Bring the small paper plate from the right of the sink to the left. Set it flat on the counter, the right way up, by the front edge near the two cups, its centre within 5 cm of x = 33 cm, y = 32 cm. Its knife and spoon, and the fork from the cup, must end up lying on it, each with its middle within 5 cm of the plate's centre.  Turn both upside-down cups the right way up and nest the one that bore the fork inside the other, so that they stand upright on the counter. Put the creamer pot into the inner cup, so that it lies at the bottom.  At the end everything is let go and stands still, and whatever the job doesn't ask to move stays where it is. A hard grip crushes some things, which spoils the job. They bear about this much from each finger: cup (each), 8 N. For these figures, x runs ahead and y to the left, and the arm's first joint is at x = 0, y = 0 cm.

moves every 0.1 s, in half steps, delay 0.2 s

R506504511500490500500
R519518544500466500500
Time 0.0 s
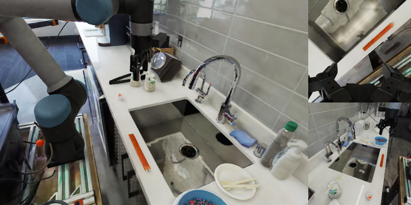C535 R490582412500600502469501405085

R532538593500434500500
R533560640500406500500
R522576677499390499500
R501588692499384499500
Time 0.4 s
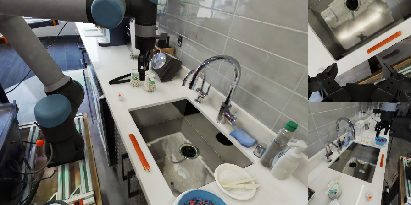C535 R495588426499600501503502400085

R479588687499392499500
R464578656500412500500
R470552602500442500500
R483524545500474500500
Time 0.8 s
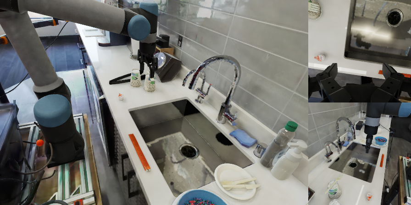C535 R493603460500600501566501425085

R496506510500494500500
hold
hold
hold
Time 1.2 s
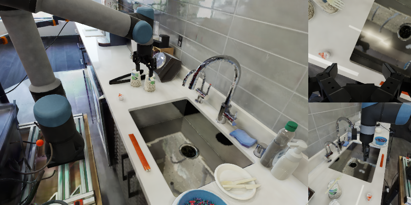C535 R491606466500600501574501432085

hold
R500502508499494501500
R510502532499482501500
R522504566500462500500
R530508600500446500500
R532516627500432500500
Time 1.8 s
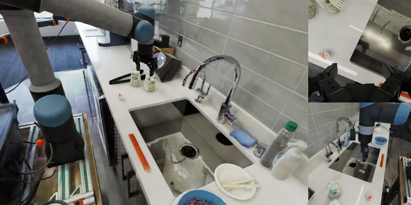C535 R494606474499600500583501445085

R528526648500424500500
R518536658500418500500
R505546663499420499500
R495552656499424499500
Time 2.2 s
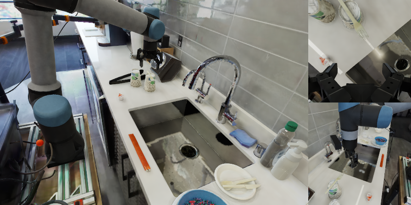C535 R498610497500600500599501483085

R488552637500436500500
R485544606500448500500
R488530567500468500500
R495516528500486500500
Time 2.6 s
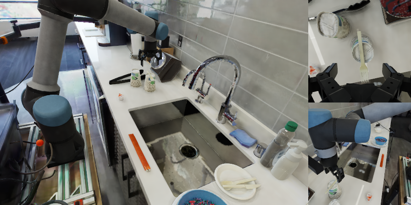C535 R497619522500600500597500526085

R499506507
hold
hold
hold
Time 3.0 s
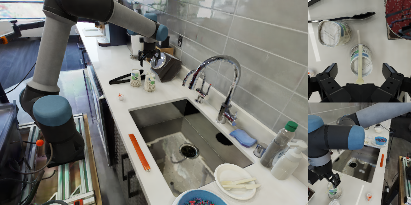C535 R496621526500600500595500532085

R499510507500500500460
R497516511500500500460
R496522516500500500460
R496518513500500500461
R497518514500500500475
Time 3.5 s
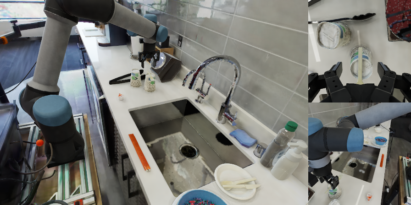C535 R496623527500600500595500532053

R497514511500500500487
R497512511
R499512507
R500512506
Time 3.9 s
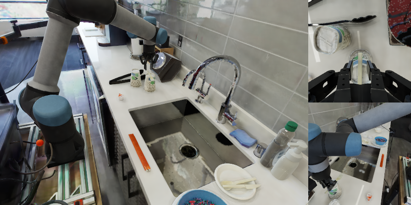C535 R495626529500600500595500532028

R499512504
R497512503
R497512503
R499512501
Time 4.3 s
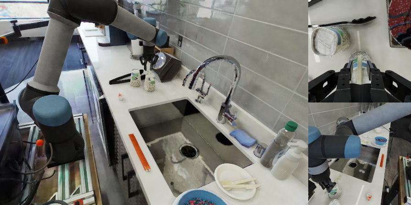C535 R495628530500600500595500532028

R499512501
R499510501
R497510500
R497508500
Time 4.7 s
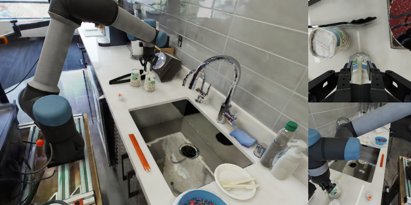C535 R495629531500600500595500532028

R497508500
R499508501
R499508501
R499508501
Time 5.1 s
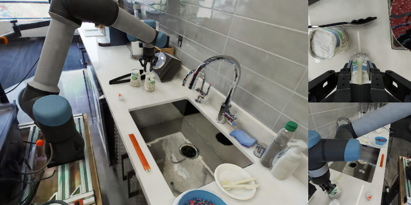C535 R495630531500600500595500532028

R499506501
R497508500
R497508500
R499508501
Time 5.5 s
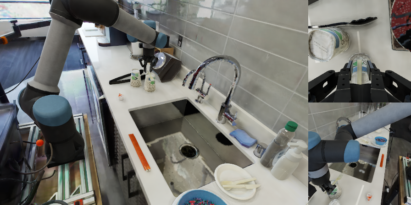C535 R495632531500600500595500532028

R499508501
R499506501
hold
hold
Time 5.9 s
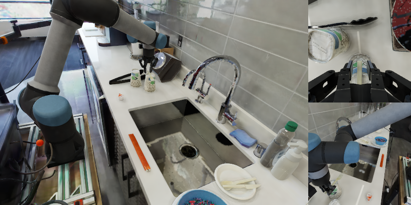C535 R495632531500600500595500532028

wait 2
R499500499500500500472
R500500500500500500472
R500500500500500500475
R500498500500500500489
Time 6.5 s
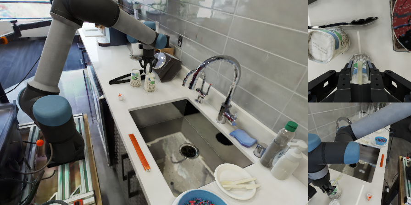C535 R494633531500600500595500532011

R499500499500500500491
R500500500500500500491
R500498500500500500491
hold
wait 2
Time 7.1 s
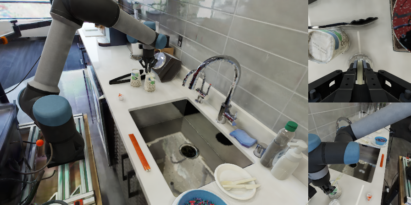C535 R494633531500600500595500532009

hold
R500488500
R500478500
R497458489500494500491
R494446477500488500491
R494440463500480500491
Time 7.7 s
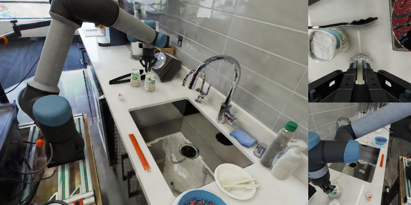C535 R494630531500600500595500532009

R494444458500476500491
R497466472500484500491
R499484487500494500491
hold
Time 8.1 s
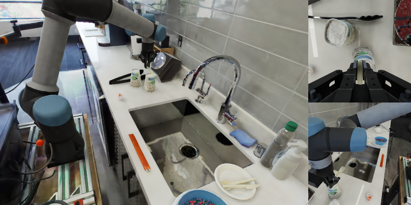C535 R493620525500600500590500545009

hold
R506502494
R515504482500496500491
R532506462500492500491
R548508440500486500491
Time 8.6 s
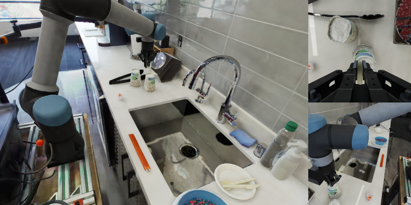C535 R494620524500600500589501545009

R560510422500484500491
R567512406500480500491
R571514391501478499491
R573516378501476499491
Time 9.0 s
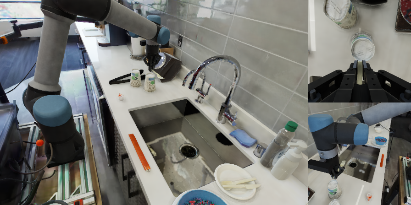C535 R503622510499600500585501553009

R570518367500474500491
R564520358500472500491
R557522351500470500491
R547522350501470499491
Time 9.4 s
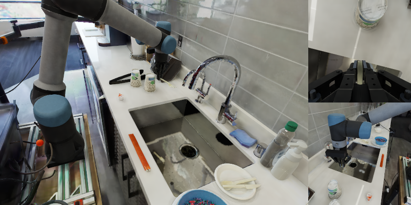C535 R516626487499600499575501567009

R536522350500472500491
R526522354500472500491
R516524361500472500491
R509522371501474499491
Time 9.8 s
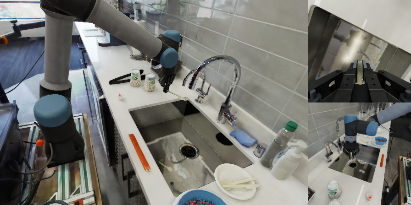C535 R523630459499600500561501579009

R501520383500476500491
R497518398500480500491
R492516414501482501491
R492514431501486499491
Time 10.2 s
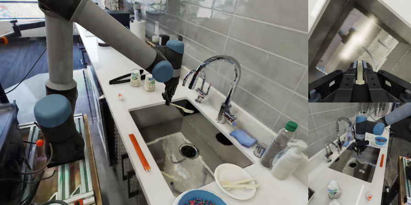C535 R523634437498600500547501588009

R493510448501488499491
R496506470500492500491
R500502486
hold
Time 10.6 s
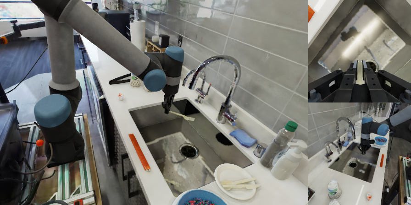C535 R522636427499600500540500591009

hold
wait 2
R510500493
R531504474500494500491
R562508446500488500491
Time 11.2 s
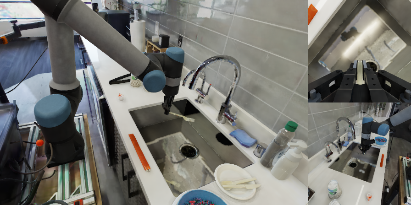C535 R523636426498600500540500592009

R590516415500480500491
R610522386500478500491
R618528361500474500491
R616532339500472500491
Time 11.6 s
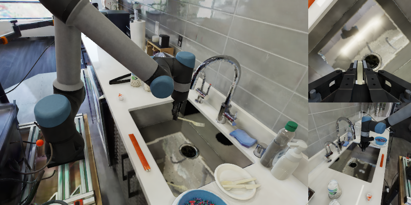C535 R536638413498600500530500595009

R606538327500470500491
R594540323500472500491
R575542330500474500491
R557538348500478500491
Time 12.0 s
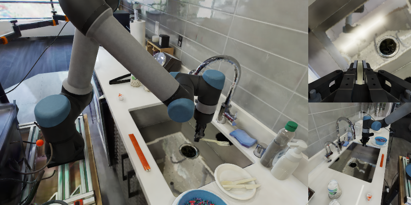C535 R556645382498600500512500599009

R537532380500482500491
R522520423500490500491
R508510466
R503502491
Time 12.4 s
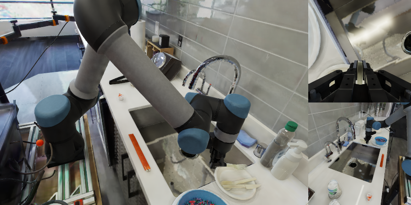C535 R565651359498600500500500600009

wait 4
R500504500
R500506500
R500508500
R500508500
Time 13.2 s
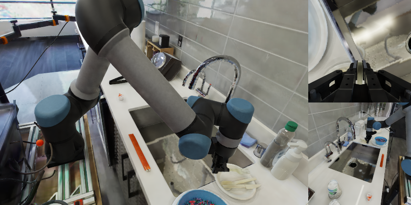C535 R565651358498600500500500600009

R500508500
R499508499
R499508499
R499508499
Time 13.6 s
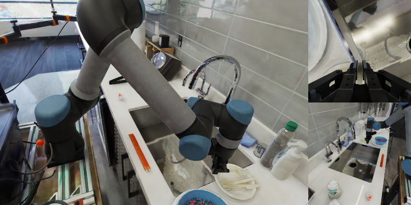C535 R565652357498600500500500600009

R499508501
R499508501
R499508501
R497508500
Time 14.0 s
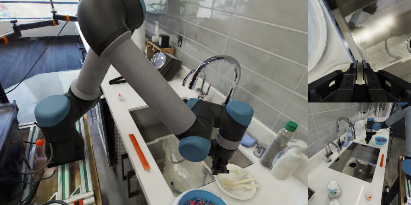C535 R565653357498600500500500600009

R497508500
R497506500
R499504501
hold
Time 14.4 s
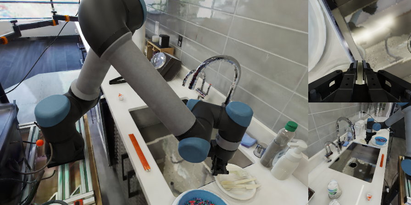C535 R565654357498600500500500600009

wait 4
R500502500500500500540
R500500500500500500540
R500490500500500500540
R500478500500500500540
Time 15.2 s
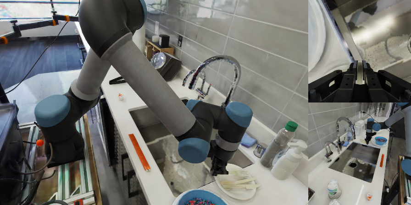C535 R565654357498600500500500600021

R483452514500500500540
R466432529500500500540
R447424546500500500528
R440430550500500500516
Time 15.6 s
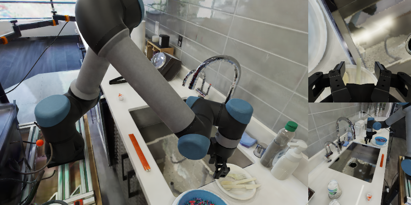C535 R562648360498600500500500600069

R434436556
R432436554
R432436557
R431436556
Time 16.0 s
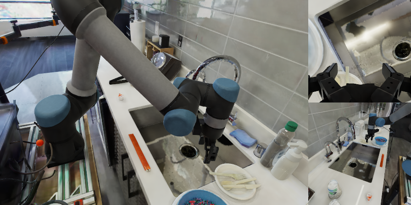C535 R550636369497600500500500600085

R458458537
R482482516
hold
hold
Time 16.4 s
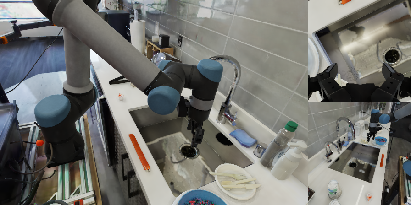C535 R542629376498600500500500600085

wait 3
R499500507501498499500
R493506527507498501500
R485514558514496503500
R475522591524494507500
R463530620531492508500
R450532645538492512500
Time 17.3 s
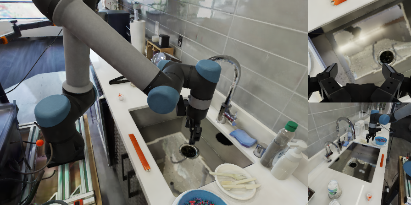C535 R539631388495599511497489599085

R436530664544494515500
R422524679548494519500
R406516689551496522500
R394504693552496527500
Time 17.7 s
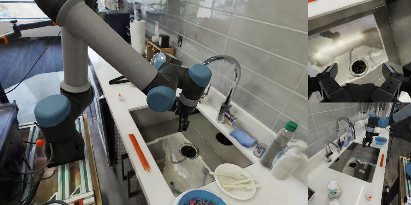C535 R529636414486593534496465594085

R385492693554500531500
R380480687555502535500
R375470678555506538500
R377460665553508541500
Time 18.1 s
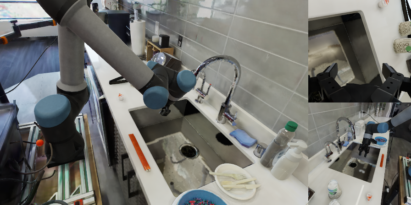C535 R508635450471572563504435576085

R381452649548512542500
R386448635546514545500
R396446617541518544500
R407448600537518545500
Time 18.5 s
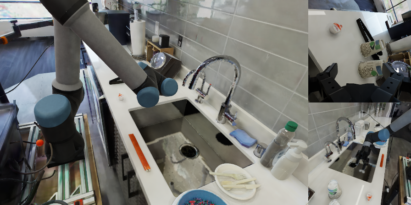C535 R484625481461534585532418548085

R417452584531520545500
R431460570527520544500
R441468557521522541500
R454476544519520538500
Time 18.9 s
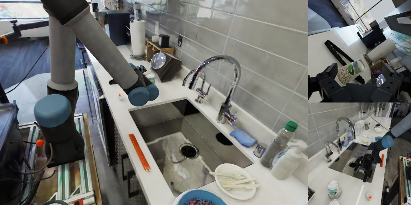C535 R470617495466508594556422528085

R461484534514520534500
R469492526512518531500
R476496519507516527500
R482500513504512521500
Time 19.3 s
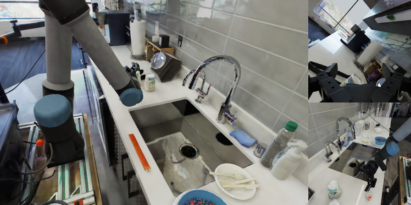C535 R463613502478492597575435511085

R487500507503510514500
R492502503503506508500
R496502501
hold
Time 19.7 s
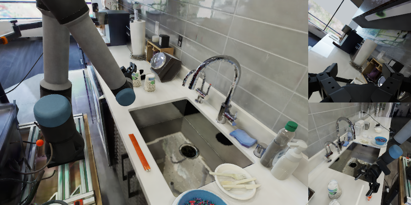C535 R460613504486487598582443504085

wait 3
R501500501
R503496506500502503500
R507494513501506507500
R510490521504508510500
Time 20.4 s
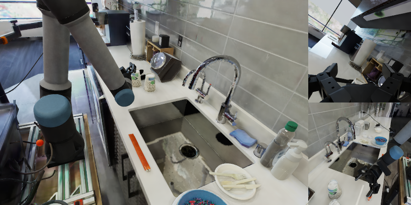C535 R460613504486487598583444504085

R514488528507512513500
R514486534509514517500
R517488537507516521500
R519492541506516523500
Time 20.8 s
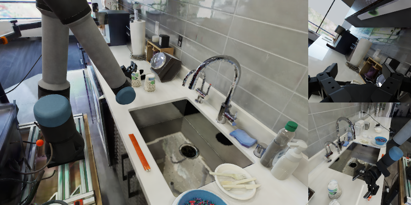C535 R462611509495483598587451496085

R520496542504520524500
R520500545506522525500
R520506542506524528500
R517512542504524527500
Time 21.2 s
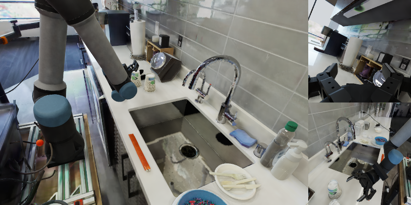C535 R466610517510479597592465483085

R514520540503526528500
R512526537500528528500
R507532532497528528500
R502536527497528525500
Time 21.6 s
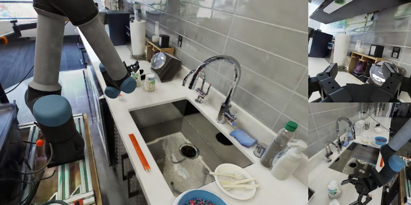C535 R469613524530481594593483467085

R497542520496530524500
R492546514494530523500
R486546509493530521500
R482546502493528518500
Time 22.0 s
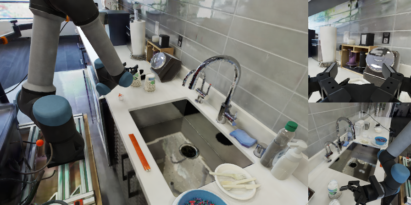C535 R468620528549490586586496450085

R477544494493528516500
R476542490492526511500
R473538487492526509500
R473534485492524509500
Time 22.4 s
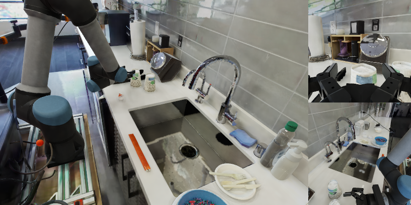C535 R464629527565499576576502435085

R473530482493520507500
R474526480494518506500
R479520482494516503500
R482514485496512501500
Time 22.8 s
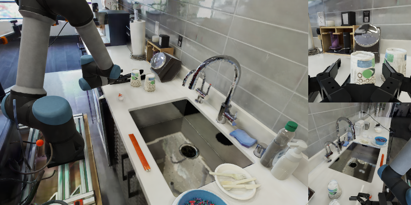C535 R459635523576506565565501424085

R486510489496508501500
R490506493
R496504499
hold
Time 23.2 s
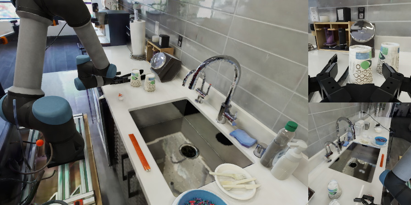C535 R457636521579508561561500421085

hold
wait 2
R510504507
R518508513
R524512518
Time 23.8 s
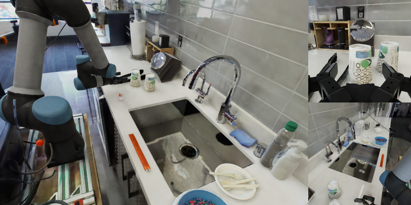C535 R458637522579508561561500421085

R524512518
R526514520
R527514518
R520510514
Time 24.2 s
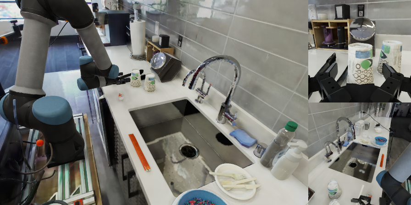C535 R461639525579508561561500421085

R520508514
R521510515
R527514518
R526514517
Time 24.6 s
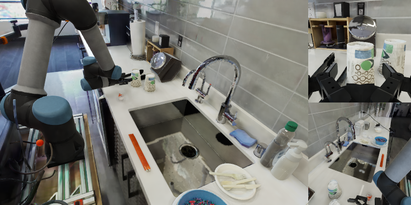C535 R465641528579508561561500421085

R526512517
R523510517
R520510514
R513506507
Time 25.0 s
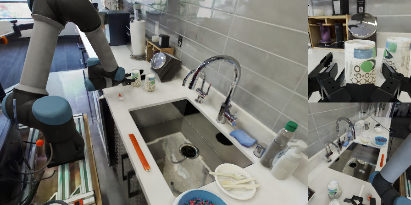C535 R469643531579508561561500421085

R513506507
R514506508
R516508510
R514508508
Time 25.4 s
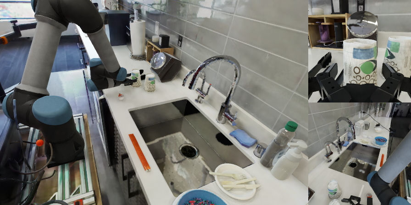C535 R471645532579508561561500421085

R513506510
R511506508
R511506506
R510506504
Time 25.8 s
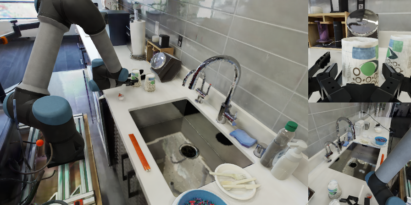C535 R473646534579508561561500421085

R511504506
R509504506
R509504506
R507504504
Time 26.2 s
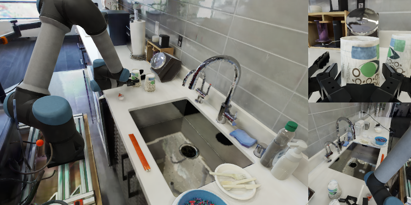C535 R475646535579508561561500421085

R507502504
R507504501
R506504503
R506504503
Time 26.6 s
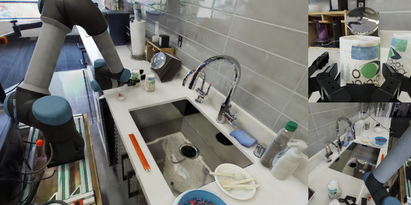C535 R476647536579508561561500421085

R506502503
R507502501
R506504503
R507504504
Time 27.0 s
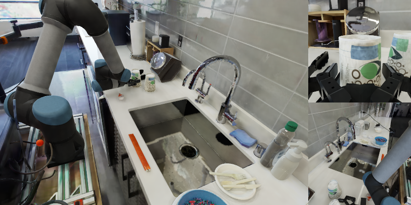C535 R476647536579508561561500421085

R506504503
R506502503
R506504503
R504502501
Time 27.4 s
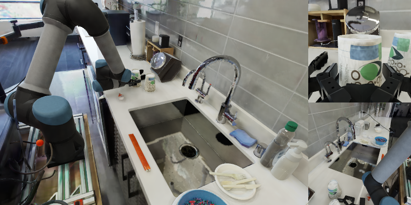C535 R477648537579508561561500421085

R503502500
hold
hold
R503500500500502500484
R501500499500502500484
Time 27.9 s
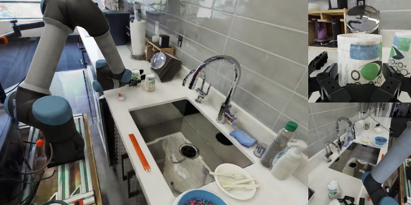C535 R478648537579508561561500421085

R500500500500500500486
hold
hold
hold
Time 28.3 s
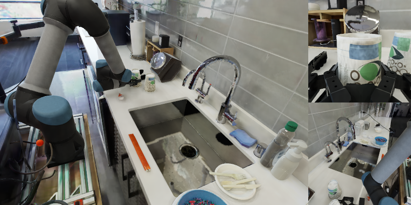C535 R478648537579508561561500421069

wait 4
R501488493501502501500
R503476486501504504500
R508462458503510514500
R514454435506516523500
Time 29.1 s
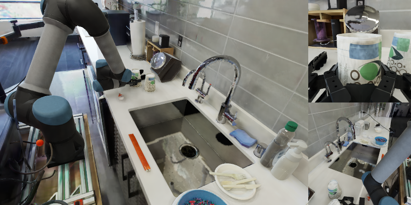C535 R478646536579509560560501420069

R516448418509520528500
R515448419509520528500
R511468449526518531500
R507486479544516532500
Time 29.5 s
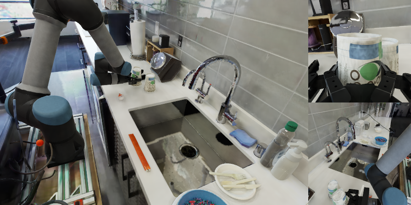C535 R480638523583520552550513415069

R503500500571520542500
R501500499585522550500
R501500499595524557500
R501500499595524557500
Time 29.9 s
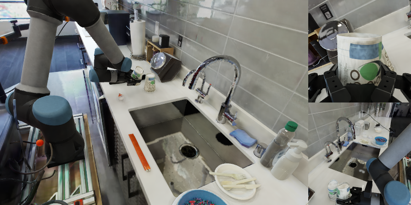C535 R481636520584522550527563427069

R501500501595526557500
R501498501595526557500
R501500501595524557500
R500500500594524556500
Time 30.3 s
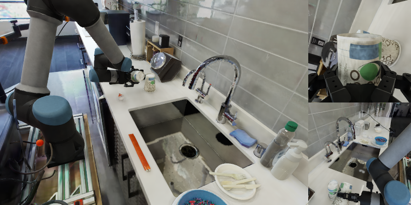C535 R481636520584522550493595470069

R500500500594524556500
R500498500595526557500
R501500501595526557500
R501500501594526556500
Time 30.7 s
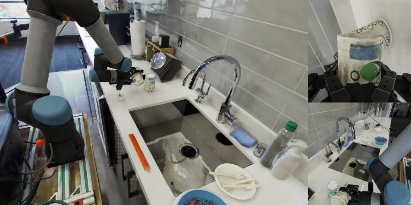C535 R481636520584522550458585532069

R501500501595524555500
R500500500597524556500
R500500500580520548500
R503500500562516539500
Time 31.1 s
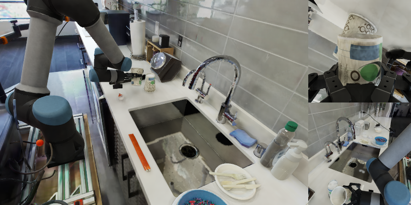C535 R481636520584522550445531578069

R501500501531508520500
R501498501514504508500
hold
hold
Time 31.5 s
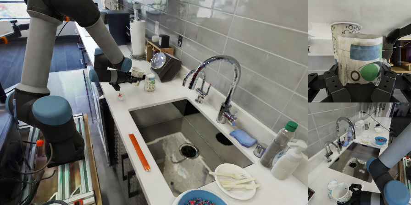C535 R481636520584522550448500586069

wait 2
R497508509
R494518514
R490526518
R492524517
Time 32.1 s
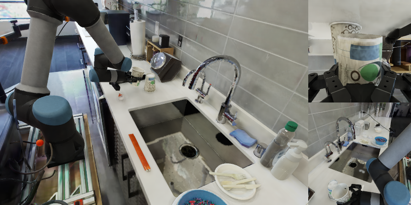C535 R480637521584522550449500586069

R492522517
R493520516
R493518513
R494518511
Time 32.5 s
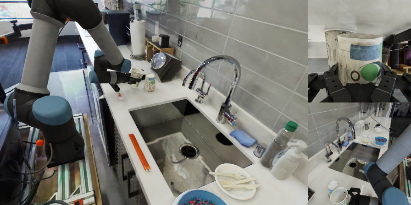C535 R479641524584522550449500586069

R494516511
R494516511
R496512507
R494508500
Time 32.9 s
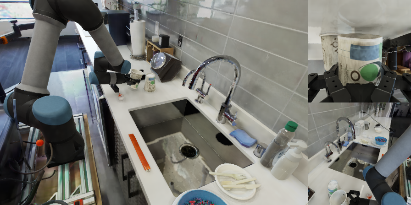C535 R478644527584522550449500586069

R493506496
R489506494
R490506496
R491506494
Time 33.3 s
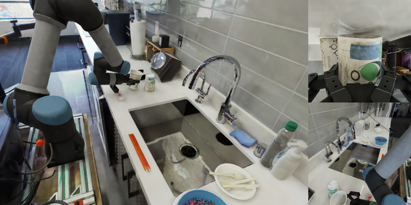C535 R477644526584522550449500586069

R493504493
R493506493
R493504496
R493504496
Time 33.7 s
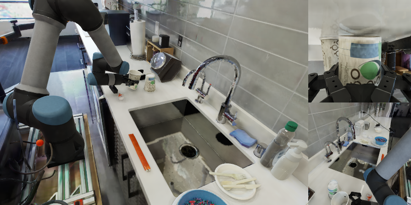C535 R475645525584522550449500586069

R493504496
R494504494
R496504496
R494504494
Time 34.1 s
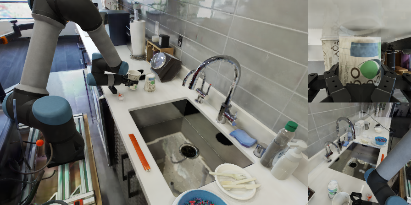C535 R474645525584522550449500586069

R493504496
R493504496
R494502497
R496504496
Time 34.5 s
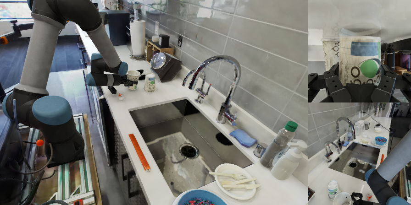C535 R473645525584522550449500586069

R494504494
R496502496
R497502497
hold
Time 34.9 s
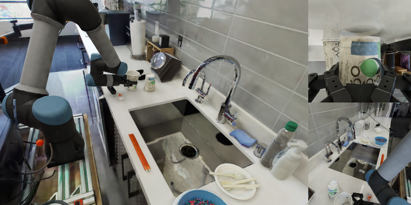C535 R473646524584522550449500586069

hold
hold
R499500499500500500516
R500500500500500500516
R500500500500500500515
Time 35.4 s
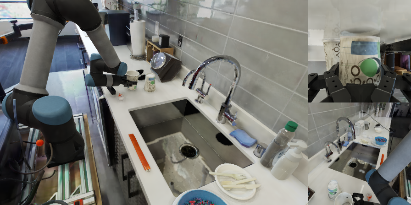C535 R473646524584522550449500586071

hold
hold
hold
R483488489
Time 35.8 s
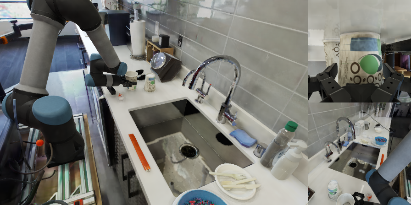C535 R473646524584522550449500586085

R466476480
R440450464
R428432457
R443416458506502506500
R470414470509502511500
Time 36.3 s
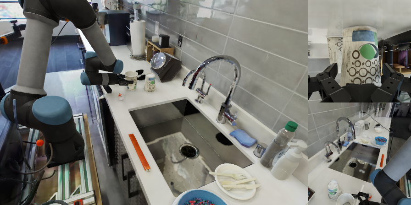C535 R464638518584522550449500586085

R498442482516504524500
R508472489520506531500
R517496491524508535500
R518498493526508534500
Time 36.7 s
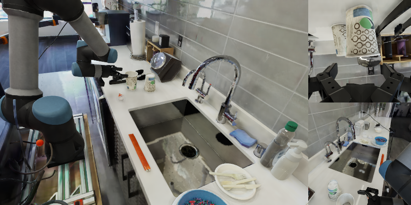C535 R461627514582528550452486586085

R520502494526506534500
R520504497524506535500
R520508497524506535500
R518508496524508535500
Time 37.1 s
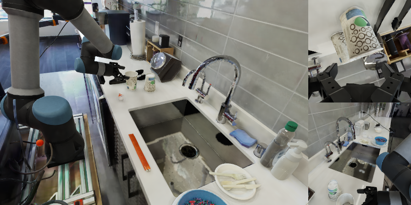C535 R464628513577538552461463584085

R520508494524508535500
R520508494524508535500
R521508496524508535500
R520508494524508535500
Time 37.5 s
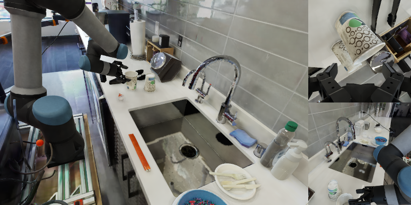C535 R467630512570546555476443578085

R520508494524506535500
R518508496524506535500
R518508496524506535500
R520508494524508535500
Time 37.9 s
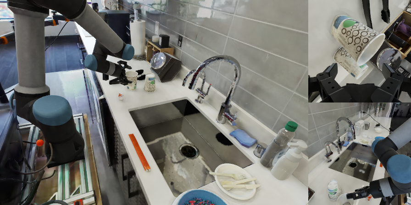C535 R471631511561552560494427569085

R518510493524508535500
R518510493524508535500
R517508494524506535500
R520508494524506535500
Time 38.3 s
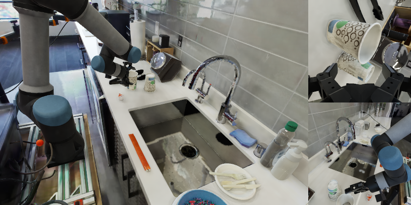C535 R474633510552555566515419556085

R518508496524506535500
R520508494524508535500
R518510496524508535500
R520510494524508535500
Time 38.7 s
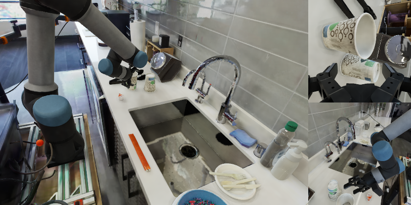C535 R478634510543554572536416542085

R518512496524506535500
R518510493524506535500
R518512496524508535500
R520510494524508535500
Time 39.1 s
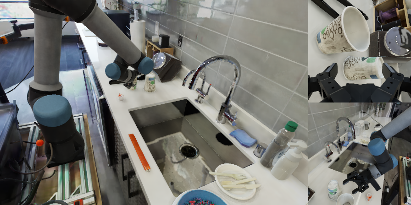C535 R481636509534551579555421527085

R518512496524508535500
R518512493524506535500
R518512493523506537500
R520510494523506537500
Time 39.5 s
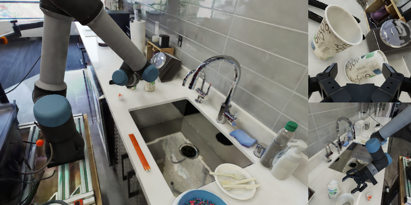C535 R485637508528545585573432512085

R518510496524508535500
R518510496523508534500
R513508496514504523500
R513506496513504521500
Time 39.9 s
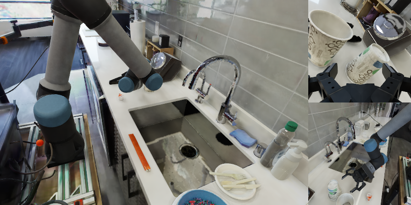C535 R488639507522537590586450499085

R511506497514504520500
R513506496517504523500
R511506497514504520500
R511506497514504520500
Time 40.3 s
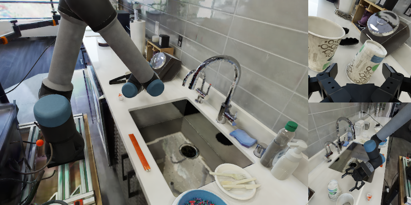C535 R490639507520531593592462493085

R510508496511504520500
R508508497511502517500
R508506497510502515500
R507504499510502515500
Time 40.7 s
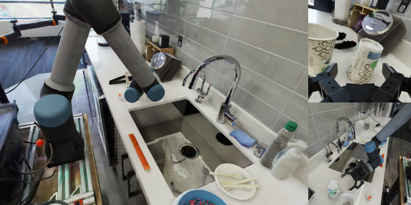C535 R492640506519526595596473488085

R507504496509504514500
R506506497507502513500
R506506497507502510500
R504504499506502508500
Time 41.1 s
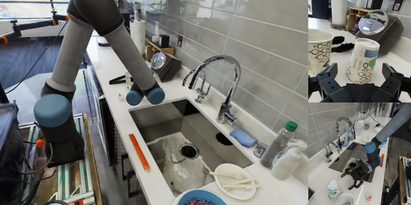C535 R494640506519522596597483485085

R503504497504502507500
R503504497504502507500
R504504499506502508500
R506504497506502508500
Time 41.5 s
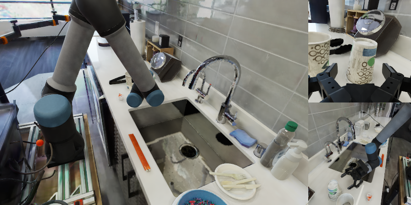C535 R494641506518519596598488484085

R506504497507502510500
R506504497506500508500
R504504499506502511500
R504506499504502510500
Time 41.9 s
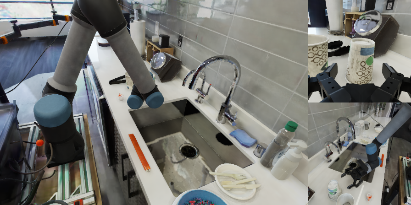C535 R495641506519516597598494482085

R504506499506502508500
R503504497506500506500
hold
hold
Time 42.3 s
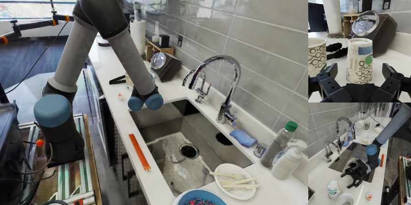C535 R496641505519514597598499481085

hold
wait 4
R503506511
R504512521
R506516528
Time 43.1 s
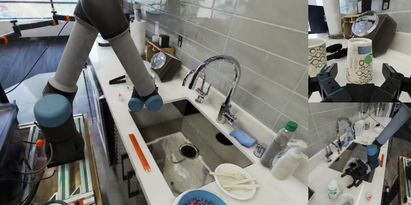C535 R496642505519513597598500481085

R506516528
R504516530
R506514528
R504514527
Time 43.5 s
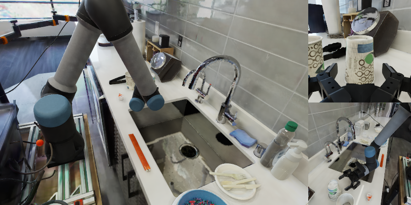C535 R497645511518513597598500481085

R504508518
R503508517
R504506518
R504510521
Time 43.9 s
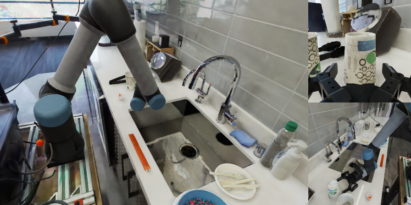C535 R498647514519513597598500481085

R504508518
R504508516
R503506514
R503504514
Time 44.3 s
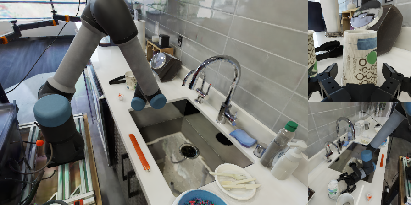C535 R498649517518514597598500481085

R501504513
R503504511
R501504510
R503502508
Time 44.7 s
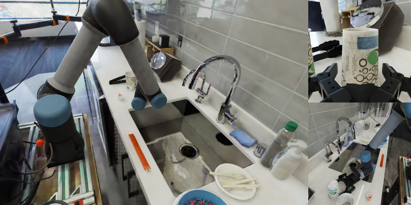C535 R498650519518513597598500481085

R501502510
R503502508
R503502508
R501502507
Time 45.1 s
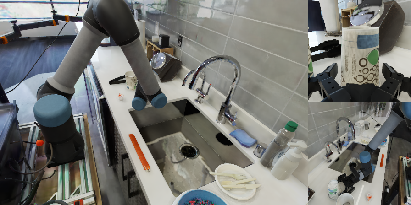C535 R499651520518514597598500481085

R501502507
R501502507
R503502508
R501502507
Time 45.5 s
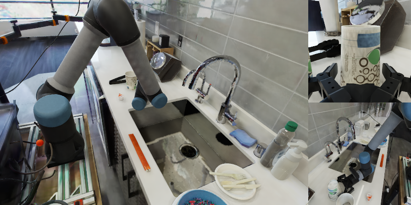C535 R499651521518513597598500481085

R501500507
R501500507
R501502507
R501502507
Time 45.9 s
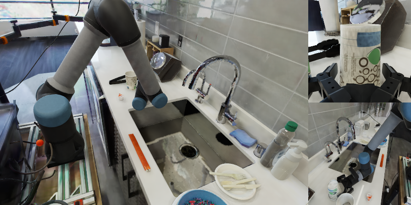C535 R499652522518513597598500481085

R501502507
R501500504
hold
hold
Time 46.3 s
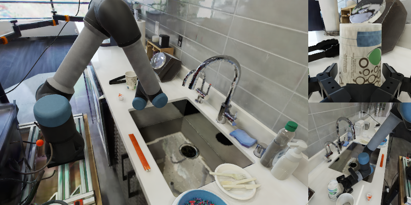C535 R499652523518513597598500481085

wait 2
R501498501499500499487
R501498501499500499487
R501498501500500500489
hold
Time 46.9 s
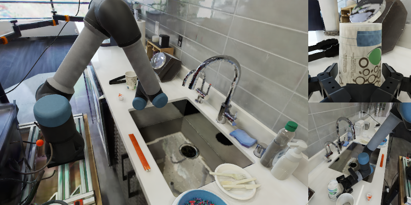C535 R499652523519514597598500481072

hold
hold
hold
hold
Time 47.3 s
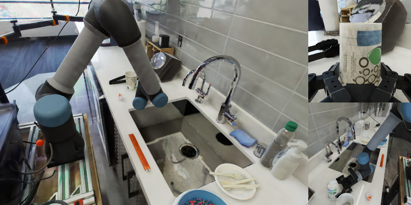C535 R500652523519514597598500481072

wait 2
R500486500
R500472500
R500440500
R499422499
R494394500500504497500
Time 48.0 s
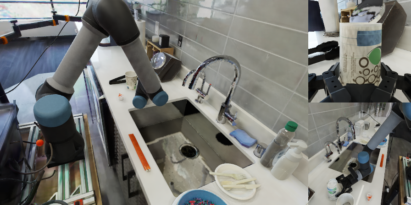C535 R500648523519514597598500481072

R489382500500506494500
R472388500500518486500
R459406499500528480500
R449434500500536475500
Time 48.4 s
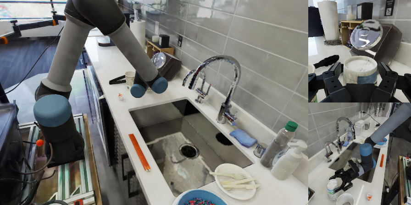C535 R498627523523513596597497477072

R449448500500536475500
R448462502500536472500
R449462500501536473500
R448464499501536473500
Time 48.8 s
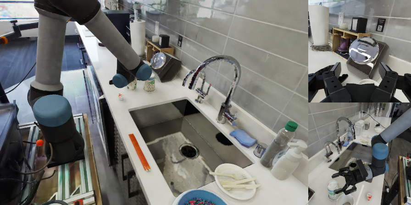C535 R488617523547507588588481455072

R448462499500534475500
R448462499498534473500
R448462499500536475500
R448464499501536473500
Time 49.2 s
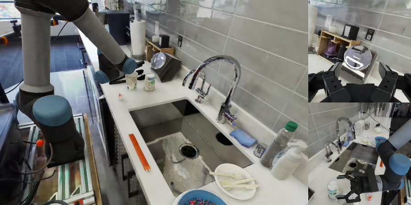C535 R479610523566498575571467438072

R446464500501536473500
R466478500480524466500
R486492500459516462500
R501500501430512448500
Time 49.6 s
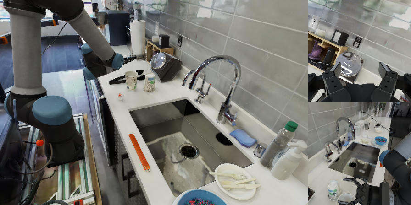C535 R469604523579486560549455425072

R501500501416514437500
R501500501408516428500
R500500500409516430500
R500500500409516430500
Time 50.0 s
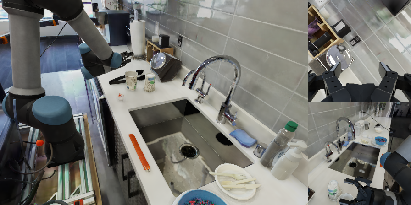C535 R470604523579486560518412457072

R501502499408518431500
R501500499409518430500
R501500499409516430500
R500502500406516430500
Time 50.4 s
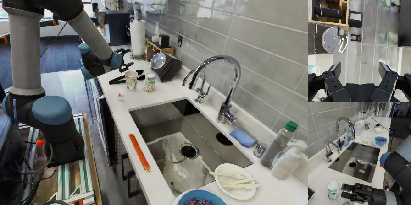C535 R470604523579486560467408521072

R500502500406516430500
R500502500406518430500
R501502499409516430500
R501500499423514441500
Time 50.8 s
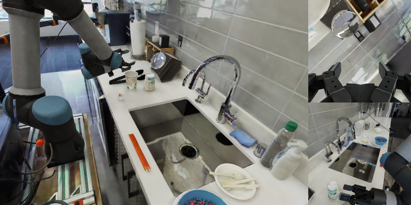C535 R470604523579486560440459569072

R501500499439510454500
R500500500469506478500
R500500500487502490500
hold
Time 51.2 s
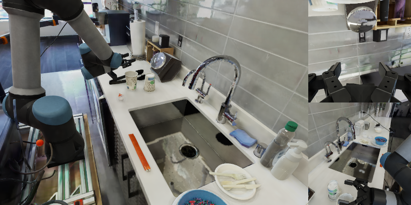C535 R470604523579486560439500580072

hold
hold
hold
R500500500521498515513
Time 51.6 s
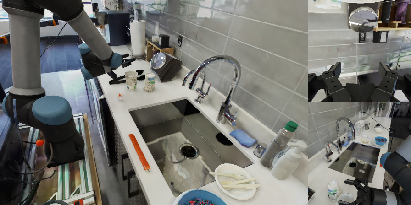C535 R469604523579486560439500579072

R500500500543494534513
R501500501572488555511
R501500501585484565500
R501500501595482572500
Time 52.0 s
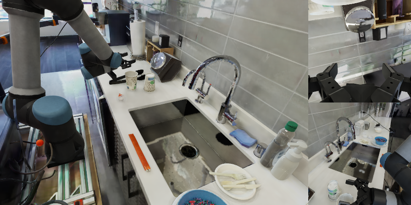C535 R470604523579486560439471574085

R500502500595482572500
R501502499595484572500
R500500497595484572500
R499502499594484573500
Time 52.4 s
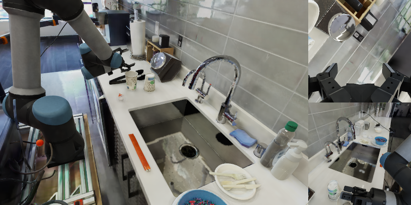C535 R470604523579486560466409523085

R499502501594482573500
R499500501595482572500
R500500500595482572500
R500500500595484572500
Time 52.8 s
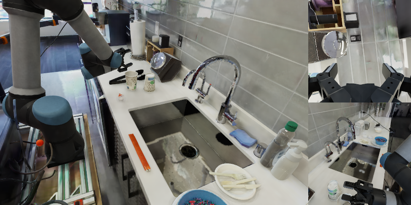C535 R470604523579486560506405470085

R500502500594482573500
R500500500578486560500
R499502499564488549500
R514490491531482534500
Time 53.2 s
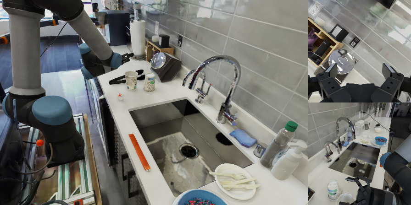C535 R470604523579486560547450427085

R528480486511472528500
R539472480497464523500
R538472481497464523500
R539472480497466523500
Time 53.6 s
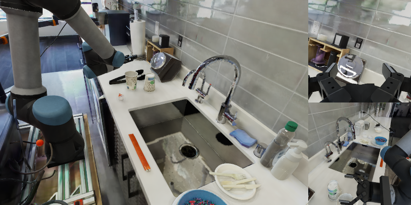C535 R474601521571493570566470431085

R539472480497466523500
R538472479499466521500
R538472479499464521500
R539470480499464521500
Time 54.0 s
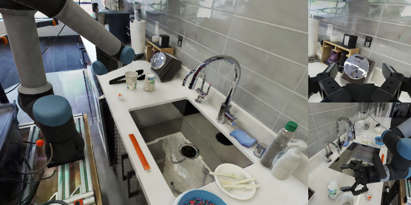C535 R481596518554504584583480448085

R539470480497464523500
R525478489499478513500
R511490494500492506500
hold
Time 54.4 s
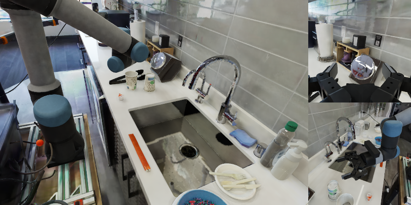C535 R488591514534510594594491467085

hold
hold
hold
R506516500499498501500
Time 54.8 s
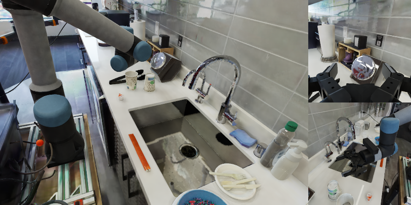C535 R488591514534510593594492467085

R521560501497496503500
R540620500497492506500
R548674491499488507500
R542702477497486509500
R527708464499484510500
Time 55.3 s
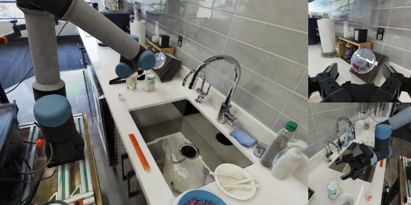C535 R493609514530512595596494471085

R508690458499486510500
R493654459500488508500
R490598470501494504500
R494544486
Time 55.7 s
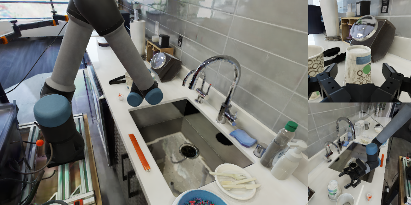C535 R496644507520514597598499480085

R499512496
hold
hold
hold
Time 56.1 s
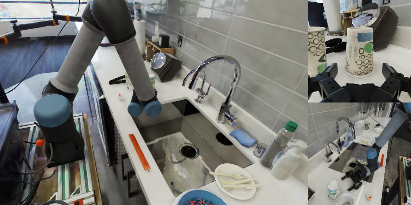C535 R496649506519513597598500481085

R503504511
R503504523
R506506531
R506504531
R506506531
R503504528
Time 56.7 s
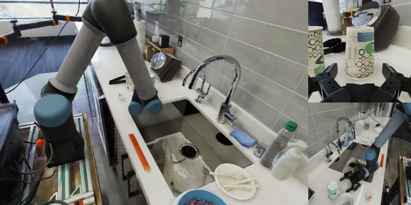C535 R496650510519513597598500481085

R504504524
R504504521
R504504521
R503504520
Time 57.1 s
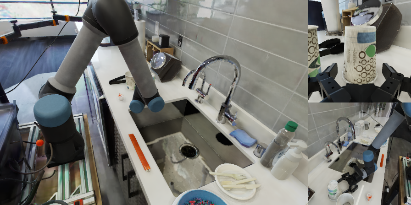C535 R497651514519513597598500481085

R503502517
R502502516
R503502514
R501502513
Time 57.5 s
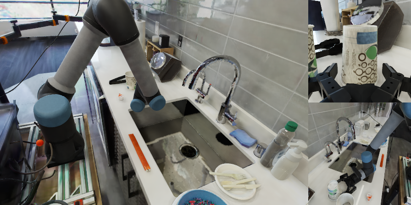C535 R498651517519513597598500481085

R503502511
R500502511
R501502510
R501502510
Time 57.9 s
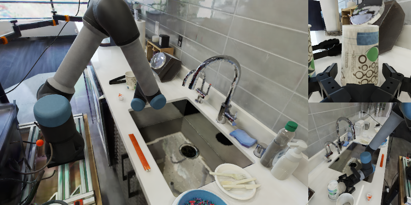C535 R498651520519513597598500481085

R503502508
R500502508
R501502507
R501502507
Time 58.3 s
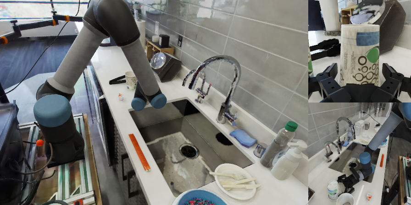C535 R498652521519513597598500481085

R501502507
R499500507
R499500507
R501500507
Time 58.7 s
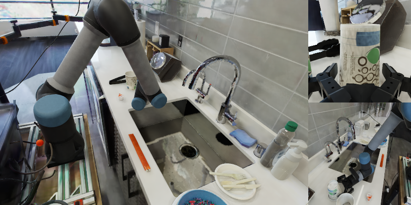C535 R499652522519513597598500481085

R501502507
R501502507
R501502507
R501500507
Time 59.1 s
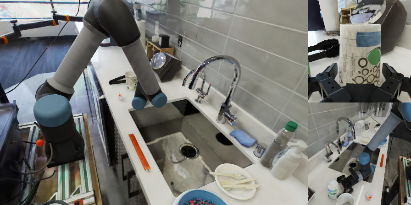C535 R499652523519514597598500481085

R501500504
hold
hold
hold
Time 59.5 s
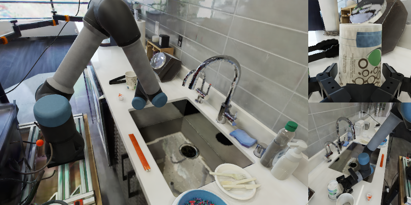C535 R499652523519514597598500481085

R499500501499500501485
R499500501499500501485
R500500500500500500487
hold
hold
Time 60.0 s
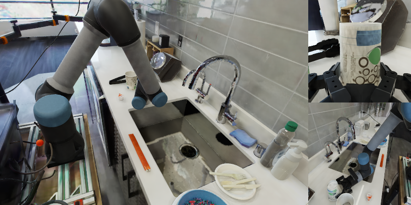C535 R499652523519514597598500481070

hold
hold
hold
hold
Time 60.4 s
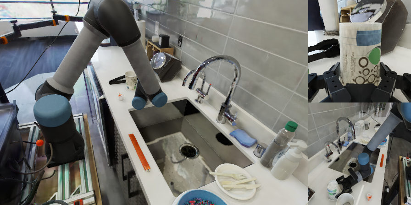C535 R499652523519514597598500481070

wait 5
R500494500
R500490500
R500476500
R500466500
R500444500
R500432500
R500418500
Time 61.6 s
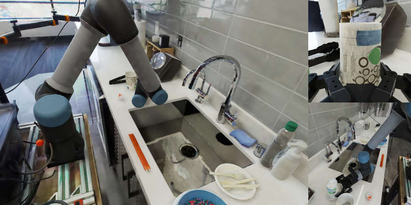C535 R499646523519514597598500481070

R500414500
R500442500
R500476500
hold
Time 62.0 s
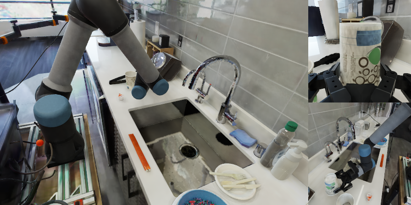C535 R499632523519514597598500481070

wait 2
R489464500500508494500
R477426500500516489500
R462420502500526480500
R456444502500530477500
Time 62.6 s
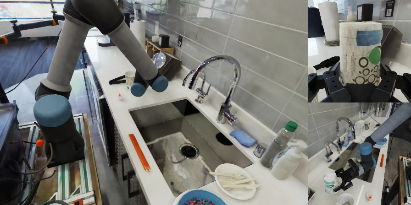C535 R497626523524513596597497476070

R451464502500534475500
R452464500500534475500
R452466500500532475500
R452466500501532476500
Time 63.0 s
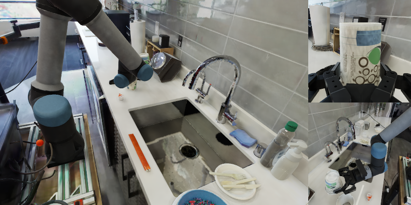C535 R489618524545508589589483457070

R452466500501532476500
R452466500501534476500
R450466499500534475500
R450466499500534475500
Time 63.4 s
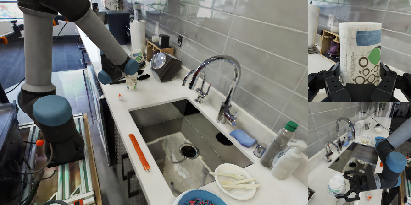C535 R480612524563499578574470440070

R450468499498532476500
R452468500500532477500
R469480500480522469500
R487492501460514461500
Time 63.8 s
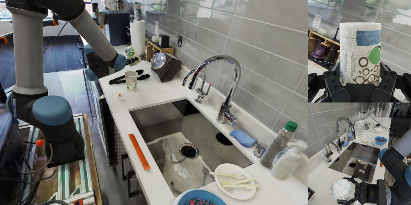C535 R471606523577489563554459426070

R500500503432512447500
R500500503419514437500
R500500500408518431500
R500500500408516431500
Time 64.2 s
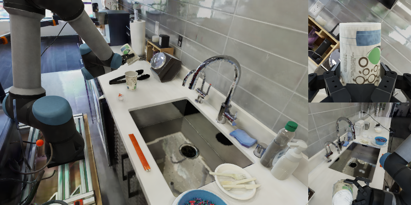C535 R470604523579486560528422444070

R500500500409516430500
R500498500408516428500
R500498500408516428500
R500500500408518431500
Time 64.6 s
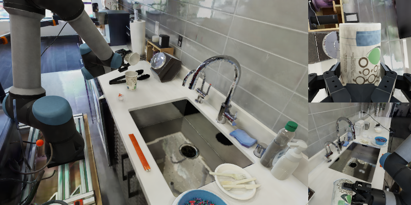C535 R470604523579486560483401499070

R500500500408516431500
R500500500409516430500
R500500500409516430500
R500500500409516430500
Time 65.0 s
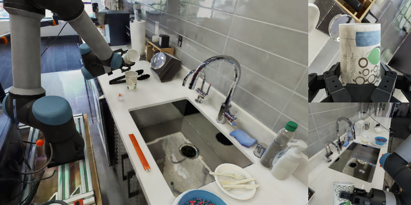C535 R470604523579486560444442560070

R500500500422514443500
R500500500439512454500
R500500500469506478500
R500500500487502490500
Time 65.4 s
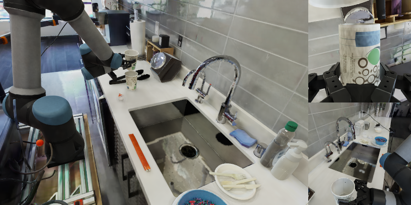C535 R470605523579486560439493579070

hold
hold
hold
hold
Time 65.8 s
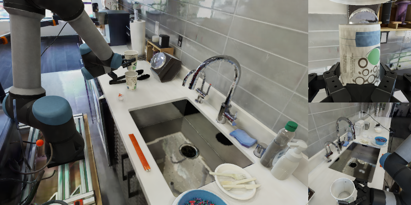C535 R470605523579486560439500580070

R500510500
R499522499
R499532499
R499534499
R497536500
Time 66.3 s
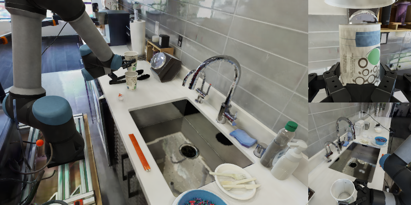C535 R470608523579486560439500580070

R496536499
R496536499
R497530497
R499528499
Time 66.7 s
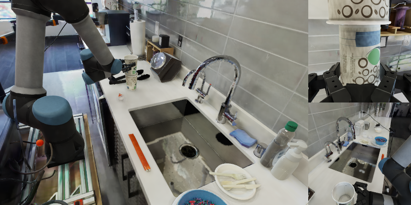C535 R469614523579486560439500580070

R499526499
R499526499
R499524499
R500522500
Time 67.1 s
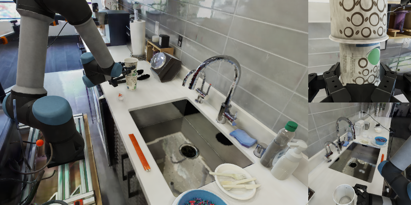C535 R469618523579486560439500580070

R500520500
R499518499
R499516499
R499514499
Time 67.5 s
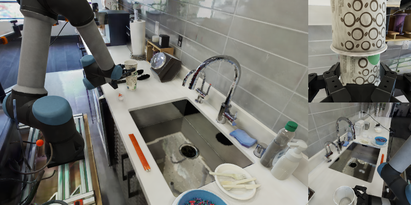C535 R469621523579486560439500580070

R500514500
R500512500
R500512500
R499510501
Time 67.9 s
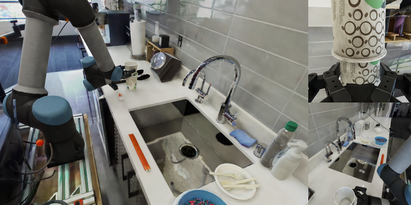C535 R469623523579486560439500580070

R497510500
R499508499
R500508500
R500508500
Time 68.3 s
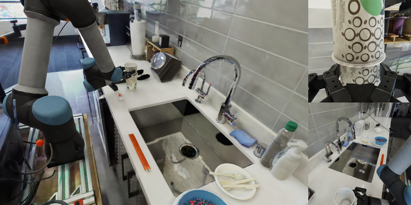C535 R469624523579486560439500580070

R500508500
R500508500
R500508500
R500508500
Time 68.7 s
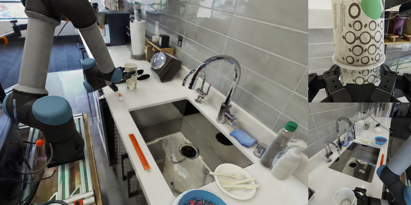C535 R469625523579486560439500580070

R500506500
R500508500
R500508500
R500508500
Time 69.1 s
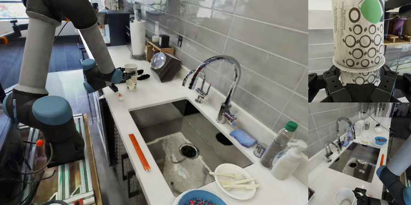C535 R469626523579486560439500580070

R500504500
hold
hold
hold
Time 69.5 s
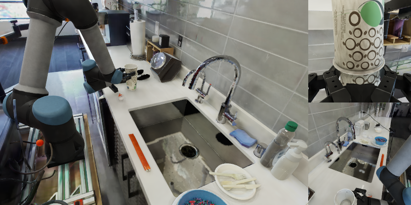C535 R469627523579486560439500580070

R500502500500500500515
R500502500500500500515
R500500500500500500513
hold
hold
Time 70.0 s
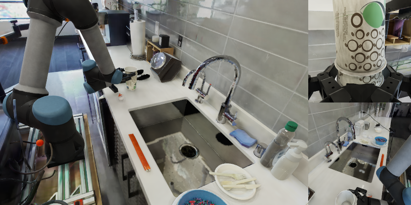C535 R469627523579486560439500580085

hold
R499504499
R497510497
R487510490
R479508485
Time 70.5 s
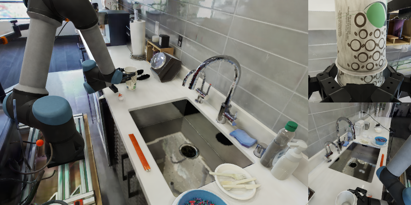C535 R469628523579486560439500580085

R480504486
R480502486
R479502485
R479502485
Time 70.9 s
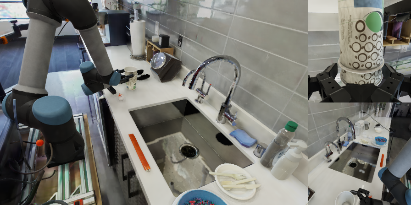C535 R466629521579486560439500580085

R469470475496500501500
R456440465492498506500
R463444466482494513500
R481472479473490519500
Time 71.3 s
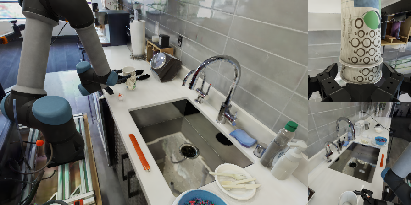C535 R460625516579489561439501579085

R496492487466490523500
R496492490468490524500
R499492490469490523500
R499492490469488523500
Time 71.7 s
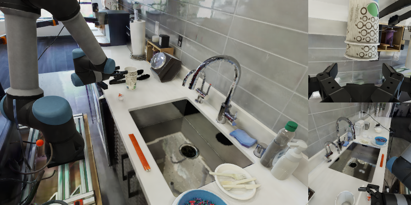C535 R458622513575512565434508575085

R499492490468488521500
R497492492469490523500
R499492490469490523500
R499492490468490524500
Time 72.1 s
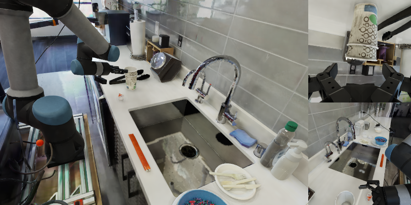C535 R457621511566536565427512567085

R497492489466490523500
R497492489468490521500
R497492489468488521500
R499494487468488524500
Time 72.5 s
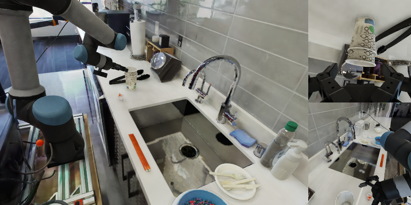C535 R456620508554561558420515558085

R497494489468490524500
R499494487466490523500
R499496493479494513500
R500500497492496506500
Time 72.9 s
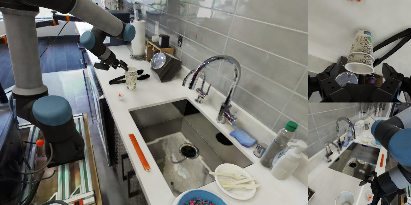C535 R456619506541577548415514551085

hold
hold
hold
hold
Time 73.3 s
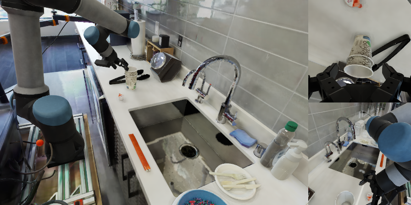C535 R456619506538580546414513549085

R503514491492498503500
R505550469472494511500
R507590439449486526500
R502610415435482540500
R495602408435480549500
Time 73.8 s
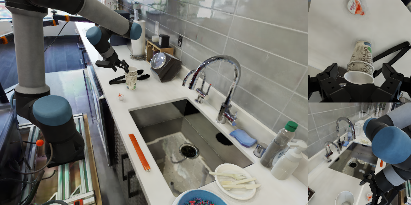C535 R457627501531589534411514544085

R491578418445482547500
R493546445463488534500
R496520476485494516500
R499504496
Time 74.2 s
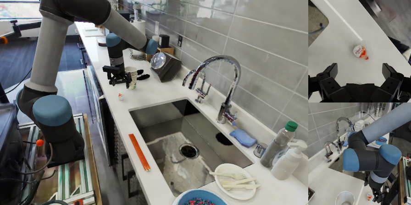C535 R455642486502600502405501530085

hold
hold
hold
R501508501500494500462
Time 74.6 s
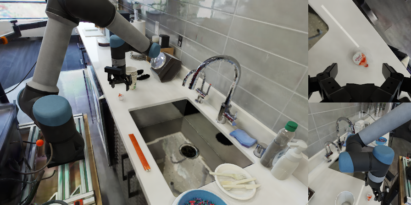C535 R455642485500600500404500529085

R501516501500488500462
R501522501500484500465
R500522500500486500480
R500520500499488501495
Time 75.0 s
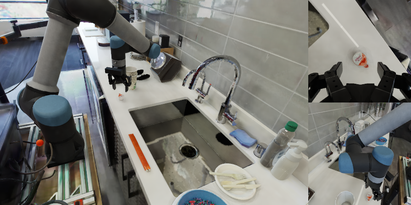C535 R455644485500600500403500523053

R500518500499488501500
R500514500500490500500
R501512499500492500500
R501512499500494500500
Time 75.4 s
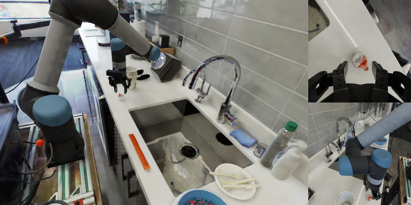C535 R455647485500600500401500516047

R500512500500494500500
R500512500500494500500
R499512499500494500500
R499512499499494501500
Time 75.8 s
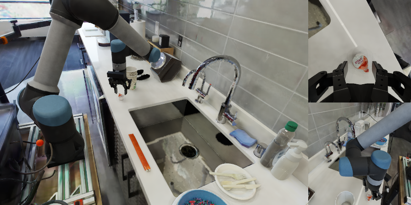C535 R456649485500600500401500512047

R499510499500494500500
R500508500
R500508500500496500500
R500508500500496500500
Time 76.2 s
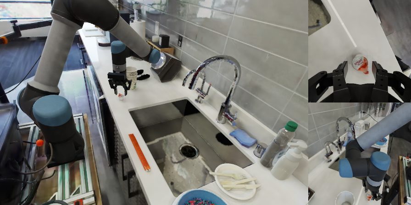C535 R455650485500600500400500508047

R500508500500494500500
R500506500
R500506500500496500500
R500508500500496500500
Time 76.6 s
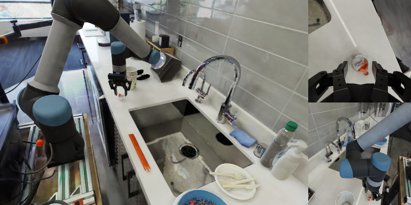C535 R455651485500600500400500505047

R500508500
R500508500499496501500
R500508500499496501500
R500508500
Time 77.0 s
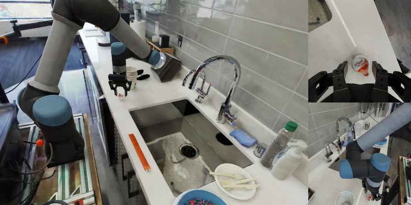C535 R456652485500600500400500503047

R500506500
hold
hold
hold
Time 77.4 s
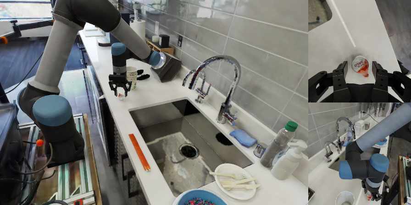C535 R456653485500600500400500502047

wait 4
R500500500501500499460
R500500500501500499460
R500498500500500500460
R500498500500500500469
R499498499500500500468
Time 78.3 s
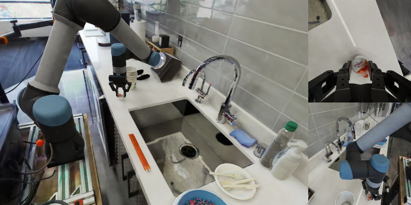C535 R456653485500600500400500502032

R499500499500500500468
hold
hold
hold
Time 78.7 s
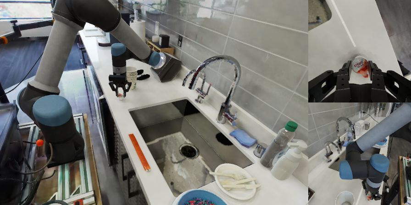C535 R456653485500600500400500502032

hold
R500490500
R500480500
R503438497
R507402496
R517382506
R524388518
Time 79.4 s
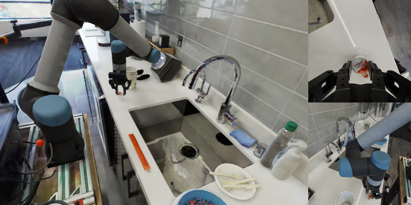C535 R456644485499600500400499502032

R529404551
R526416573
R526428593
R523432596
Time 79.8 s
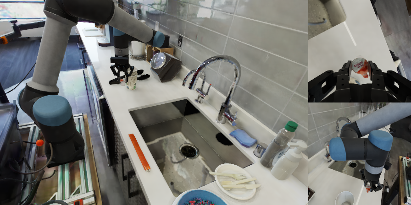C535 R460625493500600500400500502032

R523436599
R522438597
R522440597
R522440597
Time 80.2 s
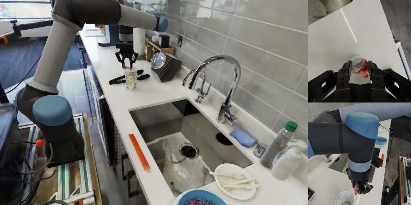C535 R465612510500600500400500502032

R513464561
R504488524
hold
hold
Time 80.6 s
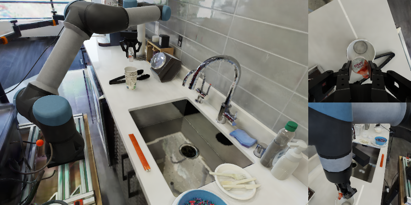C535 R468605522500600500400500502032

hold
R499512501
R497524500
R497534500
R497534497
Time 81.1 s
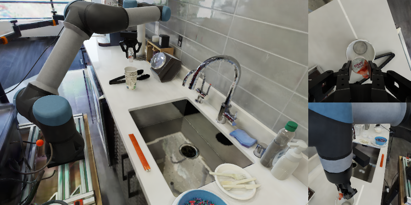C535 R468607523500600500400500502032

R497532500
R497526500
R497526500
R499528499
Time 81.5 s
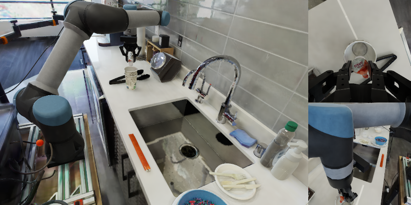C535 R467612522500600500400500502032

R499532499
R500530500
R499528499
R500526500
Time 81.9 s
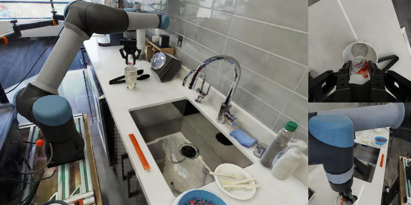C535 R467617522500600500400500502032

R499522499
R500520500
R499520499
R500520500
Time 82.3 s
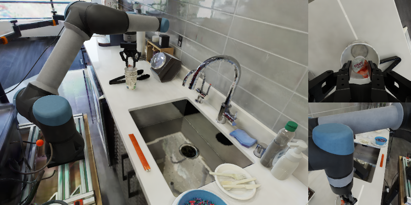C535 R467621522500600500400500502032

R500518500
R500516500
R499516499
R499516499
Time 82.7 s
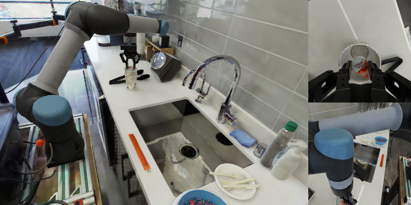C535 R467623522500600500400500502032

R500514500
R500512500
R500512500
R499510499
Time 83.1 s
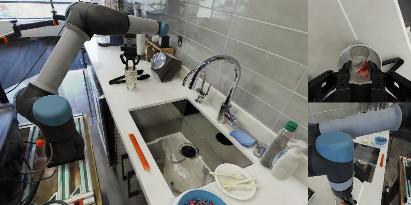C535 R467625522500600500400500502032

R500510500
R499510499
R500510500
R500508500
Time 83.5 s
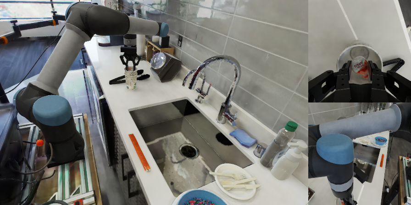C535 R467626522500600500400500502032

R500508500
R500508500
R500508500
R500508500
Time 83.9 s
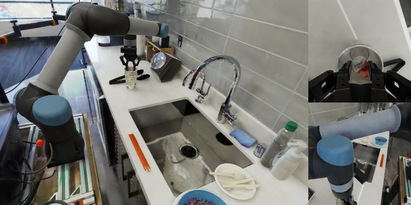C535 R467627522500600500400500502032

R500510500
R500510500
R500508500
R499506499
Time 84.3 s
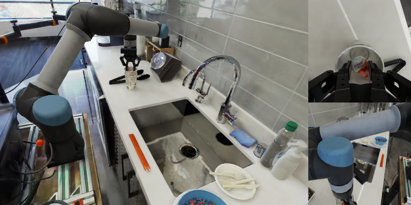C535 R467628522500600500400500502032

R499504499
hold
hold
hold
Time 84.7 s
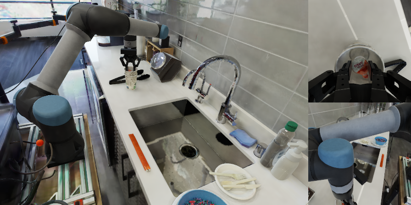C535 R467629522500600500400500502032

R500500500500500500514
hold
hold
R500500500500500500496
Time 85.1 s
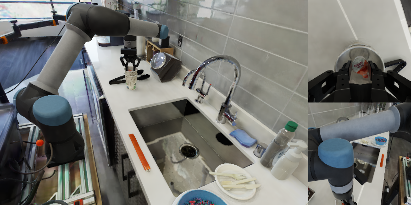C535 R467629522500600500400500502038

R500500500500500500490
R500500500500500500491
R500488500
R500476500
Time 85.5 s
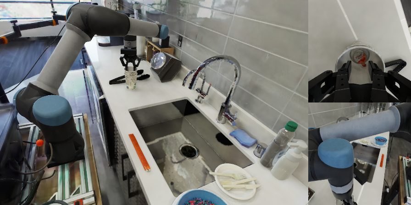C535 R467629522500600500400500502035

R501442499
R500414497
R499394487
R498396479
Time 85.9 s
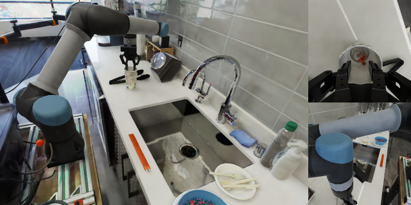C535 R467621522499600499400499502035

R500432483
R501468493
R501492499
R501492499
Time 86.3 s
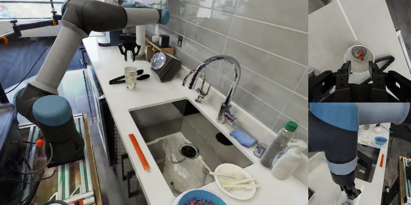C535 R466609519499600499400499502035

R500496500
hold
hold
hold
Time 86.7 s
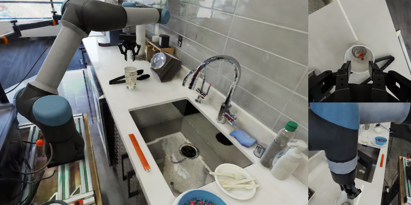C535 R467608519500600500400500502035

R506500497501502499500
R520506491503510494500
R541514481504522490500
R561524470508536486500
R577530456511548483500
R589534444514556480500
R599538431517564477500
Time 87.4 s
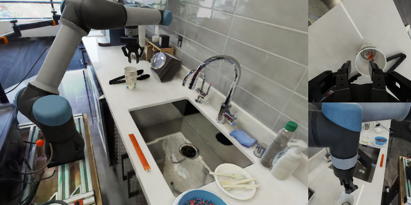C535 R476611514508600504403507522035

R604540417522572474500
R603540402525578472500
R598538392528580472500
R591538382530582473500
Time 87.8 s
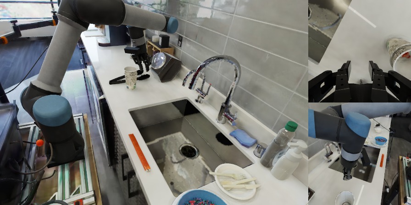C535 R495619500527596509424515563035

R583536374532582473500
R568532368534582471500
R554528368535578470500
R542524370535574470500
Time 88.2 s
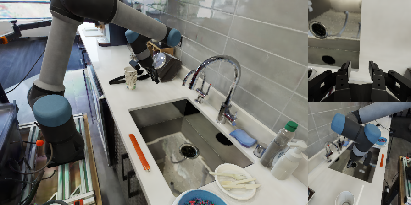C535 R511625478548587508469509595035

R529520377534566471500
R519516387531560474500
R511514401528550477500
R502512418524542481500
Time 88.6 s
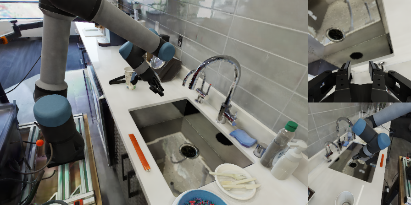C535 R517629455566575501512489599035

R498508439518530487500
R498504462511518491500
R500502483504508496500
R499502496
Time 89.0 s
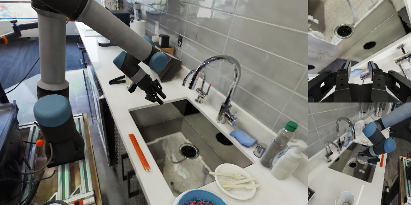C535 R517630443572569495531474592035

hold
R499504499
R499504499
R499504499
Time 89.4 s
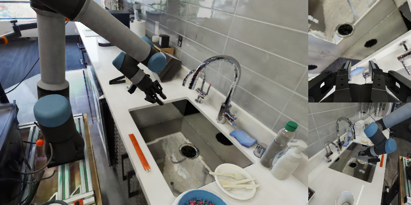C535 R517630442573568494532474591035

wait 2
R508504494501504499500
R532506481508514491500
R566512461517530483500
R597516439525548472500
R618522414532560464500
R628522390538568456500
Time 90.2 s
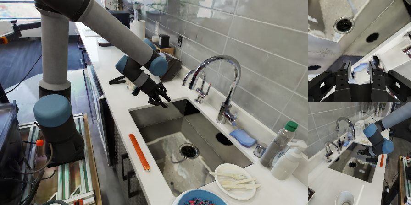C535 R527632436577562488543462582035

R628524370543572447500
R618524355545576440500
R604526344546574436500
R584526341543570436500
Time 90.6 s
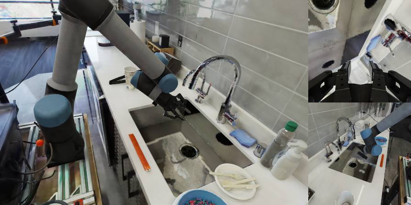C535 R550637414584542464555429544035

R563526345541562436500
R543524357534554440500
R527522378528544449500
R516516407521534459500
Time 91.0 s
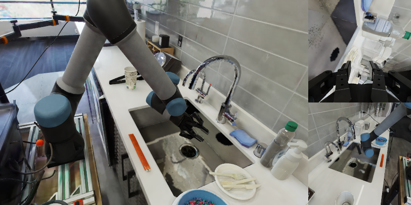C535 R563641385576522439529404503035

R508510443514520474500
R503504475506508489500
R501502493
hold
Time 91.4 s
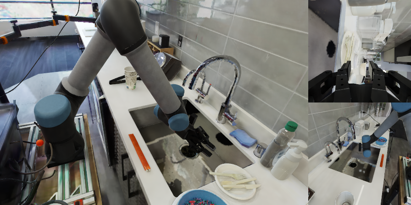C535 R565644373569514429510401490035

hold
hold
R501502499500500500481
R501504499500500500481
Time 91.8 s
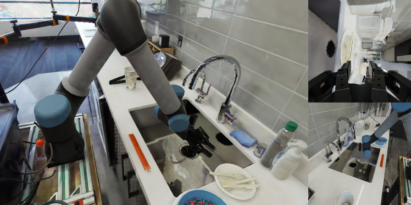C535 R565644373569514429510401490035

R501504499500500500483
R500504497
R500504497
R501506496
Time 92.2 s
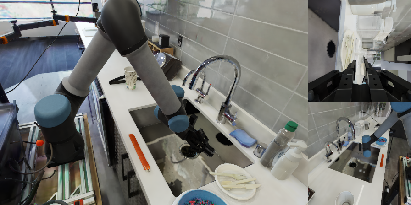C535 R565644372569514429510401490016

R501506499
R501506499
R503504500
R504504499
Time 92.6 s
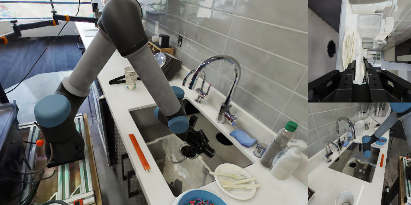C535 R565645372569514429510401490016

R504504499
R503504497
hold
R501502499
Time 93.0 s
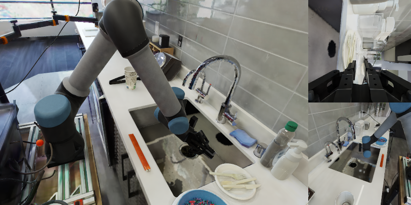C535 R565646371569514429510401490016

R503504500
R503504500
R501504499
hold
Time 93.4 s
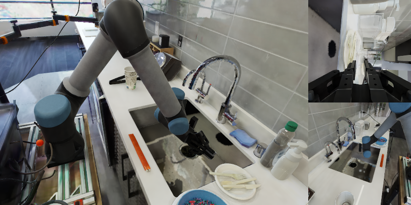C535 R566647371569514429510401490016

R501504499
R503504500
R503504500
R501504499
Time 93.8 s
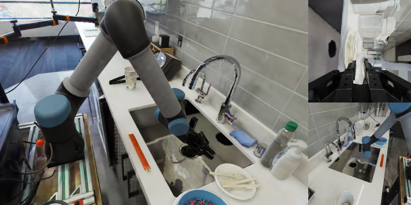C535 R566647371569514429510401490016

R501504499
R501504499
R501504499
R501504499
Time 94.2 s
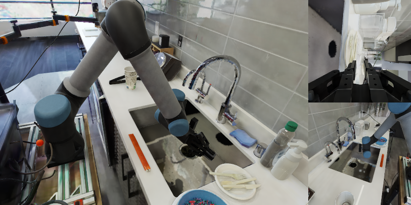C535 R566648371569514429510401490016

R501504499
R503502500
R504502499
hold
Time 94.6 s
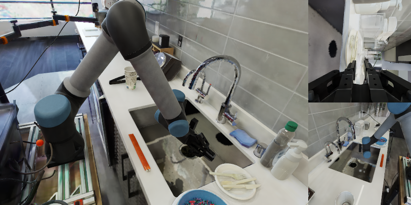C535 R566649371569514429510401490016

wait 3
R501502499
R501504499
R501504499
R501504499
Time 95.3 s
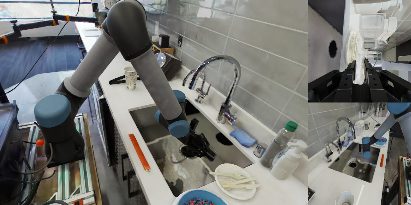C535 R566649370569514429510401490016

R503504497
R503504497
R503504497
R501504499
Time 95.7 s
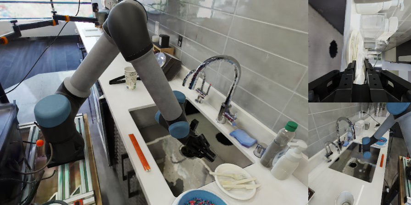C535 R567650370569514429510401490016

R501504499
R501504499
R503506497
R503506497
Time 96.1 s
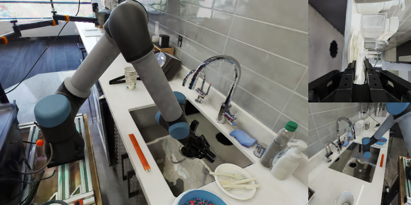C535 R567651370569514429510401490016

R501504499
R501502499
R501504499
R501506499
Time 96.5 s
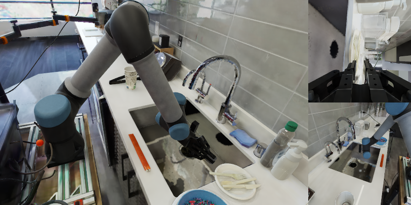C535 R567652369569514429510401490016

R501506499
R503504497
R503504497
R503504497
R503504500
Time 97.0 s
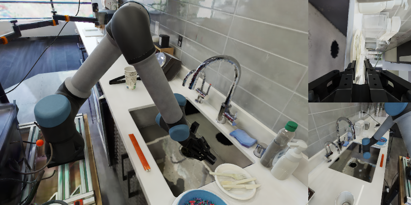C535 R568653369569514429510401490016

R501504499
R501504499
R501504499
R501504499
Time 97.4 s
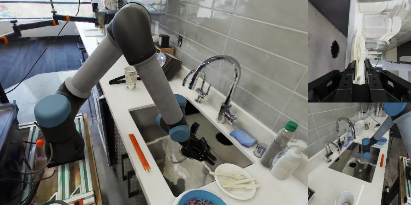C535 R568653369569514429510401490016

R501506499
R501506499
R501506499
R501504499
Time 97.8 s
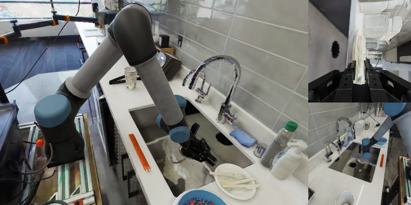C535 R568654369569514429510401490016

R501504499
R503504497
R503504497
R503504497
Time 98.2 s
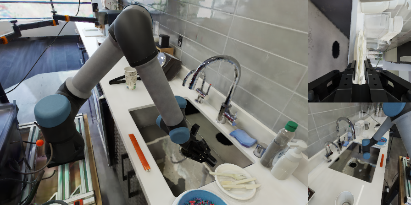C535 R568655368569514429510401490016

R503504497
R503504497
R503502497
R503502497
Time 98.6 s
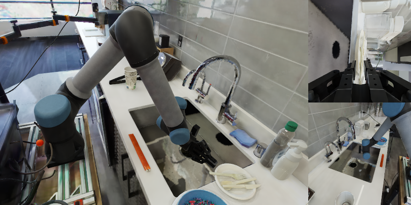C535 R569656368569514429510401490016

R503502497
R503502497
R503502497
R504502496
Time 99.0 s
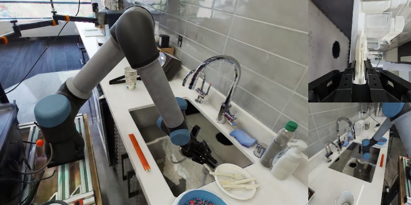C535 R569656367569514429510401490016

R504502496
R504500496
R504500496
R504500496
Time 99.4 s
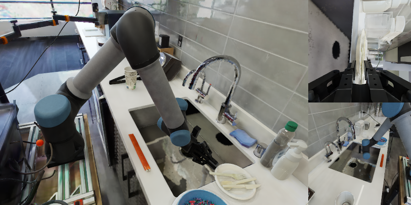C535 R570657367569514429510401490016

R504500496
R504500496
R504500496
R503502497
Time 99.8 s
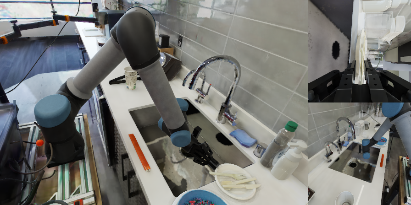C535 R571657366569514429510401490016

R503502497
R504502496
R504500496
hold
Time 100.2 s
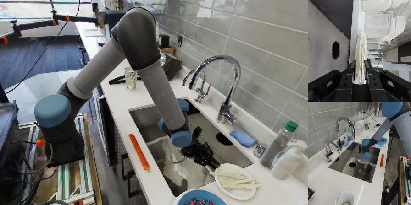C535 R571657365569514429510401490016

hold
hold
hold
R500500500500500500484
R500500500500500500484
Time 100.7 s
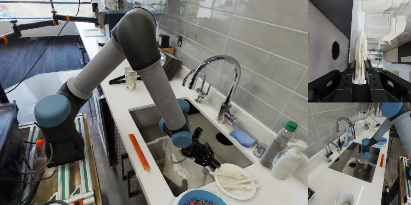C535 R572657365569514429510401490016

R500500500500500500486
hold
hold
hold
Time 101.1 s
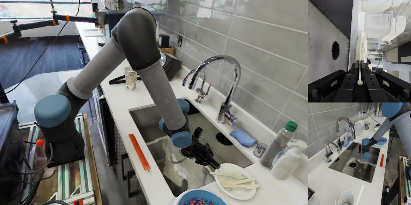C535 R572657365569514429510401490003

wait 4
R499496501496500496497
R499494501493500493497
R499490501490500490497
R499488501490500490497
R497482503489500489497
R497478503490500490497
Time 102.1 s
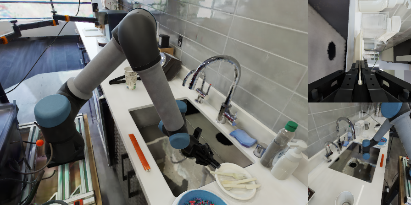C535 R572655365570507429505400495003

R493462504493500493497
R489446506497498497498
R480440511500496500498
R477448514500494500498
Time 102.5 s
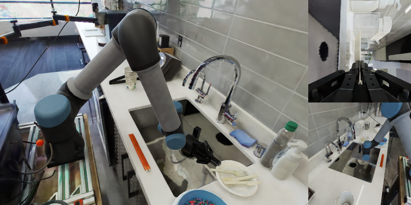C535 R571649365570500429500400500003

R477460514
R480466511500494497498
R486474509
R489478506
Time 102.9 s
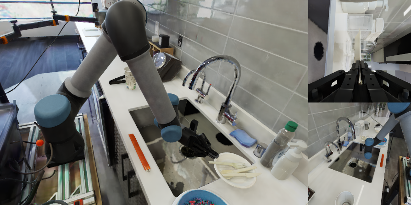C535 R566641368573500431500400500003

R496486504
R497490503
R500496503
R499496501
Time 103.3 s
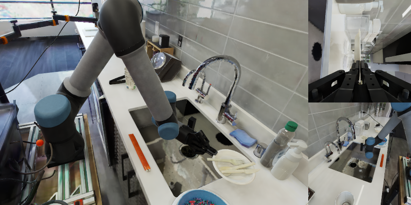C535 R565639368573500432500400500003

R499496501
R499496501
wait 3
R499498510500498500498
R495500534500494500498
R486502571500488500498
R475502610500482500498
R461502642500476500498
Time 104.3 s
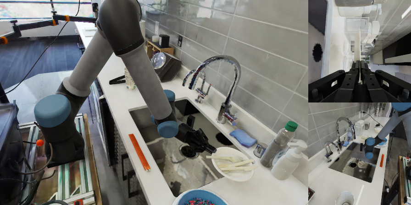C535 R564639374575500434500400500002

R446504669500470500498
R428504684500466500498
R405504699500462500498
R383504702500460500498
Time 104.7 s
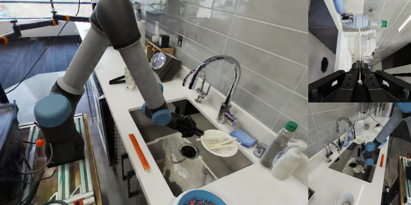C535 R553640408587500451500400500002

R361504697500456500498
R341504686500456500498
R324502672500454500498
R311502654500454500498
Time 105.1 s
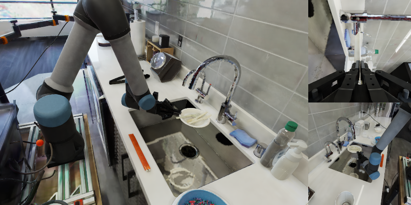C535 R531641440597500474500400500002

R304502633500452500498
R303502609500454500498
R305500583500456500498
R314500561500458500498
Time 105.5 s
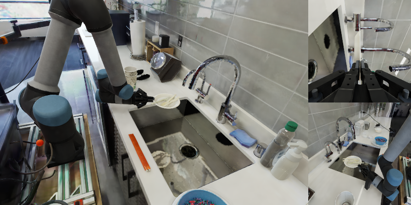C535 R495641466600500504500400500002

R326500542500460500498
R342500526500462500498
R361498512500468500498
R383498502500472500498
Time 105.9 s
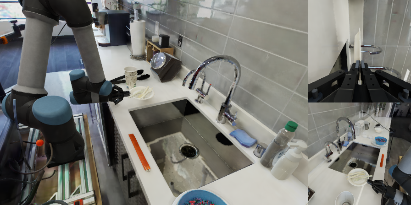C535 R462641475596500530500400500002

R408498496500478500498
R434498496500484500498
R460498497500490500498
R484500499
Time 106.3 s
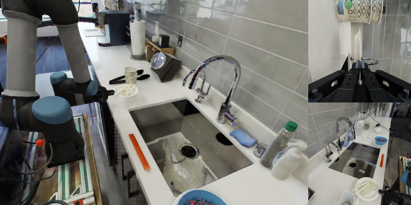C535 R444641475590500544500400500002

hold
hold
hold
hold
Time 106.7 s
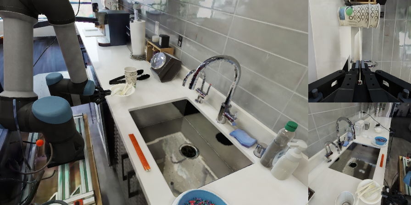C535 R442641475589500546500400500002

R500512500
R500520500
R500526500
R500524500
R499516501
R499514501497500506498
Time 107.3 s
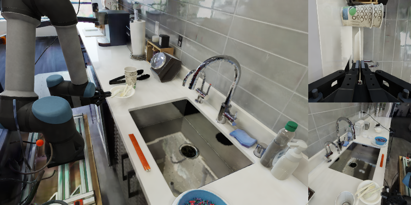C535 R442644474589500546500400500002

R500514503494500511498
R501516501494500514498
R501510501497500509498
R501510501494500511498
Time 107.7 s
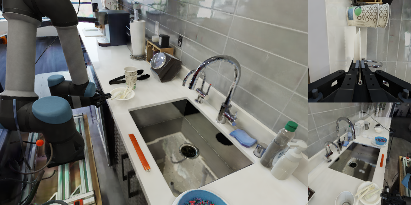C535 R442648474589507546506400503002

R501512501492500514498
R500512503490500518498
R500510503493500516498
R500508503494500514498
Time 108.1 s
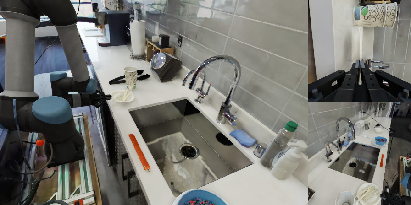C535 R442650474588516545514401508002

R501508501493500513498
R501508501493500513498
R503508503494500511497
R501506501496500510497
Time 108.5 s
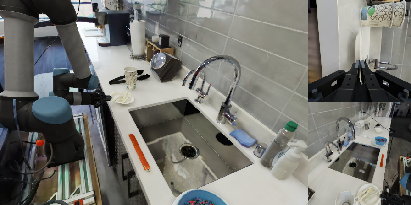C535 R442651474586526544522403512003

R501506501496500510497
R501504501496500507497
R501506501496500507497
R501506501496500507497
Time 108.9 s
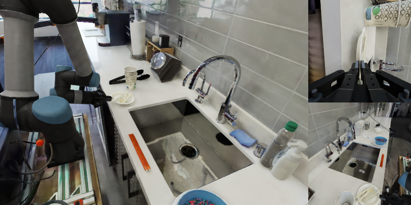C535 R442652475584532543528405514004

R501506501496500510496
R501506501496500510496
R501506501494500509496
R500506503496500507496
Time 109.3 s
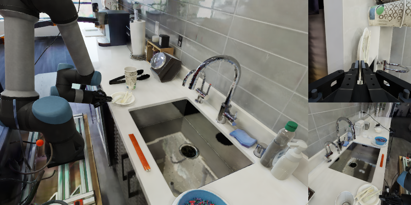C535 R442653475582537543533407517004

R500506503496500507496
R501506501496500510496
R501504501496500507496
hold
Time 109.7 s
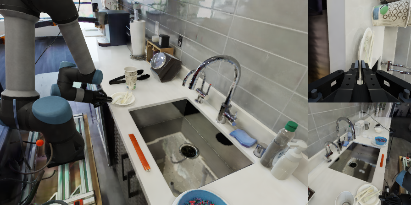C535 R442655475581542541538409520005

hold
hold
hold
R500500500500500500514
R500500500500500500505
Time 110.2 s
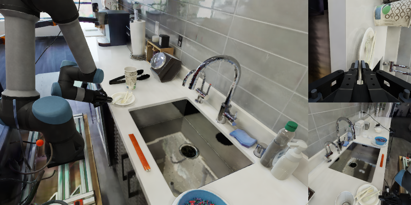C535 R442655475580544541539410520005

R500500500500500500505
R500500500500500500495
hold
hold
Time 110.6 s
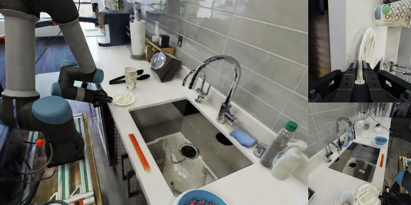C535 R442655475580544541539410520010

R493500496496500510500
R487500493492500517500
R482496490490500521500
R480494492492500517500
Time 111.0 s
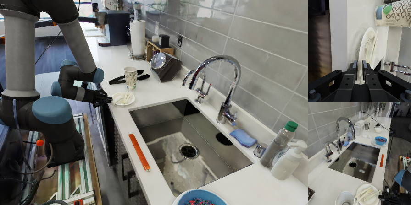C535 R440655474577551539545414523010

R479478490494500511500
R477466489497500506500
R479430490
R480406492
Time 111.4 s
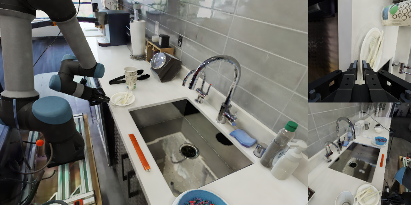C535 R437652472573557537551418527010

R489426497
R496468499
hold
hold
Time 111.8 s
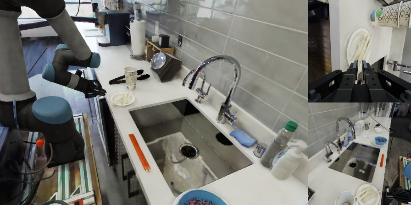C535 R435640471573557537551418526010

R497488500500500500540
R496476499500500500540
R494464497500500500540
R496460499500500500540
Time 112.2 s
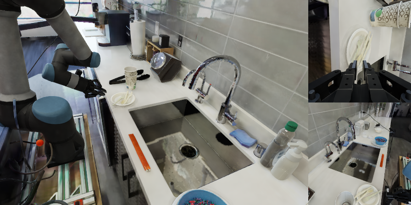C535 R434638471573558537551418527025

R496464499500500500540
R497468500500500500537
R499478499501500499525
R499482499501500499513
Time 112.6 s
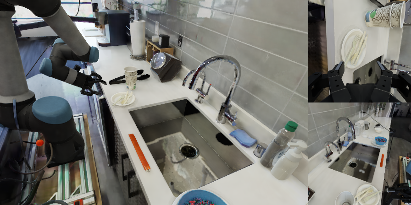C535 R434632470573558537551418527078

R499492499
R500494500
R500498500
hold
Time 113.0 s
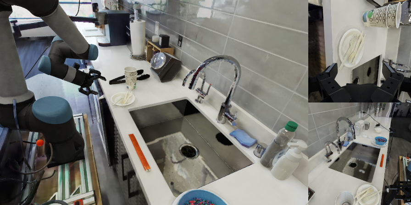C535 R433630470573557537551418526085

hold
hold
hold
hold
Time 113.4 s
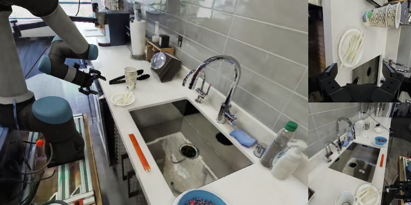C535 R433630470573557538551418526085

hold
hold
hold
hold
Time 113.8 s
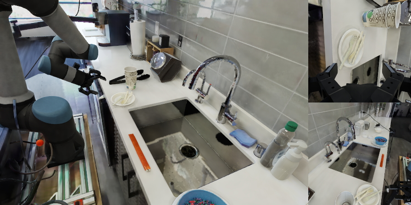C535 R433630470573557538551418526085

hold
hold
hold
hold
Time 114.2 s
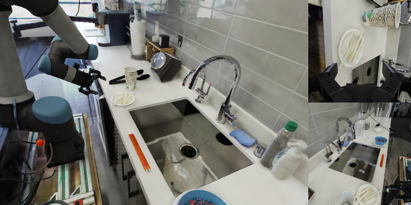C535 R433630470573557538551418526085

done
